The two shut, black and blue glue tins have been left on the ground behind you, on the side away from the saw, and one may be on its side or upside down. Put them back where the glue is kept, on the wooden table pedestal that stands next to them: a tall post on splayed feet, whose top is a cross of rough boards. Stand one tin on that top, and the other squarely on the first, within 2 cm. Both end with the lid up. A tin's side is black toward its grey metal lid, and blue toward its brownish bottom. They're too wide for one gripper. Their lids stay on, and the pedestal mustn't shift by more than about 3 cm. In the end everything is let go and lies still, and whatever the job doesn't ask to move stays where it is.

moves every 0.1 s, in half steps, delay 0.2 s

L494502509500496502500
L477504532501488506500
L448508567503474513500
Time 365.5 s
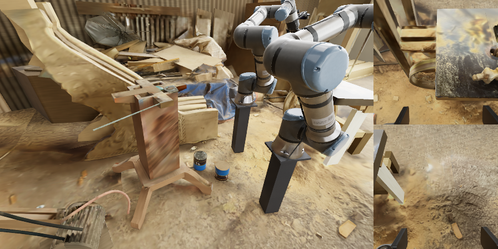C532 R725564432546588506512500401087 L704562612548588506514499401088

L409510608503456523500
L365512642506440532500
L313510666504422542500
L342506633503436535500
L301502633502426541500
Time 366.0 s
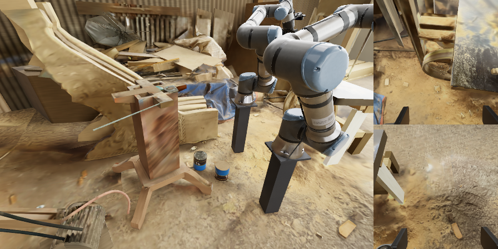C532 R725564432546588506512500401087 L695564624538591514529503404088

L260496625501414547500
L299494594500430539500
L255486583497418546500
L217474557493408554500
L266476536493424544500
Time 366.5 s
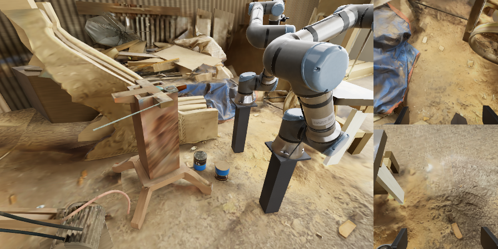C532 R725564432546588506512500401087 L662564645506597525565515425088

L232462511490414549500
L213448474485406554500
L269454469487424544500
L252440435484416550500
L252428403479412551500
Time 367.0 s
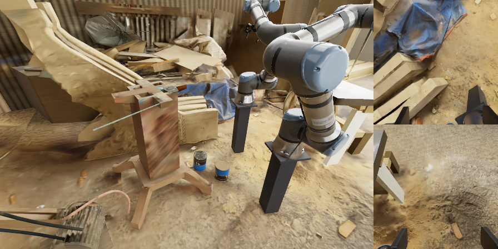C532 R725564432546588506512500401087 L626560649475595517584530455088

L307438414483430542500
L307426387479426543500
L319416367475426544500
L329406347472424545500
L347402340471426543500
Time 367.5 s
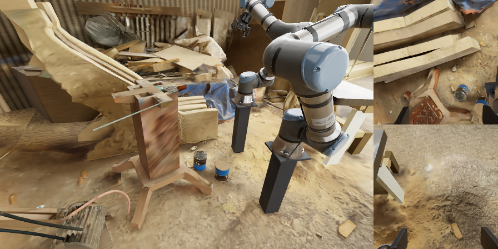C532 R725564432546588506512500401087 L592551638450586493586549487088

L374406346472432539500
L406418369475444532500
L437438399481458523500
L462458435487474514500
L479476463493486507500
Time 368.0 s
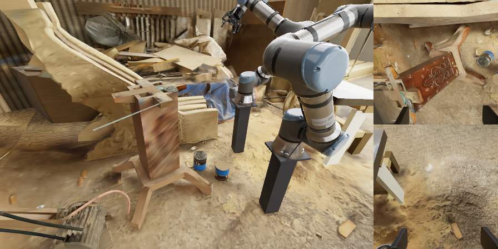C532 R725564432546588506512500401087 L570538616441571462575566508088

L489486482495492503500
L496494491
L497496495
hold
hold
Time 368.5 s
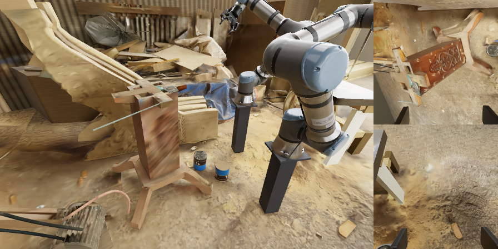C532 R725564432546588506512500401087 L567534610442567453571569512088

hold
R503504496500504502500
R509516484501512504500
R520538461504528511500
R532564433507548518500
R542594402511568525500
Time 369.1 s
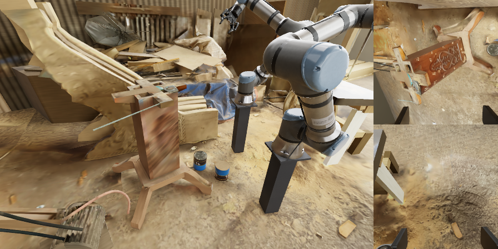C532 R725564432546589505511500401087 L566534609442567453571570512088

R545624368514588531500
R540652333515608536500
R525680297518626540500
R514646333514602533500
R492666311516612534500
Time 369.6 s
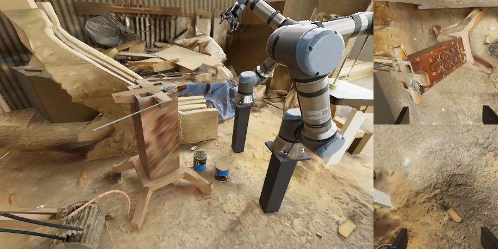C532 R731579416533594496474505404087 L566534609442567453571570512088

R463686290517624538500
R463652329514600529500
R430678304516618534500
R440634355511588525500
R404664329514608531500
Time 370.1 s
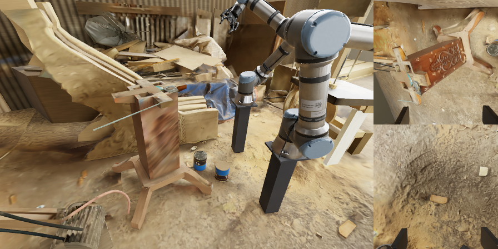C532 R730604388510599490423502436087 L566534609442567453571570512088

R363694313515626536500
R380662347512606529500
R339688341515622536500
R374638387511590527500
R332664382514608531500
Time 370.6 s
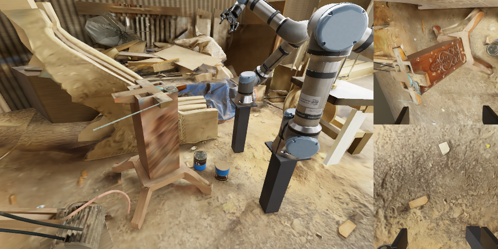C532 R716629362490599497401490487087 L566534609442567453571570512088

R294684389515622538500
R325652415512600531500
R294668427515612536500
R346622454511580527500
R319636465514592529500
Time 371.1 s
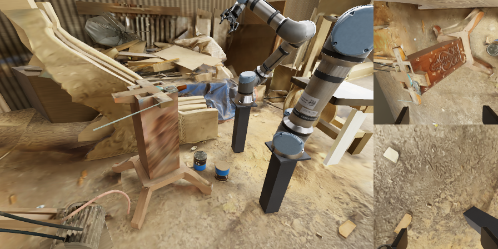C532 R688656343475596516415471544087 L566534609442567453571570512088

R300644482516598534500
R337616489513580527500
R328622504514584529500
R333616519514582529500
R339610528514578529500
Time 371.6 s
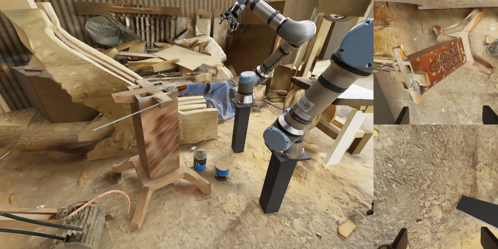C532 R664674339473590533446457572087 L566534609442567453571570512088

R357598532513570525500
R390574531510554520500
R428548522507534514500
R458528514505520507500
R478514508503510505500
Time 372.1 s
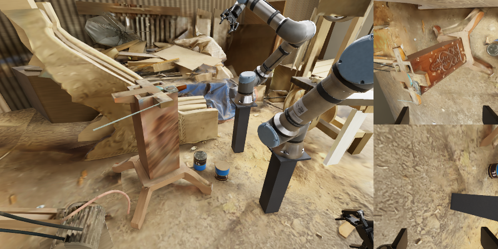C532 R642689342476584549482447583087 L566534609442567453571570512088

R489508504
R495504503
hold
hold
hold
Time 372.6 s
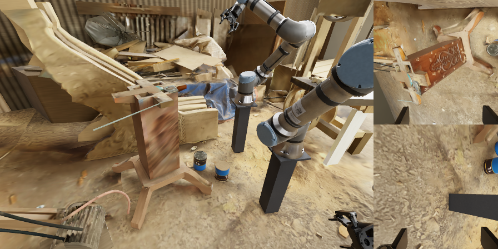C532 R638691343477583551488445583087 L566534609442567453571570512088

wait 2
L495502505502498500500
L478510516504494503500
L454522536509486506500
L419538557513476509500
L384558576518466512500
L347580589523456515500
L314606593527448518500
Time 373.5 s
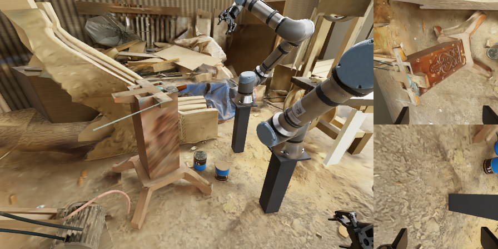C532 R638691344477582552489445583087 L562536613443567452569571517088

L286632587530440522500
L328610563525452517500
L312632549527448520500
L298654530526442522500
L337628520521454519500
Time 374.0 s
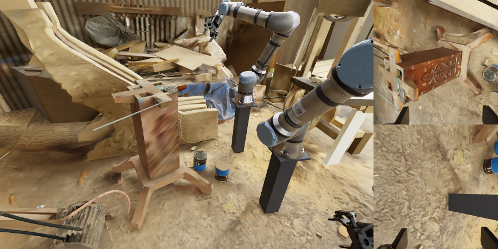C532 R638691344477582552489445583087 L536551626450569447554572543088

L316656503524446523500
L306684481525440526500
L343652478520452520500
L333678458522444523500
L331698437523440527500
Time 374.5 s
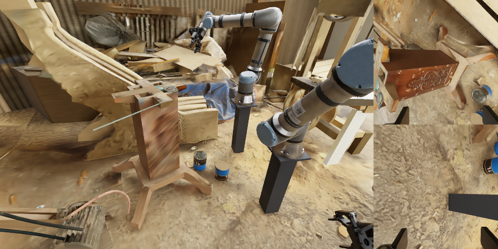C532 R638691344477582552489445583087 L505575628458571443529570566088

L368662445518452522500
L366682426520448524500
L374694409519446526500
L379710394521442527500
L408668410516454522500
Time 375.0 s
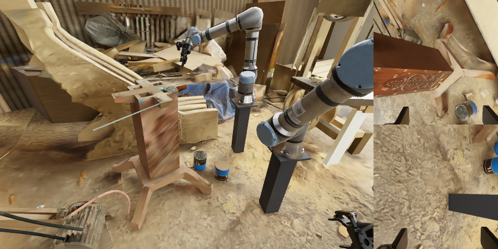C532 R638691343477582552489445583087 L483601620466572440501564577088

L421666406514454521500
L437656408512458521500
L447648408512460519500
L458632416511464518500
L470600435507472514500
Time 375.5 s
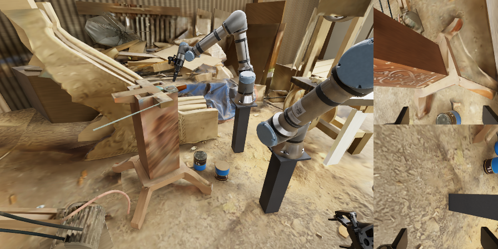C532 R638691343477582552489445583087 L471625607472573438477557579088

L483566456506482509500
L491540474503490505500
L497522487502494502500
L499512494
L499506496
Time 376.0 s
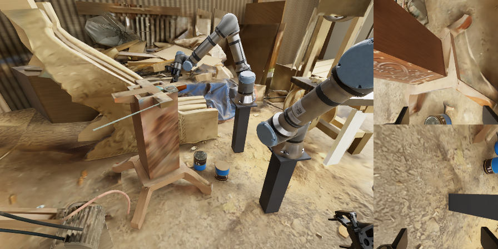C532 R638691343477582552489445583087 L466639598475574438463552577088

L500504498
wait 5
L498506498
L494528489502496502500
L489562475505488507500
L486604458508480512500
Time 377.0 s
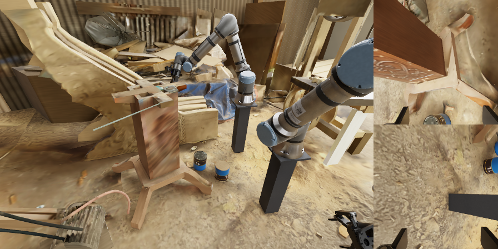C532 R638691343477582552489445583087 L466640597476574437461552576088

L486648440511470517500
L493690423514462519500
L505726405516454524500
L522754392517448526500
L524702413512458521500
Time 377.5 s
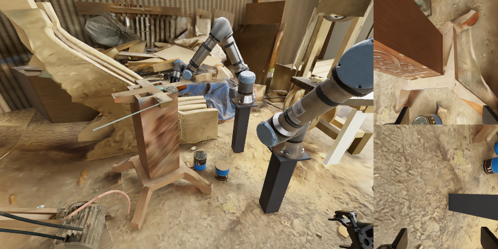C532 R638691343477582552489445583087 L464657590478575438450546573088

L544714407514454523500
L565724403513450525500
L559678422512460521500
L581698414511454525500
L605708413513448527500
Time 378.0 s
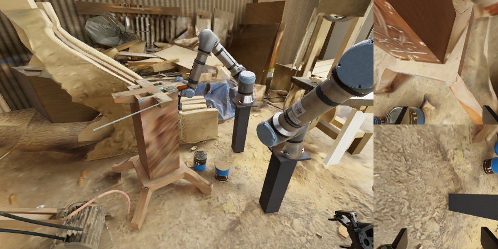C532 R638691343477582552489445583087 L469691576484577439428533561088

L635724409514442529500
L614676429512452523500
L632672435511450525500
L642662443511450525500
L660662447511448527500
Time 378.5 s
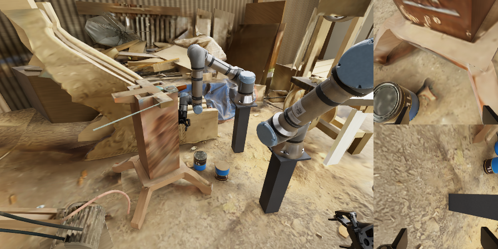C532 R638691343477582552489445583087 L484721563489580440411519541088

L668652455511448527500
L664634464509450524500
L650610475508456522500
L624584484507464518500
L591558492503474513500
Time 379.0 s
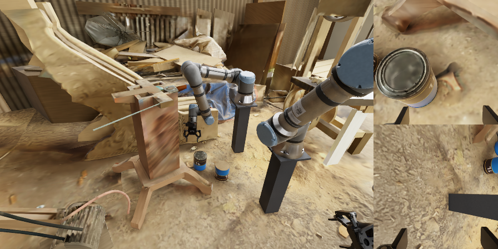C532 R638691343477582552489445583087 L507744555494582443402505517088

L560536496502484509500
L535520499501490504500
L518510500
L508506500
L502504500
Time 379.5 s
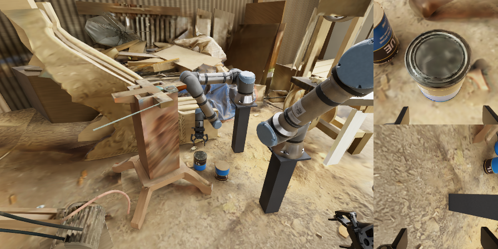C532 R638691343477582552489445583087 L520753553496582443400498504088

hold
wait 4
R492502498
R472510498498506500500
R437522497498512502500
R394536501497520504500
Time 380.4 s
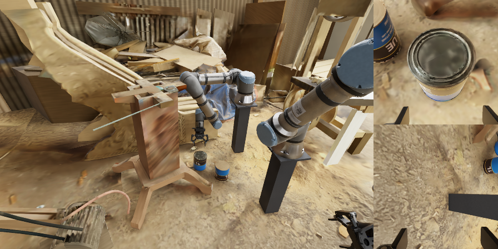C532 R638691343477582552489445583087 L521754553497583444400498503088

R351550510497528505500
R307564524494536509500
R272574547494542511500
R315560544496534509500
R296564569496540511500
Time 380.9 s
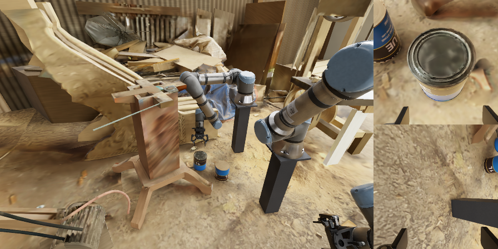C532 R621697344481583553499446584087 L521754554497583444400498503088

R280570598498544512500
R321556586498536510500
R300564620498542512500
R290568659499548514500
R332554635500540510500
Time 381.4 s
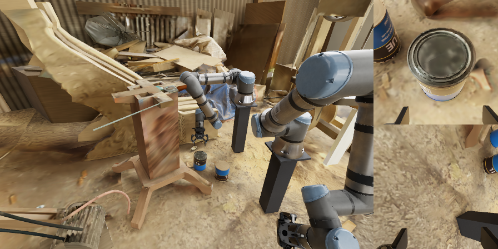C532 R590707354487583554520449583087 L521754554497583444400498503088

R323560676502546513500
R328560714503552513500
R366548679502542511500
R370550718503548513500
R386550748505550513500
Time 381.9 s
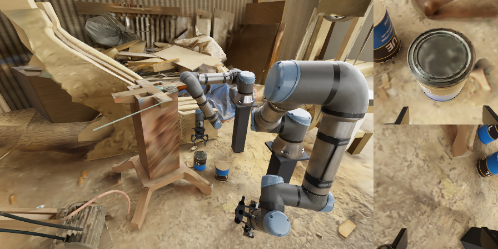C532 R562716378495583556542451576087 L521753554497583444400498503088

R416540703504540511500
R430540733506546511500
R451538749508548512500
R469530700506538509500
R484528717508540510500
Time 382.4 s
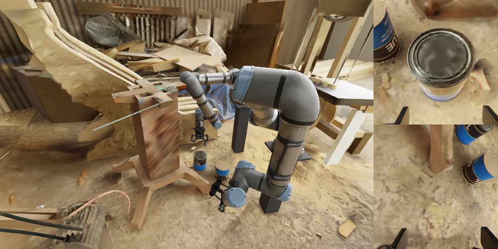C532 R546723410504581558562452563087 L521753554497583444400498503088

R504526721509542508500
R519524728509544508500
R534522721509542508500
R544518697509538506500
R545514660507532506500
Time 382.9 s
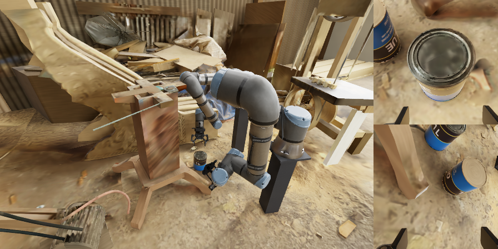C532 R543727444513579560576454545087 L521753554497583444400498503088

R537508618505524503500
R526506575504516503500
R516502544502508500500
R510502522
R506500511
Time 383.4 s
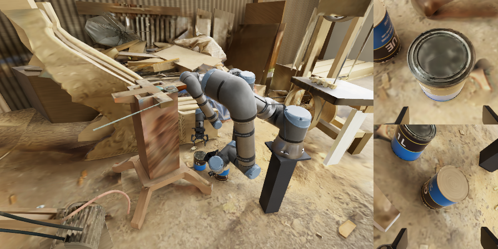C532 R549729466520578560583454531087 L521753554497583444400498503088

R503500505
hold
hold
hold
hold
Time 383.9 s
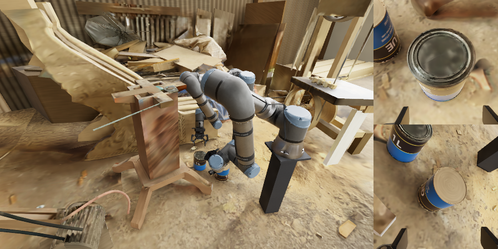C532 R550729468521577560584454530087 L521753554497583444400498503088

R487510505499502504500
R457534522495510515500
R412566553492520529500
R370596596491532545500
R343614648492542560500
R373592631494534550500
R380592667497538555500
R400582692503538556500
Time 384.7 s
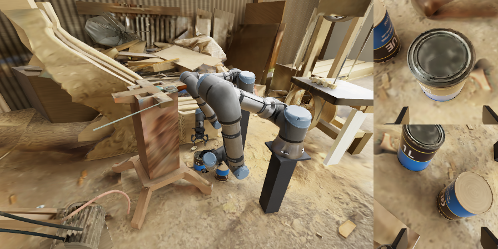C532 R536739478514583555593470522087 L521753554497583444400498503088

R418574702505538554500
R441558680507534544500
R465538630506524532500
R482522580504514519500
R491512543502508511500
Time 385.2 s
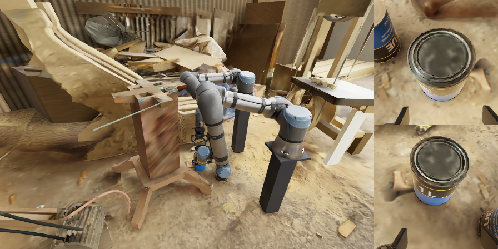C532 R522751504502584554600496503087 L521753554497583444400498503088

R494506519501504504500
R496502509
R497502504
hold
hold
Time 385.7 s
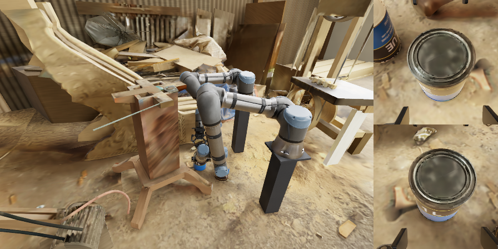C532 R520754512499584555600502498087 L521753554497583444400498503088

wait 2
R500510502 L500510498
R499522504 L501522496
R498534508 L499534494
R500540510 L500542492
R498538510 L500538492
R500538512 L500540492
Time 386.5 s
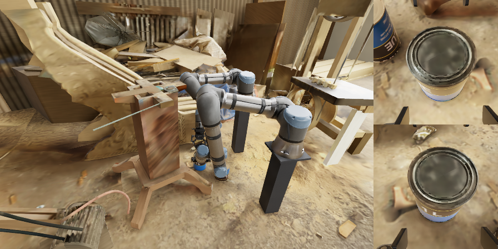C532 R520756512500584555600502498087 L521755553497583444400498503088

R500540512 L498540489
R499542514 L498544489
R499546514 L498546487
R498538512 L500538490
R497538514 L498538487
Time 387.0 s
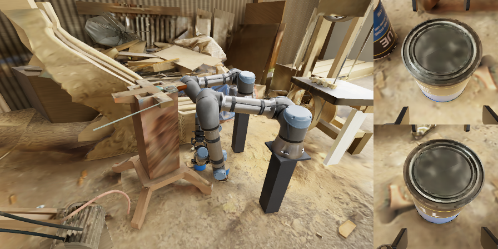C532 R520762514500584555600502498087 L520762552497583444400498503088

R499536514 L499538485
R499538516 L499538485
R499536516 L499538485
R499534516 L499536485
R499528514 L500528488
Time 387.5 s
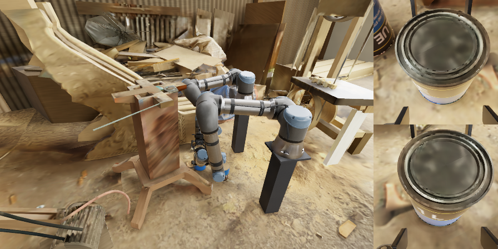C532 R520768516500584555600502498087 L520767550497583444400498503088

R499524516 L501524486
R499520516 L501520486
R498518518 L499518484
R498516518 L499516484
R499514516 L499516484
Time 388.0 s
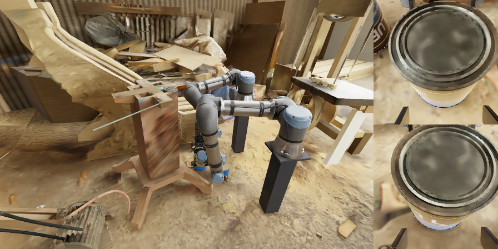C532 R519772519500584555600502498087 L520772548497583444400498503088

R501512516 L499514484
R499512514 L501512486
R500510512 L501512486
R500510512 L500510488
R500508510 L500510490
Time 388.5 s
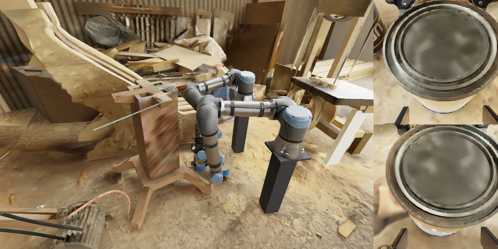C532 R519774521500584555600502498087 L520774546497583444400498503088

R500508510 L500508490
R500506508 L500508492
R500502510 L500502490
R500498510 L500498490
R500494510 L500496488
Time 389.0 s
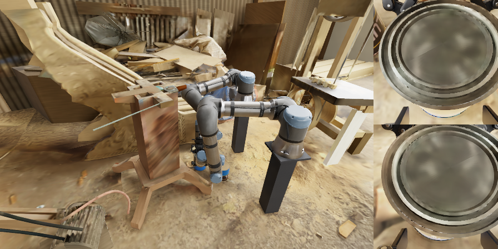C532 R519776523500584555600502498087 L520775544497583444400498503088

R500492512 L500494488
R498492512 L500492490
R496490511 L500492490
R496492507 L500492492
R497492505 L499494494
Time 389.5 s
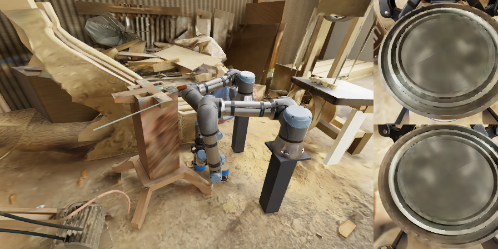C532 R520775524500584555600502498087 L520775542497583444400498503088

R495494503 L499496496
R496494501
R496496501
R496496501
R498496502
R498496502
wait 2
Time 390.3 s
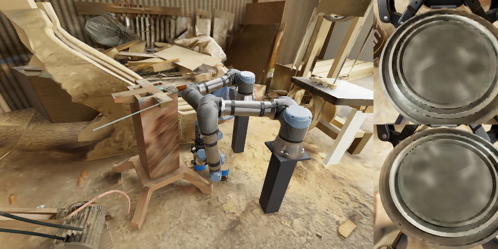C532 R520774525500584555600502498087 L520774542497583444400498503088

hold
L500498498
R499498504 L501496496
R499498504 L501496496
L501498496
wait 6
R502496502 L500494498
R506494501 L500492498
R504488501 L500486498
R504484501 L498480498
R504478501 L498476498
R502476500 L498472498
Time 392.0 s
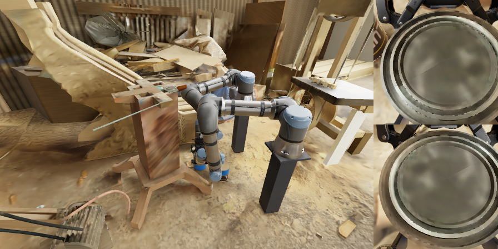C532 R520773525499584555600502498088 L520773541497583444400498503088

R502470500 L498468498
R502468500 L498464498
R502474500 L498472498
R504482501 L498480498
R504490501 L498488498
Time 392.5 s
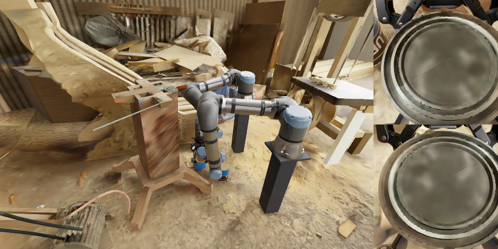C532 R520769525499584555600502498088 L520768541497583444400499503088

R504496501 L498492498
L498496498
L498496498
L498498498
L498498498
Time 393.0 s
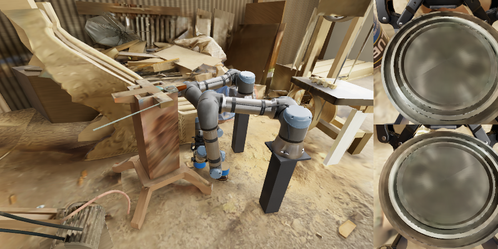C532 R520767525499584554600502498088 L520767541497583444400498503088

R502500502 L499498496
R501500504 L499496494
R501500504 L499496496
R501500504 L499496496
R501498504 L499496496
R501498504 L499498496
R501498504 L499498496
R501500504 L499498496
R501500504 L499498496
R501500504 L499498496
R504480503 L499478494
R504460501 L499458494
R504422499501500494500 L500420490499500496500
R505390497500500492500 L500388488497500493500
R506364493500502488500 L501362484496500489500
R506350489499502485500 L504348482497502487500
R509344487499502485500 L504342480495502485500
R509342486499502484500 L504342478495502485500
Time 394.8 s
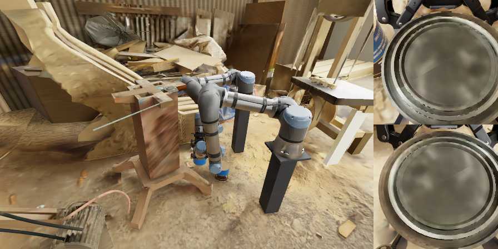C532 R520753524502584554600499498088 L520753540499583444400502504088

R511340484499502484500 L507340477495500485500
R512338482500502482500 L507338475495500483500
R514338480500502482500 L510336473495500483500
R515338478498500481500 L510336471495500483500
R514362480499500484500 L510360473495500485500
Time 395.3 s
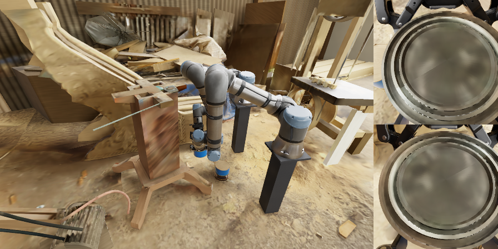C532 R520732522509585553600491497088 L520732538505582443401509504088

R513384484499500485500 L509382475497500487500
R512422490500500490500 L506418481496500491500
R509452494499500494500 L505448487
R507474497 L502470490
R506488501 L501484494
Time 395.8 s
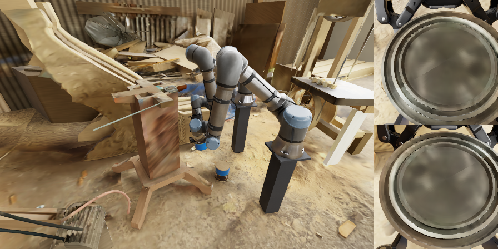C532 R522712519515584552599484498088 L522712535511580442401517504088

R504494501 L499490494
R504498503 L499494496
R504500503 L499496496
R504500503 L499496496
R504500503 L499496496
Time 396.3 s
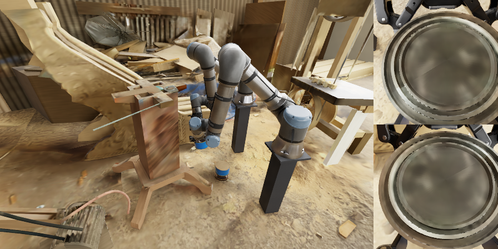C532 R522710518515584551599483498088 L522710534512580441402518504088

R506478499501500496500 L502476492
R507456495 L502454488497498495500
R511420486500500492500 L506418479497498493500
R514388480498500487500 L510388473496498489500
R518364473498500487500 L515362466494498489500
R522348470497500485500 L518346463494498489500
R525340466497498487500 L521338459492498488500
R528336465497498487500 L523334458492498488500
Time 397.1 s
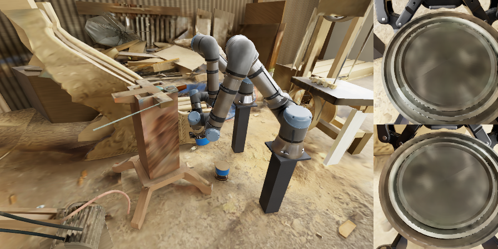C532 R523697516519584551598479498088 L523698532515579440402522504088

R528334463496498489500 L523332456492496490500
R530334461496498491500 L525332456493496493500
R530336461497496493500 L526334454493496494500
R530338461497496495500 L526336454493496496500
R528338461 L524334454492496498500
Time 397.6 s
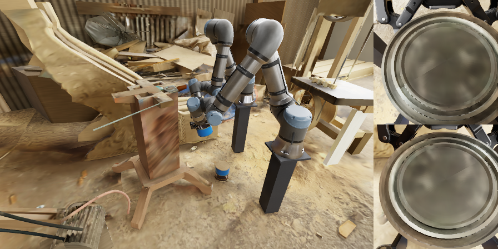C532 R526673510523584549596474500088 L526673526520576438404527502088

R526336460496496497500 L522334453492496498500
R523336460496496501500 L518334453494496501500
R521336459 L515334454493496503500
R517356465 L512354460495496505500
R512378472497498504500 L509374465495496505500
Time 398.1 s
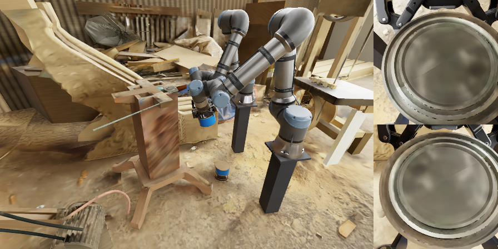C532 R530648504523585547596473503088 L529649520522574436404528499088

R510416482 L505412475495498503500
R506446489 L501442484
R503470495 L500466490
R502486498 L500480492
R502494500 L499488494
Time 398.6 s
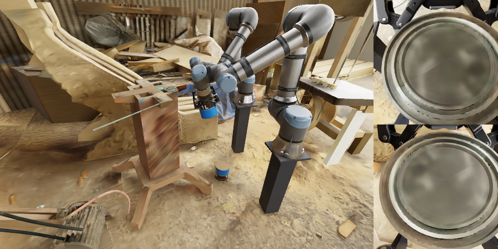C532 R531632500521586546597474504088 L531633516522573435404526498088

L499492496
L499494496
L499494496
L499494496
R501476496 L498472489500498502500
R500454492502500502500 L497450485497498504500
R495416483501500506500 L495412476496498507500
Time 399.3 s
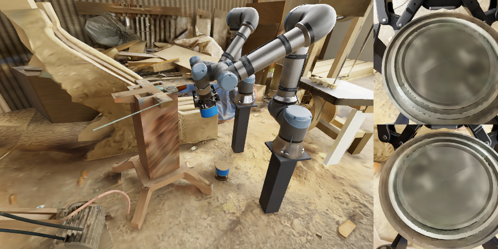C532 R532630499520586546597475505088 L531632515522573435404526498088

R493384476500498510500 L492382470496498511500
R485358472499500514500 L482356466497498516500
R477342471499500516500 L475340464496498518500
R463336472500500518500 L462332466498500520500
R452332476501502523500 L453328470498502522500
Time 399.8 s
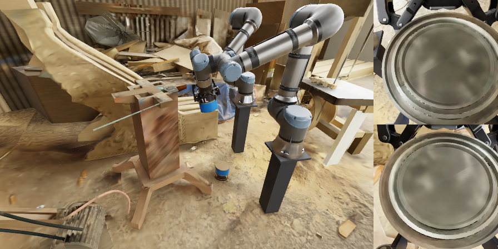C532 R530618496517587546598478505088 L530619512519573434403522497088

R460372484501502516500 L462366478498502518500
R450374486502504519500 L451370482500502520500
R441376490502504521500 L440370484500502522500
R422372490503504523500 L424366484501504525500
R410366492505504526500 L411362486503504527500
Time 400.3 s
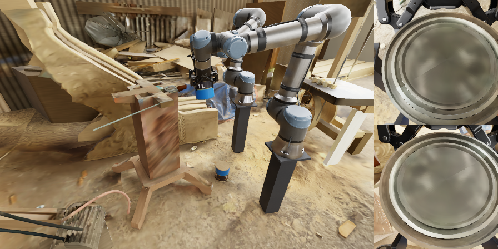C532 R524596493508589545599488504088 L523597509511574434401512498088

R395370497505506526500 L396364489503504527500
R382374498507506526500 L383366492505504527500
R390394500505506524500 L391388494503504523500
R400414502506504520500 L403408496504502519500
R430442504503504513500 L431436496501502515500
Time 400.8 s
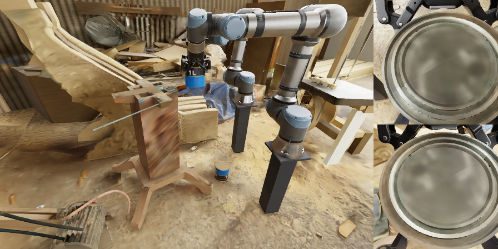C532 R508574491496588547600503502088 L508576507498576435400498500088

R454466503503502507500 L456460497500500508500
R475482503 L476478497
R487492503 L488488498
R493498503 L495494497
R495500503 L496496497
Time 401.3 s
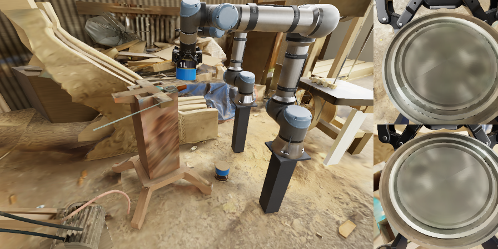C532 R500567491492588548600509501088 L500569507493577436400492501088

R497500504 L498496498
R497500504 L498496498
L500496498
R489496504502502500500 L490492498500500502500
R479490504504502503500 L480486498
R469484504 L470480496501500504500
R466484505 L468480498
R462482505503502505500 L462478496
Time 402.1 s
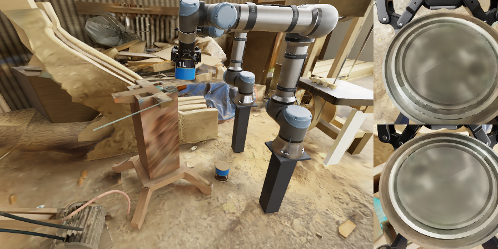C532 R499567491492587548600509501088 L498568507493577436400491501088

R460484506 L460480496501500504500
R456484505 L456480497
R454484505 L454480497
R452484506504502503500 L454478497501500504500
R454484507 L454480497
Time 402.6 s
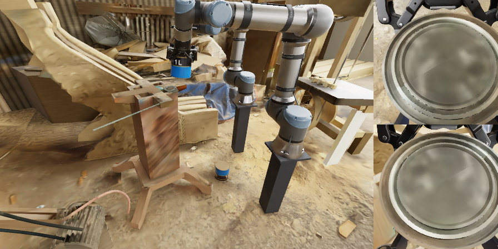C532 R493564491490587548599511500088 L493565507491577437401489501088

R458486506 L460482498
R458488506 L458484497
R456492505 L458488497
R454494507504500501500 L454490497502500500500
R452494506 L454490497
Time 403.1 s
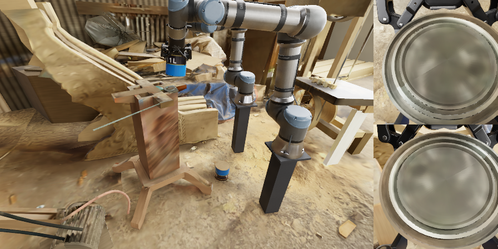C532 R486562491489586549599513500088 L486562507489577437401488502088

R452494506 L452490496
R450494506504500499500 L452490496
R456496505 L456492495
R456500505 L456496495500498498500
R456502505503502496500 L456498495
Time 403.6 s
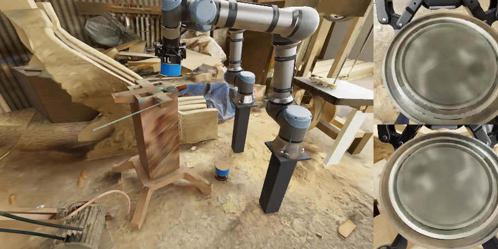C532 R479560491488586550599513500088 L479561507489578438401488502088

R454504507503500495500 L454500495501498496500
R452506506503500495500 L452502496
R452508506503500495500 L452504496501498496500
R452508506503500495500 L452504496
R456508505503500495500 L456504495501498496500
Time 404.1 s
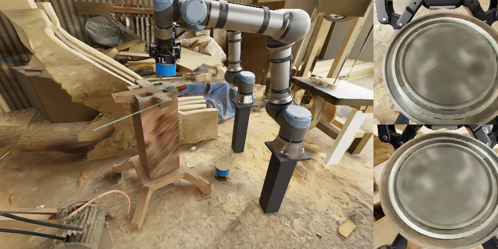C532 R472561491490586551599511501088 L471561507490579439401489501088

R456510505503500495500 L456506495
R456514505503500495500 L458510496501498494500
R456518505503500495500 L456514495501498494500
R456520505504500493500 L456516495499498494500
R456522505504500493500 L456518495500498492500
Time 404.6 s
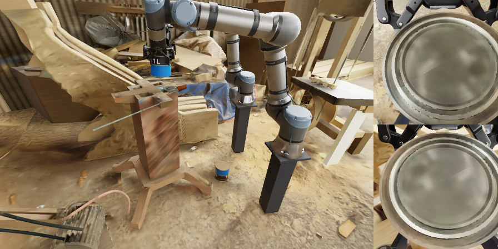C532 R466562491491585551600509501088 L465562507492579440400491501088

R456522507504500493500 L456518495500498492500
R458520506504500493500 L458518496499498494500
R462524507503500495500 L462522496499498494500
R466528507503500495500 L466524495
R468530506501500494500 L468528496499498494500
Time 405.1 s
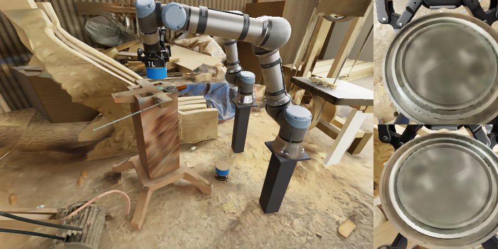C532 R459564491494585552600506502088 L459565507495580440400494500088

R472532507501500494500 L473528494
R474530507 L475526495
R476528505 L476524495501498496500
R478526506503500495500 L480522496
R480524506 L483520494501498496500
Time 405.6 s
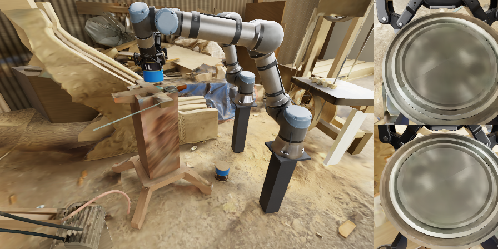C532 R455568491496585552600504502088 L454569506497580440400497500088

R482522507 L485518495
R484520507 L485516495
R489518506 L489514496
R491516506 L491512494
R493516505 L493512494498500498500
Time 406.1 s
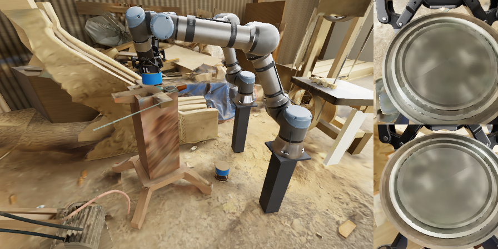C532 R452572491497585553600502502088 L451572507499580441400498500088

R495516505 L495512495
R495516505500500498500 L497512495
R497516505 L497510495
R497516505 L497510495
R499516506 L499510496
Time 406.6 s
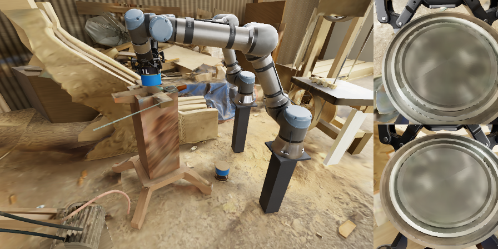C532 R451573491497585553600502502088 L450574507499580441400499500088

R499516506 L499510496
R499516506 L499510496
R499514506 L499510496
R499514506 L499508496
R499514506 L499508496
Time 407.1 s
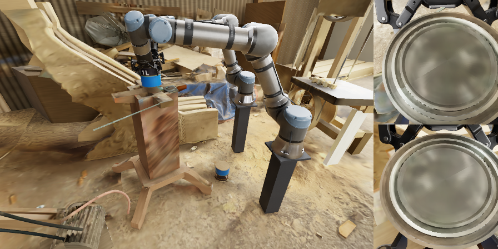C532 R451575491497585553600502503088 L450575506499580441400499500088

R499514506 L499508496
R499514506 L499508496
R499514506503502496500 L499510496
R499514506 L499510496
R499514506 L499508496
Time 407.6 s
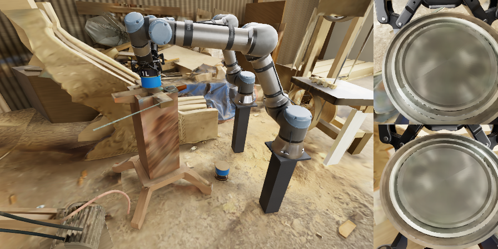C532 R450576491497585553600502503088 L450576506499580441400499500088

R499510506 L499504496
R499506506 L499502494
R499504506 L499500494
R499504506 L499500494
R499504506 L499500494
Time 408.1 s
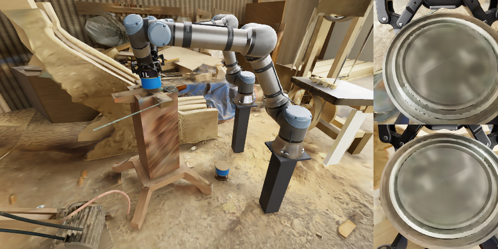C532 R450577491498585553600501502088 L450578507499580441400499500088

R499504506 L499500494
R501504506 L501500494
R501502506 L501500494
R501504506 L501502494
R501506506 L501504494
R501508506 L501504494
R501510506 L501506494
R501510506 L501506494
R501510506 L501506494
R501508506 L501504494
R501508506 L501506494
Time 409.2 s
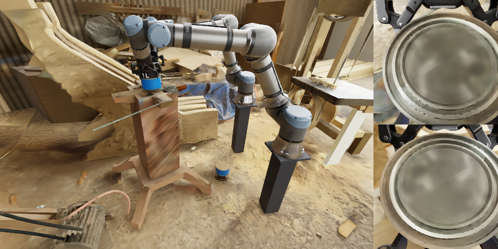C532 R450579491499585553600500502088 L449579507499580441400499500088

R501508506 L501506494
R501508506 L501506494
R501508504 L501506494
R501508504 L501506494
R499508504 L501506494
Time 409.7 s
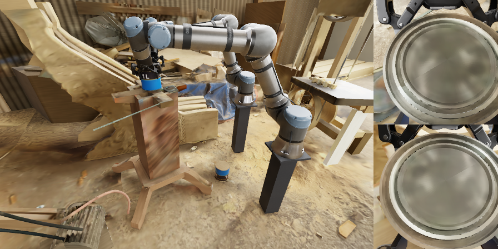C532 R450579491499585553600500502088 L449579507499580441400499500088

R499508504 L499506494
R499508504 L499508494
R499508506 L501506494
R501508506 L501508494
R501510506 L501508494
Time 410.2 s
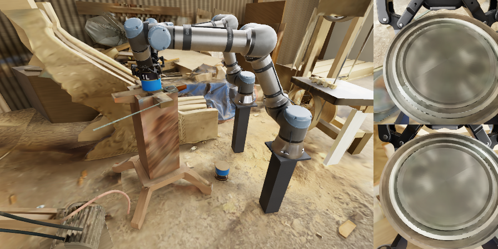C532 R450580491499585553600500502088 L449580507499580441400499500088

R501508506 L501508494
R501508506 L501508494
R501510506 L501508494
R500500500500500500500 L500500500
hold
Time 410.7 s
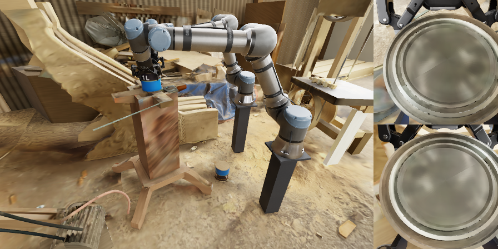C532 R450581491498585553600501502088 L449581506499580440400499500088

R500498498 L500500502
R501498496
hold
R502486482 L499486516
R501472467 L498472530
R501456457 L497456542
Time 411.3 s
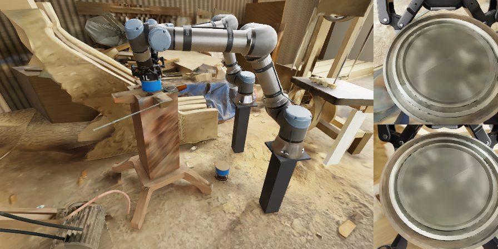C532 R450581491498585553600501502087 L449581507500580440400499500088

R502444451 L498442551
R502436451 L500436551
R501434453 L500432549
R501430457 L501428547
R500428459 L499424545
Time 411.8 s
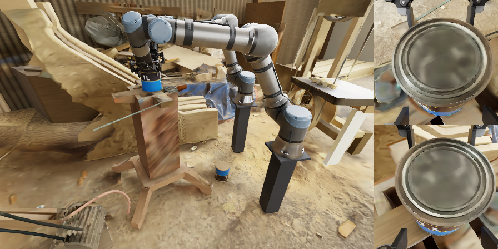C532 R451574486498585553600501502087 L449575512500580440400499500088

R499428463 L500424541
R499430465 L500426539
R499450473 L500444529
R500468482 L500462520
R500486488 L500478512
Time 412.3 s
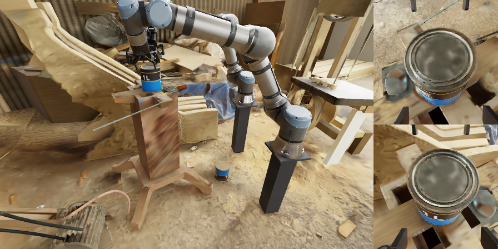C532 R451562480498585553600501502087 L449564518500580440400499500088

R500496492 L499488506
R499502494 L499496504
R499504496
R498504498 L500504500
R498504500 L498506498
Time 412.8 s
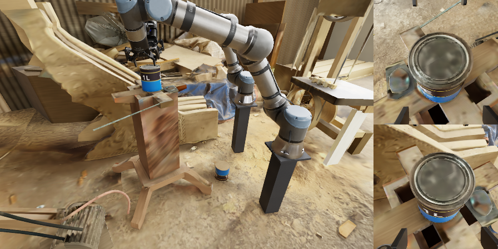C532 R451559478498585553600501502087 L449560520500580440400499500088

L498506498
L498506498
L500506498
L500504498
hold
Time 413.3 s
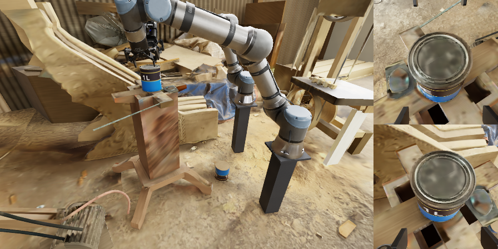C532 R450560478499585553600500502087 L449560520500580440400499500088

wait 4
R495508483
R476532428500494502500
R454572346499488504500
R434620242498480508500
R445608270499482506500
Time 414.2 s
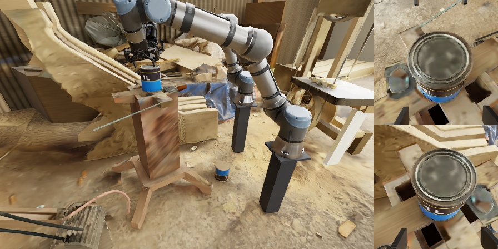C532 R450561476498585553600501503087 L449560520500580440400499500088

R461584321499486504500
R469614261497482505500
R481590314497486504500
R492640209497478505500
R499614263497482505500
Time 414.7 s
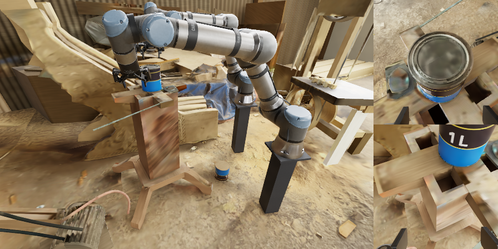C532 R442575444491585552599504511087 L449560520500580440400499500088

R505588317499486504500
R530628241497480505500
R530602294497484504500
R571656190497476505500
R565626252497480505500
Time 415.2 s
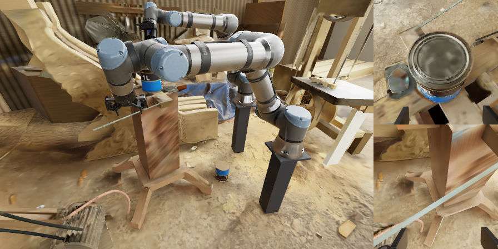C532 R442594406483585549597507521087 L449560520500580440400499500088

R555598311497484504500
R599632255497480505500
R582604310497484504500
R639650237497476505500
R618620293497482505500
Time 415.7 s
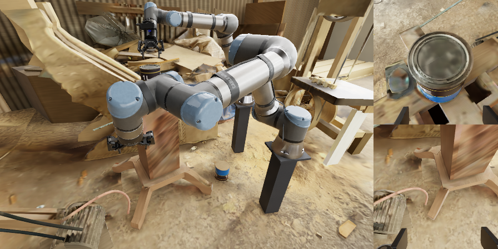C532 R452612371476586546595510531087 L449560520500580440400499500088

R593592345497486504500
R636616315497482504500
R677640291495478505500
R657620322497480504500
R623592368497484504500
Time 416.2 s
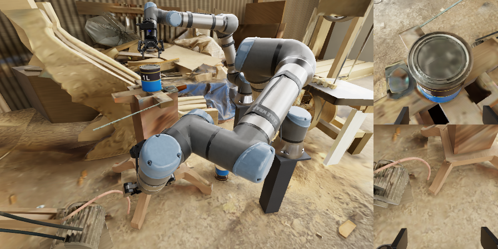C532 R470629341470586542591513540087 L449560520500580440400499500088

R633592376497484504500
R636590385497484504500
R627582397497486504500
R597562424498490502500
R563540454498494502500
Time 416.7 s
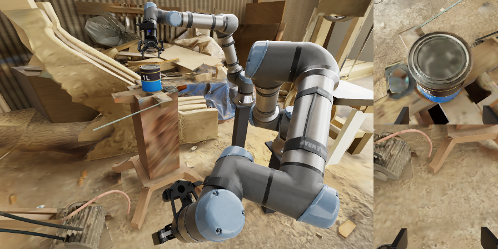C532 R491644320465586537587515548087 L449560520500580440400499500088

R536522475
R519512488
R510508492
R505504495
R503502496
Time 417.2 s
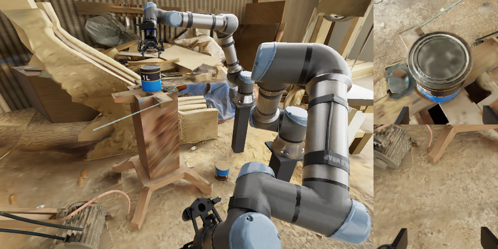C532 R498649315463586536585516550087 L449560520500580440400499500088

hold
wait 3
R497516505502502498500
R495562524506506499500
R493634554513512498500
R493718596520518500500
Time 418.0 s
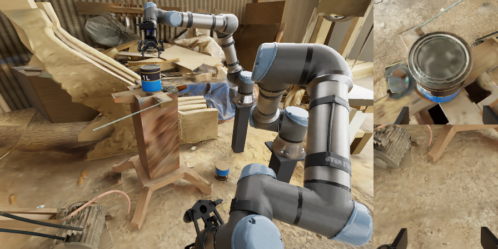C532 R499650314463586536585516550087 L449560520500580440400499500088

R494694591518516500500
R503754635524520501500
R504694609518516502500
R519754665526522501500
R518696634520516502500
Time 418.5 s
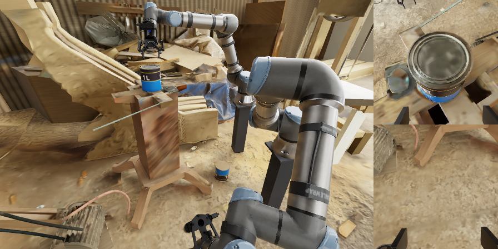C532 R499677326467582546589512544087 L449560520500580440400499500088

R538756702528522502500
R534698664522518502500
R561748739532522502500
R553688692524518503500
R541638647518514502500
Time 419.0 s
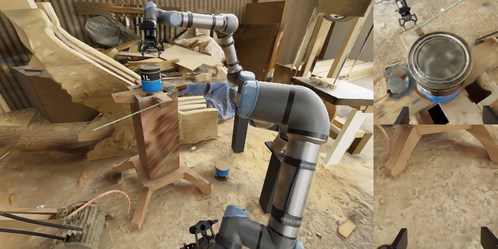C532 R502711349471576559593507536087 L449560520500580440400499500088

R573670715526518503500
R559630671520514502500
R603672768530518504500
R584632717524514503500
R566596667518510502500
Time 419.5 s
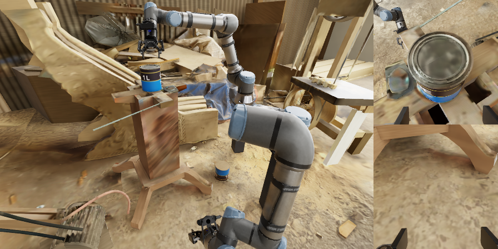C532 R511737378476567570596504529087 L449560520500580440400499500088

R600608731526514503500
R581578682520512502500
R627594767530516504500
R604568713524512503500
R641564772530514502500
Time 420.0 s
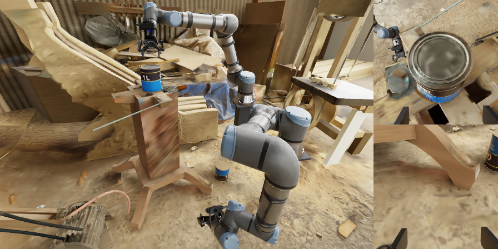C532 R524755409480558579597503522087 L449560520500580440400499500088

R610542710522510502500
R639530751528512502500
R606516689520508502500
R626504713524510503500
R632490715524510503500
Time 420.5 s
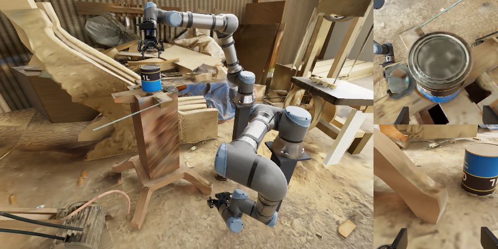C532 R543764445485546588599501516087 L449560520500580440400499500088

R627480706524508503500
R606478669520506502500
R573480615514504501500
R543486568508502500500
R523492535
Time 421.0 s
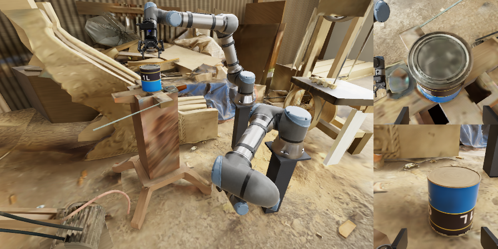C532 R561763475488535593599501512087 L449560520500580440400499500088

R511496517
R505498507
R501498504
R502498502
hold
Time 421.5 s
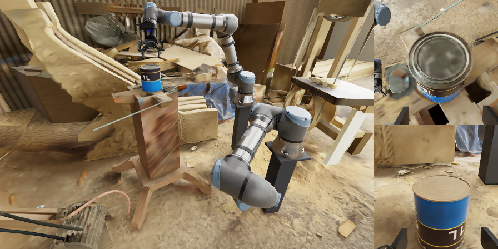C532 R565762481489533594599500511087 L449560520500580440400499500088

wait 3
L490514510500502502500
L464550538500508502500
L429604579499516504500
L398664630499524506500
L411648617499522504500
L403686656499526504500
L409714688501530506500
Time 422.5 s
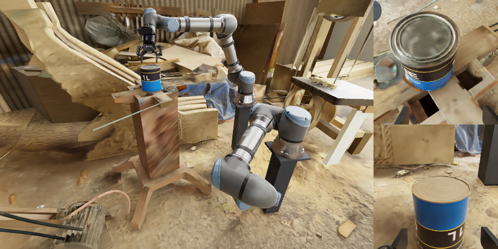C532 R565762482489533594599500511087 L442570528495580440400498505088

L429678657501524504500
L438698681501528506500
L461646633499520504500
L470656649499522504500
L483652645499520504500
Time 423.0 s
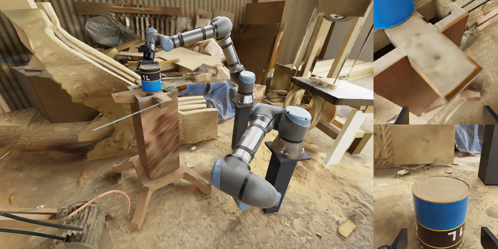C532 R565762482489533594599500511087 L430597552485579441402495519088

L490632627499518504500
L495596593500514502500
L498562559500508502500
L500534531
L501518515
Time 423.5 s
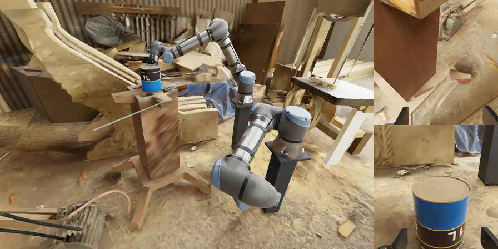C532 R565762481489533594599500511087 L427617571478579443404493528088

L501510506
L499506504
L500506502
hold
hold
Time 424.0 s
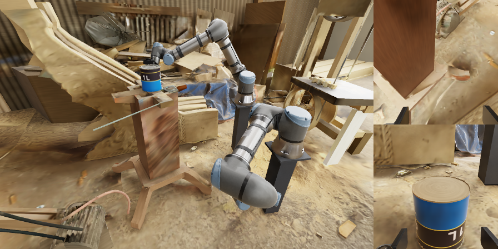C532 R565762481489533594599500511087 L427620574476579443405493530088

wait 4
L501512496
L501554484501498496500
L506618469502496492500
L519698449502492488500
L540776433504490482500
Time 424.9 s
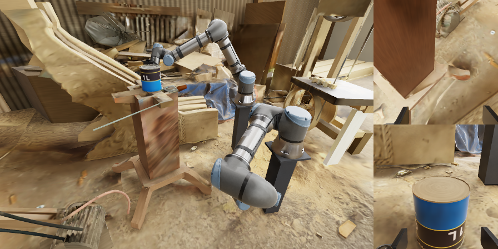C532 R565762481489533594599500511087 L427623574477579443405493529088

L538734442503490486500
L567784432504488482500
L557712448503492486500
L594768438504488482500
L579706453503490486500
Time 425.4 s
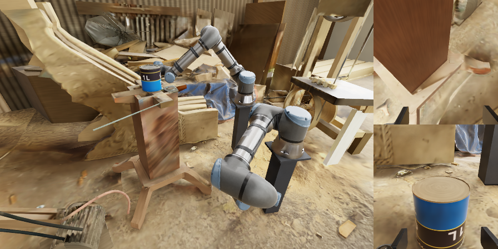C532 R565762481489533594599500511087 L432657565485581443403500525088

L628768444504488482500
L604706458503490486500
L659762451504488482500
L630700463503490486500
L688746461504486480500
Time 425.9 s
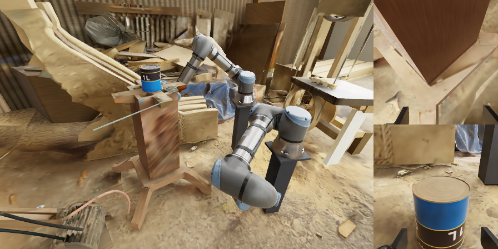C532 R565762481489533594599500511087 L446693558495583444402508519088

L651686472503490484500
L712724474504486480500
L667668481503490486500
L725694487506486483500
L675642493505490487500
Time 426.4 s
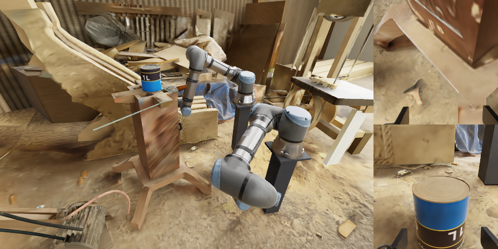C532 R565762481489533594599500511087 L470726552506583445402516514088

L729658500506486483500
L675616503505490487500
L720624512506488483500
L747620522506486481500
L704594521505488485500
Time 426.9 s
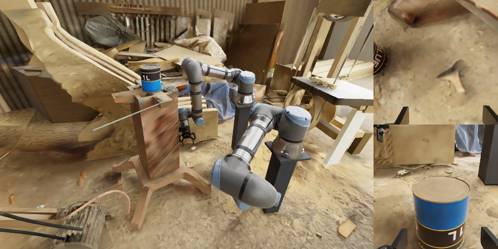C532 R565762481489533594599500511087 L500750551516584448403524508088

L715584528505488485500
L702566531505490487500
L685554532505490487500
L647538528504492491500
L600524520504494493500
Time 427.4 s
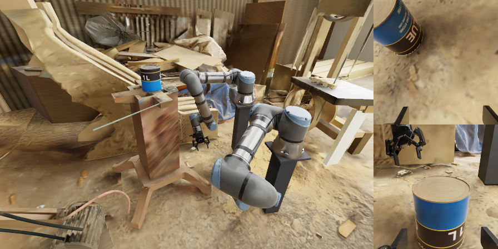C532 R565762481489533594599500511087 L532764554526583451405532503088

L559512512
L531506506
L516502503
L508502502
hold
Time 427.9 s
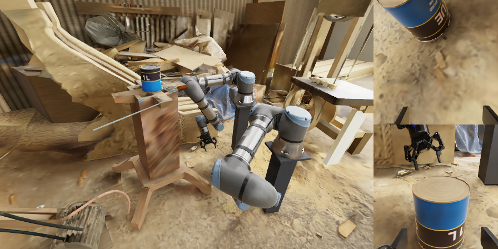C532 R565762481489533594599500511087 L547768557531583453406535501088

hold
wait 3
L498498491499498504500
L496492469498490512500
L497482434494478521500
L502468398487466532500
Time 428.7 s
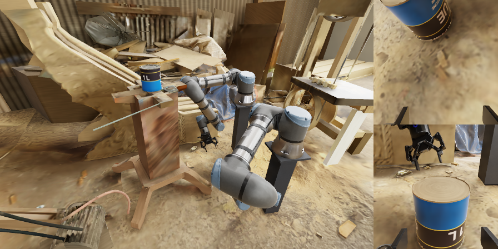C532 R565762481489533594599500511087 L548768557531583454406535500088

L513454366481456541500
L527442346476450546500
L538434342472450545500
L546434356472454539500
L542444386478464530500
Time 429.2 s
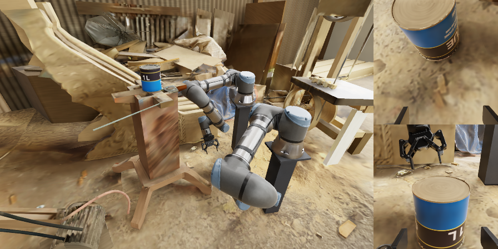C532 R565762481489533594599500511087 L549763542525585453403518481088

L532460425484474519500
L521476455490484510500
L511486478495492505500
L506494489
L503496495
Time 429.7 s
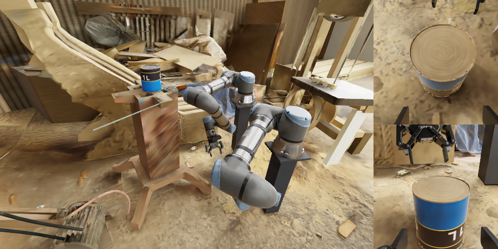C532 R565762481489533594599500511087 L554756526521583448407501463088

hold
hold
hold
hold
hold
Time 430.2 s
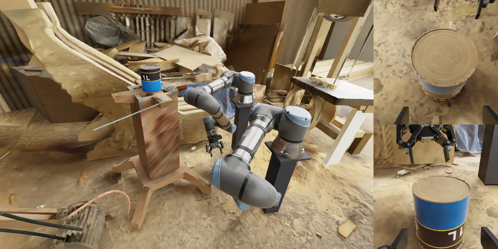C532 R565762481489533594599500511087 L554755525521583448407500462088

R499508506 L500512498
R498516510 L501524496
R499524516 L503536495
R498530520 L504544493
R498528520 L504542493
R498530522 L504542491
R498530522 L502544490
R497532524 L502544488
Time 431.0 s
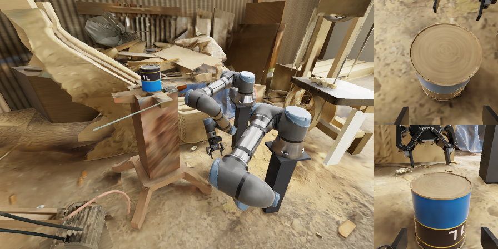C532 R565765484489533594599500511087 L555760524521583448407500462088

R499532524 L504546489
R498528522 L504540491
R497528524 L504540489
R497528524 L505540487
R497528526 L503540484
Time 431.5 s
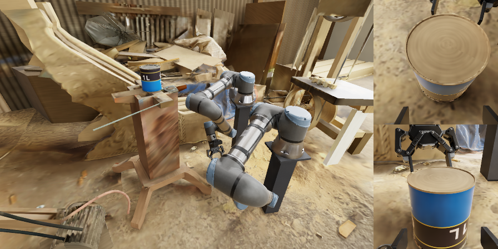C532 R564769487489533594599500511087 L556766523521583448407500462088

R497528526 L503540484
R497526526 L503538484
R498520520 L502532488
R498518522 L503526486
R498516522 L503522484
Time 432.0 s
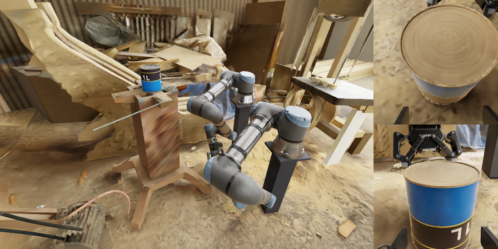C532 R564773491489533594599500511087 L557772521521583448407500462088

R496514522 L504520482
R496512522 L504518482
R496512520 L504516482
R496510518 L503514484
R497510516 L503512486
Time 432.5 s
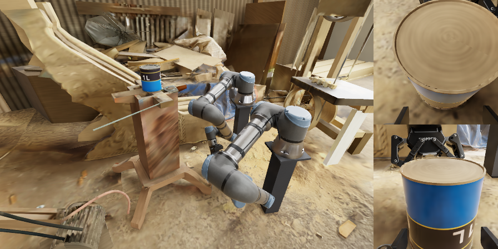C532 R563776494489533594599500511087 L557775519521583448407500462088

R497508516 L502512488
R497508514 L502510488
R497506514 L502510490
R498506512 L500508490
R498506510 L500508490
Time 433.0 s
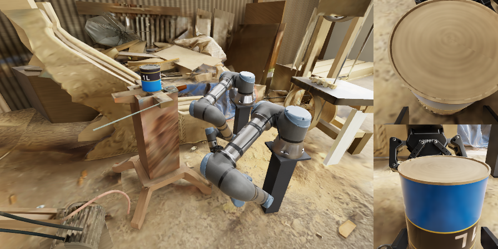C532 R563777496489533594599500511087 L558777517521583448407500462088

R498502510 L500504490
R498498512 L500500488
R498496512 L502496488
R498494512 L500494488
R498492512 L500492488
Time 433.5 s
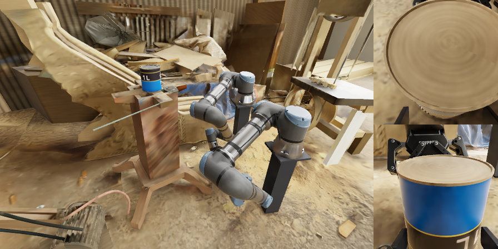C532 R563777498489533594599500511087 L558778515521583448407500462088

R500492510 L500492488
R498494508 L500494492
R497496504 L499496494
R498498502 L499496496
L496498497
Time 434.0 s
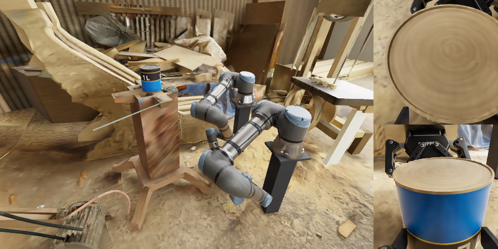C532 R563776500489533594599500511087 L559777514521583448407500462088

L496498497
L498498498
hold
hold
hold
R500498502 L500500498
L501498496
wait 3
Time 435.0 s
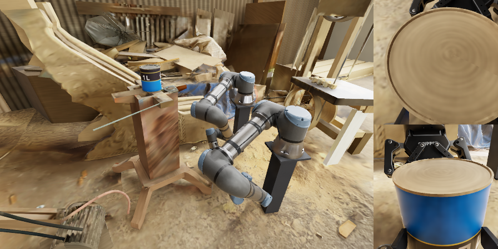C532 R562776500489533594599500511088 L558777514521583448407500462088

hold
R502496502 L500494498
R504492503 L498490498
R504486503 L499486496
R502482502 L499482496
R502478500 L497478495
R502476500502500500500 L497474495
R500472500 L497470495
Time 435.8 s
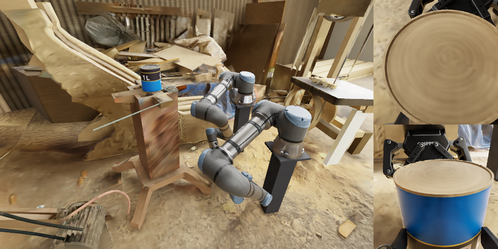C532 R562775500489533594599500511088 L558775513521583448407500462088

R500468500 L495468495500500502500
R500474500 L495474495
R500482500 L495480495
R502490500 L497488495
R502494500 L497492495
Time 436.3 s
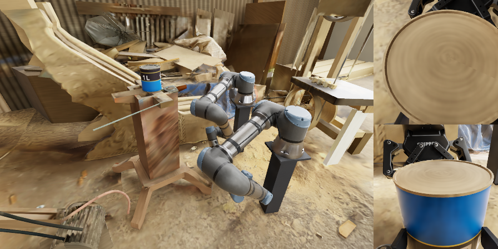C532 R562771500489532594599501511088 L558772513521583448407500462088

R502496500 L499496496
R502498500 L499496496
L499498496
L499498496
L499498496
R500486500502500502500 L495484493498500502500
R498474498501500504500 L492470490497500504500
R489452492502500511500 L485450485496500509500
R484434489503500515500 L478432479495498513500
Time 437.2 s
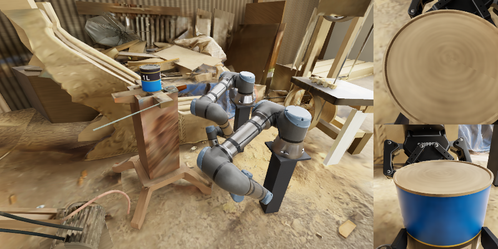C532 R562769500489532594599501511088 L558770513520583448407499462088

R470416478504500521500 L464414468492498521500
R459402469505500527500 L453400460489498526500
R449394459505500536500 L443392450485498534500
R442390453506502540500 L434388442482498537500
R437394448505504544500 L431390437481498541500
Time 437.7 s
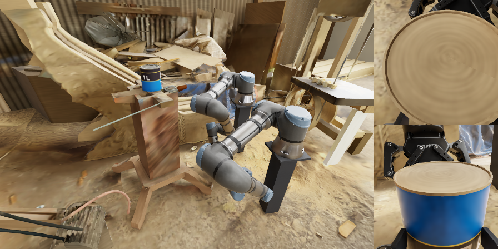C532 R558759497486530594599510511088 L554760510514583446408491462088

R434396444505504546500 L430394435479498543500
R434400442505506548500 L430396433479498545500
R434404442505506548500 L430400431479498545500
R440408443503508546500 L434404433479498543500
R444414446503508544500 L437410436479496541500
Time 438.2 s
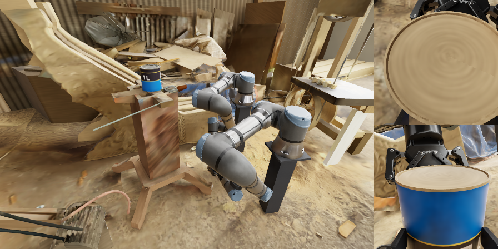C532 R548744489482524595594532510088 L544745501497579439412469463088

R451422449502508539500 L447416440480496537500
R456428454503508535500 L452424445481496533500
R465442462502508529500 L463436454485498525500
R474454468501508525500 L471448461487498522500
R484468478501506516500 L481464474491500514500
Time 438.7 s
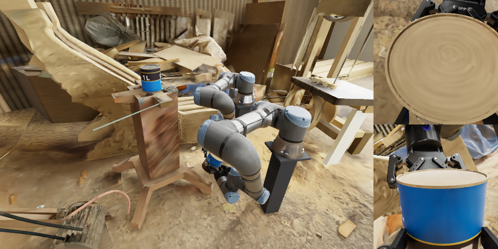C532 R539730480481518596584554507088 L535731492482570431422447466088

R490480488500504510500 L488476481494500509500
R497490493 L492486488495500505500
R498496498 L496490491
L497494493
L497494495
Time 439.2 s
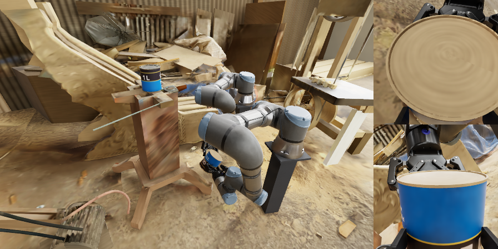C532 R537727477481516597580559505088 L532727489479567429425442468088

L499496496
L499496496
L499496496
R499492496500502502500 L494488489497500504500
R494484491501502506500 L491480484494498507500
R486466481499506514500 L483462472491498514500
R479452471500508520500 L477448463488498520500
R472430458500512529500 L472426449484496527500
R468414448499514536500 L467408440481496531500
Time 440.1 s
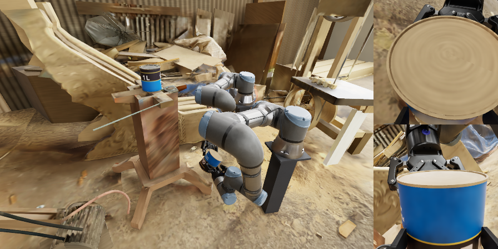C532 R535725476482516597579562505088 L531725488477565427427439469088

R463392439500516541500 L467386430478494536500
R463376431499518547500 L467368424476494540500
R466358428498520549500 L471350421475492542500
R470346427498522549500 L476338418473492541500
R479378445499518536500 L484372438479492532500
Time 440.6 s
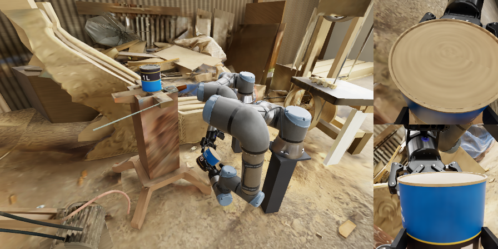C532 R529709467487513598564577498088 L526710478468552421441424474088

R484378450499518536500 L490370441481492531500
R487376452499518535500 L493370445484492529500
R490380457499518533500 L496374450486492528500
R494382460499516533500 L497376454486492528500
R496400469501514527500 L499396463489492524500
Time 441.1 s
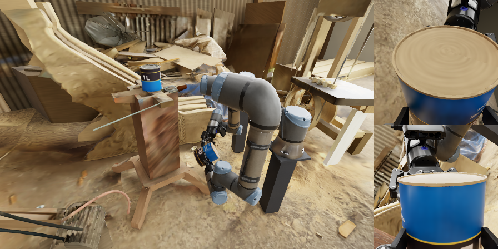C532 R526690458493512599546588492088 L524690469463538415456413480088

R499418475500512522500 L500412469492494519500
R499444484501508515500 L500438480493496513500
R502464490500506508500 L501460486496496509500
R501482496 L502476490497498505500
R502490498 L501486494
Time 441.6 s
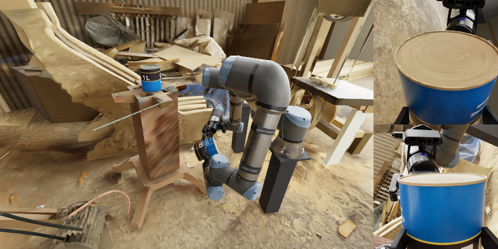C532 R525678454497512599535593490088 L524677465463531412465408482088

R502496500 L501492496
L501494496
L501494496
L501494496
R502484498501502504500 L502480492497498504500
R501470494500504508500 L500466488496498507500
R500442490501508515500 L502438482495494513500
R499420484502512521500 L503416476494494519500
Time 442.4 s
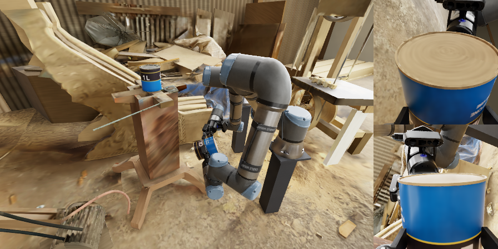C532 R525675454498512599533594489088 L524675464463529412467407483088

R498396481503516527500 L504392472495490525500
R498378479503518533500 L504372472496490530500
R495358483504522540500 L503354474497488534500
R495344485505524544500 L503340474498486538500
R492340490507526546500 L502336480499486543500
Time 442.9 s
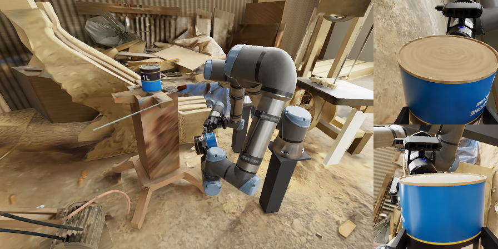C532 R524663451502512599522597488088 L524663461463524410477404484088

R491338494508526549500 L499336485503486544500
R491348502509526547500 L498346491505486544500
R491358506507524544500 L496354497506486542500
R492374511508524542500 L494372501507488538500
R491386513507522538500 L493386505507490536500
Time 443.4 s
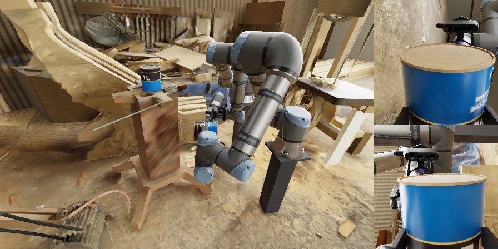C532 R522640449512510599496599490088 L524639459465517408499402482088

R493410513506518532500 L493408505507492528500
R496430511505514524500 L495428505505494524500
R498454510503510515500 L495452503503496515500
R501472506502506509500 L498470502502498509500
R501484504501504504500 L498482500
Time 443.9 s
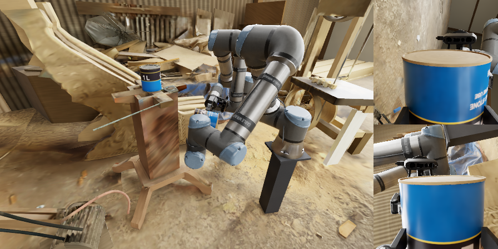C532 R520624450520511597477597494088 L523624459467515407517404478088

R503492505 L498490500
R503496505 L498492500
R504498503 L498494500
R504498503 L498496500
R504498503 L498496498
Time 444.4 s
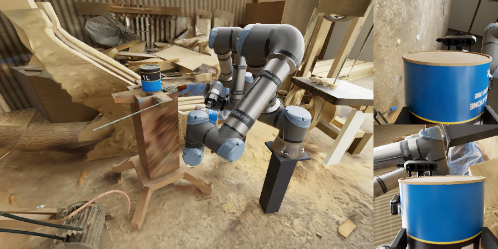C532 R520622450521511597474596495088 L523621460467515407519404478088

L498496498
R501488504501504504500 L498488500499500504500
R499478506502506509500 L496478501500498508500
R494462509503508515500 L495464505503498515500
R494450511504512519500 L492452509506496520500
R491432516505514526500 L489434512509494524500
R488420520504516531500 L487422516510494529500
R483408523505520538500 L483410521514494533500
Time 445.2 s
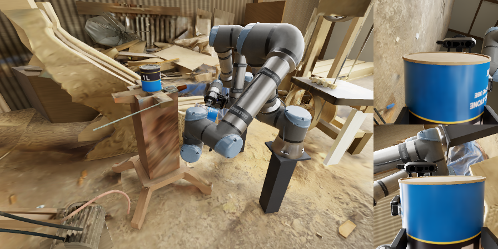C532 R519618451523511597469595496088 L522618460467515407524406477088

R480400527506520542500 L481402525515494538500
R479394531505522544500 L478396528518494540500
R477392534505522546500 L477394532520492541500
R474392536505522546500 L475394534520492541500
R474392538505522548500 L474394536522494541500
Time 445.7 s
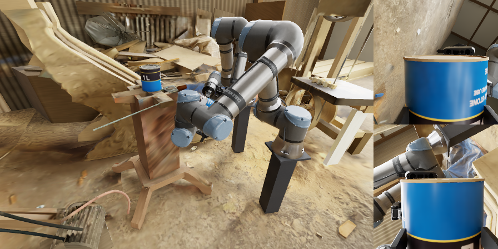C532 R516605454529514595451587502088 L520605464467516407541414471088

R472398537505520546500 L472400535521494539500
R474404538503518544500 L472406535521496537500
R475414534502516539500 L475416534519496535500
R477424532503514535500 L476426530518496530500
R480438527502512529500 L479438524515496526500
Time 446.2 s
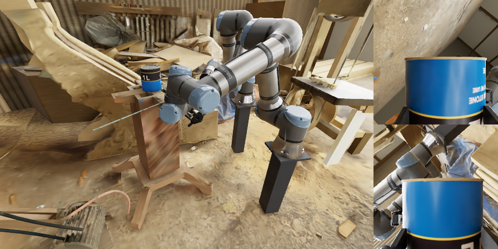C532 R512590459535520592432573510088 L516590469467519408559428464088

R483448523501510525500 L481450521512498521500
R491464516501506516500 L487466514507498514500
R494476511500504510500 L492478509504500509500
R499486506 L495486505
R499492504 L498492502
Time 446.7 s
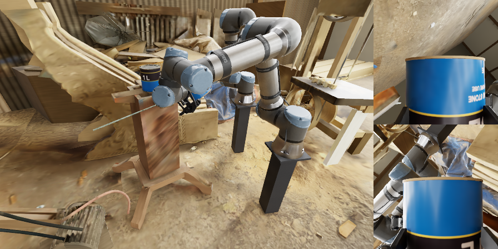C532 R509581463536525590423562514088 L513581472466522409568438460088

R502496502 L498496500
L498496500
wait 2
R499490504501502504500 L496492501502498502500
R494484507501504506500 L493486505503498505500
R489470514501506515500 L487474512506498511500
R484458519502506519500 L482462517509498516500
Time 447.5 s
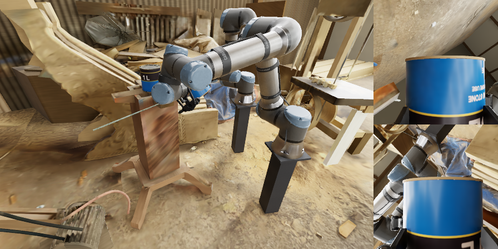C532 R509580464536525590421560515088 L513580473465522409569440459088

R478446528501508527500 L476448526514498521500
R473436533501510533500 L469436530517498526500
R465424540500510539500 L464424538520498531500
R460414545499510543500 L458416545522498533500
R455408550499510545500 L451410549523498535500
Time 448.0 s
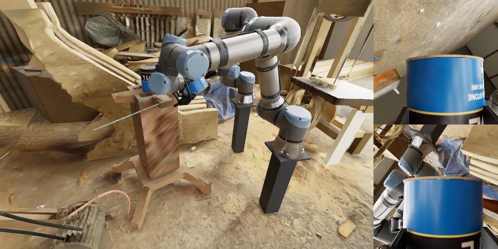C532 R506574467536529589416551517088 L510574476464524410574449457088

R450406553499510547500 L448408553525496538500
R444402556498508549500 L442406555525496538500
R439402559498508551500 L437404559527496538500
R435406560496506548500 L431406559525496538500
R431408559497504546500 L427408559525496536500
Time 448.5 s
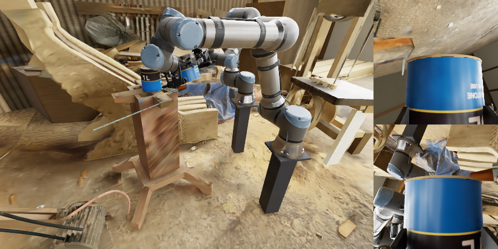C532 R499560474532538587407530521088 L503562483461528413582469453088

R432418555498502540500 L428418555522496531500
R433426550497500534500 L429426549521494527500
R443440541499498526500 L439440541516494520500
R450454535500498520500 L447452532513494515500
R467470524499498514500 L463468521510496510500
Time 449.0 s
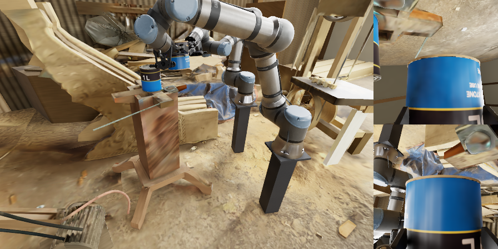C532 R488547482524546586403509522088 L493549492457532415587490452088

R478482516500498508500 L477480514507498506500
R488490510 L486490507
R494496507 L493494503
R497498505 L496498501
R497500504
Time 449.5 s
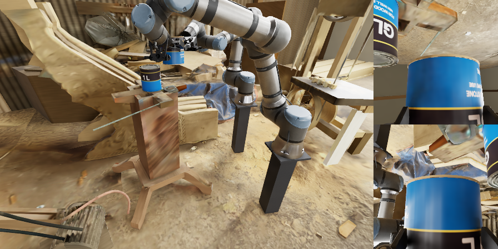C532 R483543485519548586402502521088 L487544495457534416588497453088

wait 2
R491494506500500502500 L489494504502498502500
R481486512499498504500 L480488508504496503500
R481486512 L478488508
R474484515501498506500 L471484510505496503500
R470482516501496506500 L469484512505496503500
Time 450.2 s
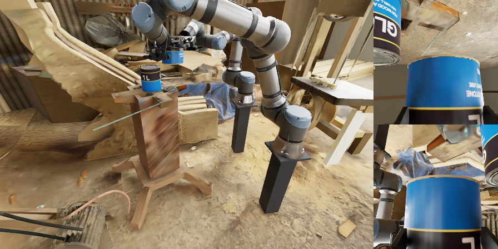C532 R482542485518548586402501520088 L486543496457535417589498454088

R466482518500496508500 L465482513505496503500
R463480519500496508500 L460480514507494504500
R468482518501496506500 L465482513505494503500
R466484518501496504500 L463484513505494503500
R464484517501496504500 L463486513505494503500
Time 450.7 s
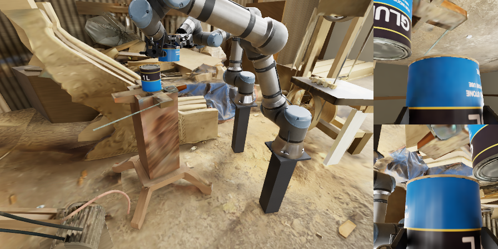C532 R478539487515549586402497518088 L481541498458536417589501455088

R462486517501494504500 L459486512506494501500
R460486518501494504500 L456486514506492501500
R458486518502492502500 L456486514506492501500
R460486518502494502500 L456486514506492501500
R458490518502492502500 L455490511506492499500
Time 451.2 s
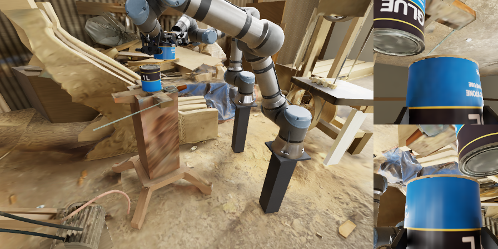C532 R472537489511549587401495515088 L476539500460538417591503458088

R458492516502492500500 L455492511506492499500
R456494516502492500500 L453496511507490497500
R456496516502492498500 L453496511505490497500
R454496517502492498500 L453498511505490495500
R454498515502492498500 L453498511505490495500
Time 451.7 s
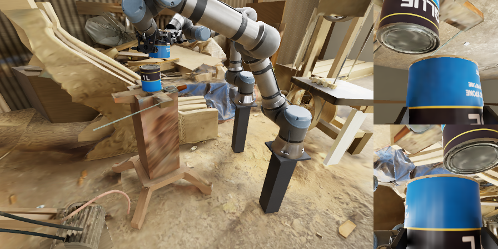C532 R466535491507548587401494511088 L469537502463541417592504462088

R462498515502492498500 L462498508505492497500
R463504513502492498500 L462502507505490497500
R463508513505492497500 L462508505505490495500
R463512513505492497500 L460512504503490495500
R463514511505492495500 L460514504503490495500
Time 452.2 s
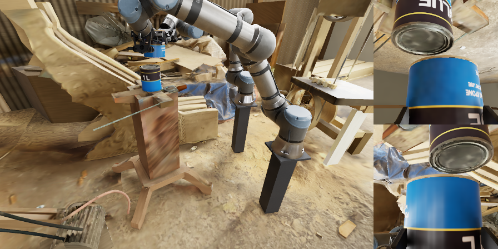C532 R460535493504547588400495507088 L462537504468544416594504466088

R465514511503492496500 L465514503503490495500
R467514510503494496500 L467512503503492495500
R476510509503494496500 L475510501503494496500
R478514508 L480512500501494496500
R482516507 L484514501501496496500
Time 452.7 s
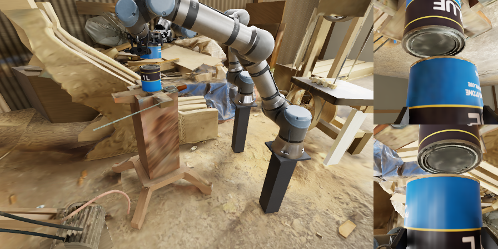C532 R455537494501546589400496502088 L457539505473547416595502470088

R484518507503496496500 L486516499501496496500
R484520507 L486516499
R486518507 L488516500501496496500
R489516506 L490514498
R491514506 L492512498
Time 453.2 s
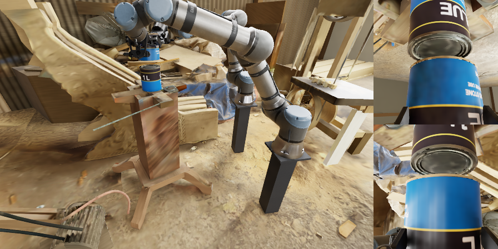C532 R452539494499545589400498500088 L454541506475548416596501472088

R491514506502498498500 L492512498500496498500
R491512506 L492510498
R491512504 L493510496
R493510505 L495508497500496498500
R495506505 L496504497
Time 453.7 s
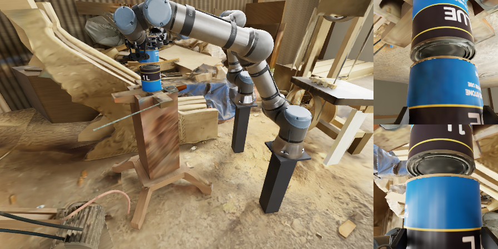C532 R451542495499544590400499499088 L452544506476549416596500473088

R497506504 L499504496
R497506504 L499504496
R497508504 L501506496
R497508504 L501506496
R499508504 L501506496
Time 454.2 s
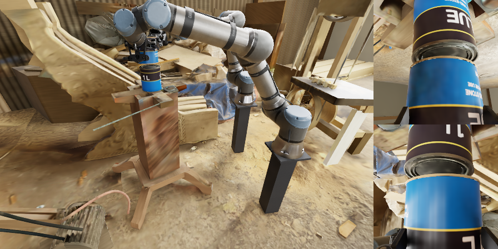C532 R450542495498544590400499499088 L451545506477549416596499474088

R499508504 L501506496
R499508504 L501508496
R499508504500498498500 L501508496
R499508504 L501508496
R499508504 L501508496
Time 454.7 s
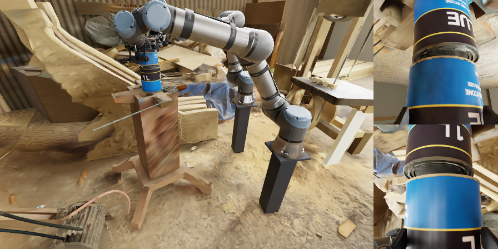C532 R450544495498544590400499499088 L451546506478549416596499474088

R499506504 L501506496
R499504504 L503504496
R499502504 L503502496
R499500504 L503500496
R499498504 L503500496
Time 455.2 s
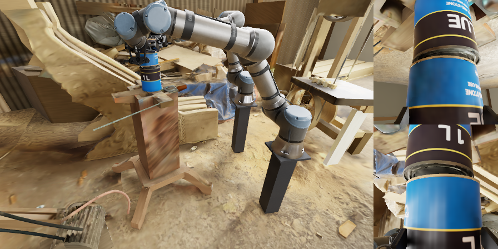C532 R450545495498544590400500498088 L451547506478549416596499474088

R499498504 L503500496
R499498504 L503500496
R499498504 L503500496
R499498504 L503500496
R499500504 L503502496
R499502504 L503504496
R499504504 L503506496
R499504504 L503504496
R499504504 L503506495
R499504504 L503506495
R499504504 L503506495
R499506504 L503506496
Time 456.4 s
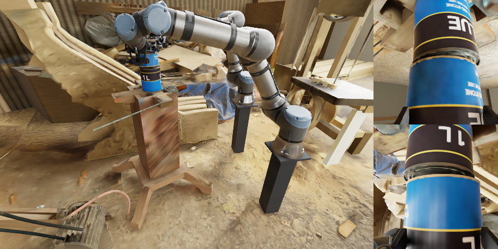C532 R450546495498544590400500498088 L451548506477549416596499474088

R499506504 L503508496
R499506504 L503506495
R499506504 L503506495
R499506504 L503506495
R499506504 L503506495
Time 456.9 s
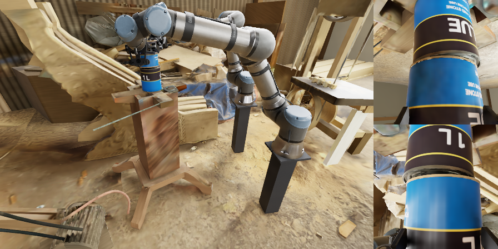C532 R450547495498544590400500498088 L451548506477549416596499474088

R500500500 L500500500500500500500
hold
R500498498 L500500502
R501498496 L499500504
hold
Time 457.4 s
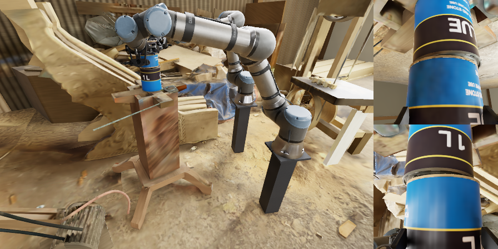C532 R450547495498544590400500498088 L451549506477549416596500474088

hold
hold
hold
R498496489 L498492512
R497492483 L500484522
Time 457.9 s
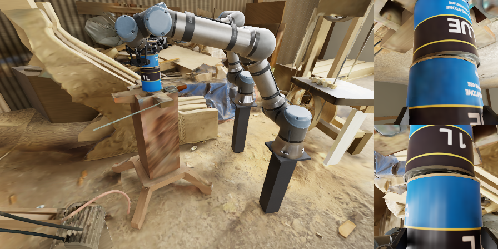C532 R450547495498544590400500498088 L451549506478549416597499474088

R497488477 L502478529
R497488477 L504476529
R497488475 L504474531
R497486475 L506472532
R497484473 L505470534
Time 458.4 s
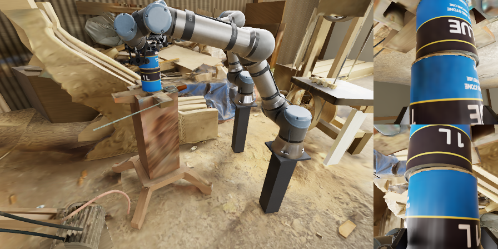C532 R450545493498544590400500498087 L451547509477549416596499474088

R499482473 L507468534
R499482473 L507468534
R499484473 L508470532
R499484475 L508472530
R498490479 L505478524
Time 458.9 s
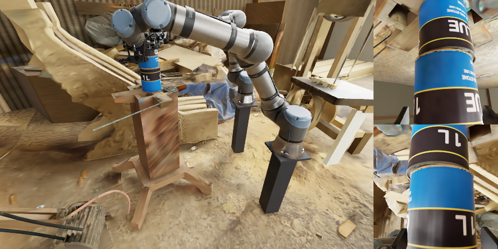C532 R450542489498544590400500498087 L452542515477549416596499474088

R498490481 L506478520
R500492482 L504480519
R499492484 L505480517
R499492484 L505482517
R499492485 L505482515
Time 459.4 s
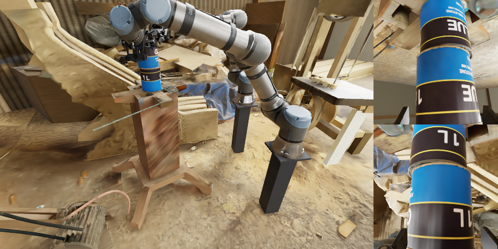C532 R450540487498544590400500498087 L453539518477549416596499474088

R499494485 L505484515
R498496487 L504486511
R498496489 L504488511
R498496489 L502488511
R500496490 L502490509
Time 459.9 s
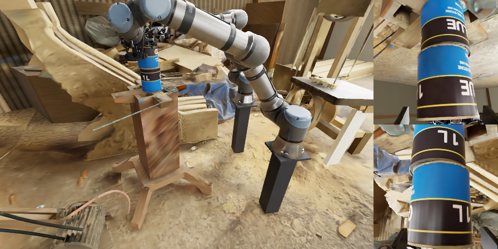C532 R450538485498544590400500498087 L454537520477549416596499474088

R500498490 L502490509
R500498490 L502490509
R500498492 L502490509
R498498491 L503492507
R498500491 L503492507
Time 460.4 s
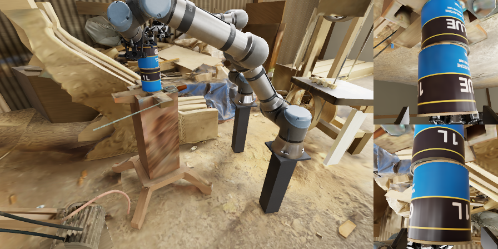C532 R450537484498544590400500498087 L454535521477549416596499474088

R498500491 L503492507
R500500492 L503492507
R499500494 L503492507
R499500494 L501492506
R499500494 L501494506
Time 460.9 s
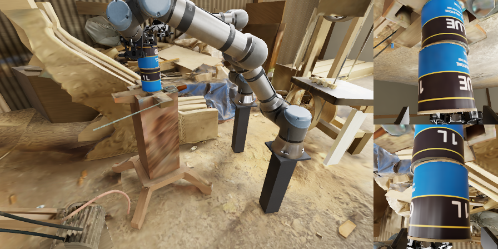C532 R450536483498544590400500498087 L454534522477549416596499474088

R500500492 L501494506
R500500492 L503494505
R498500491 L503494505
R497500493 L501494504
R499502496 L502496502
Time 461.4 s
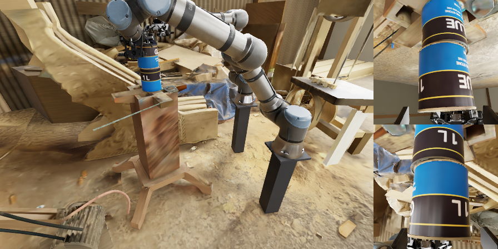C532 R450536483498544590400500498087 L454533523477549416596499474088

R499502496 L502496502
R499502496
R499502496
R498502498
hold
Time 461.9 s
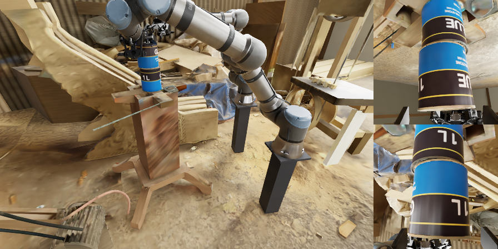C532 R450536482498544590400500498087 L455533524477549416596499474088

hold
hold
hold
hold
hold
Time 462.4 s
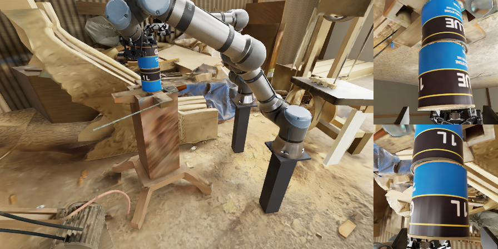C532 R450536482498544590400500498087 L455533524477549416596499474088

hold
hold
hold
hold
hold
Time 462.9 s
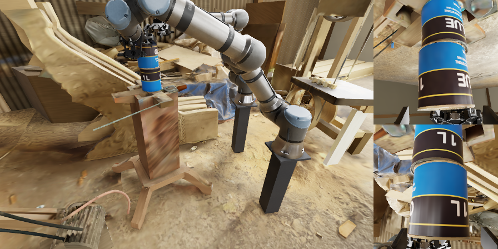C532 R450536482498544590400500498087 L455533524477549416596499474088

hold
hold
hold
hold
hold
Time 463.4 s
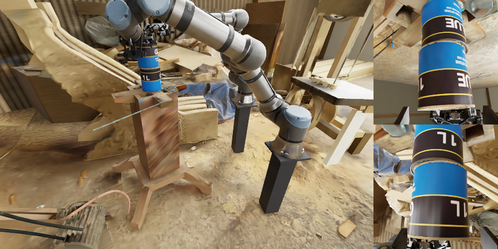C532 R450536482498544590400500498087 L455533524477549416596499474088

done
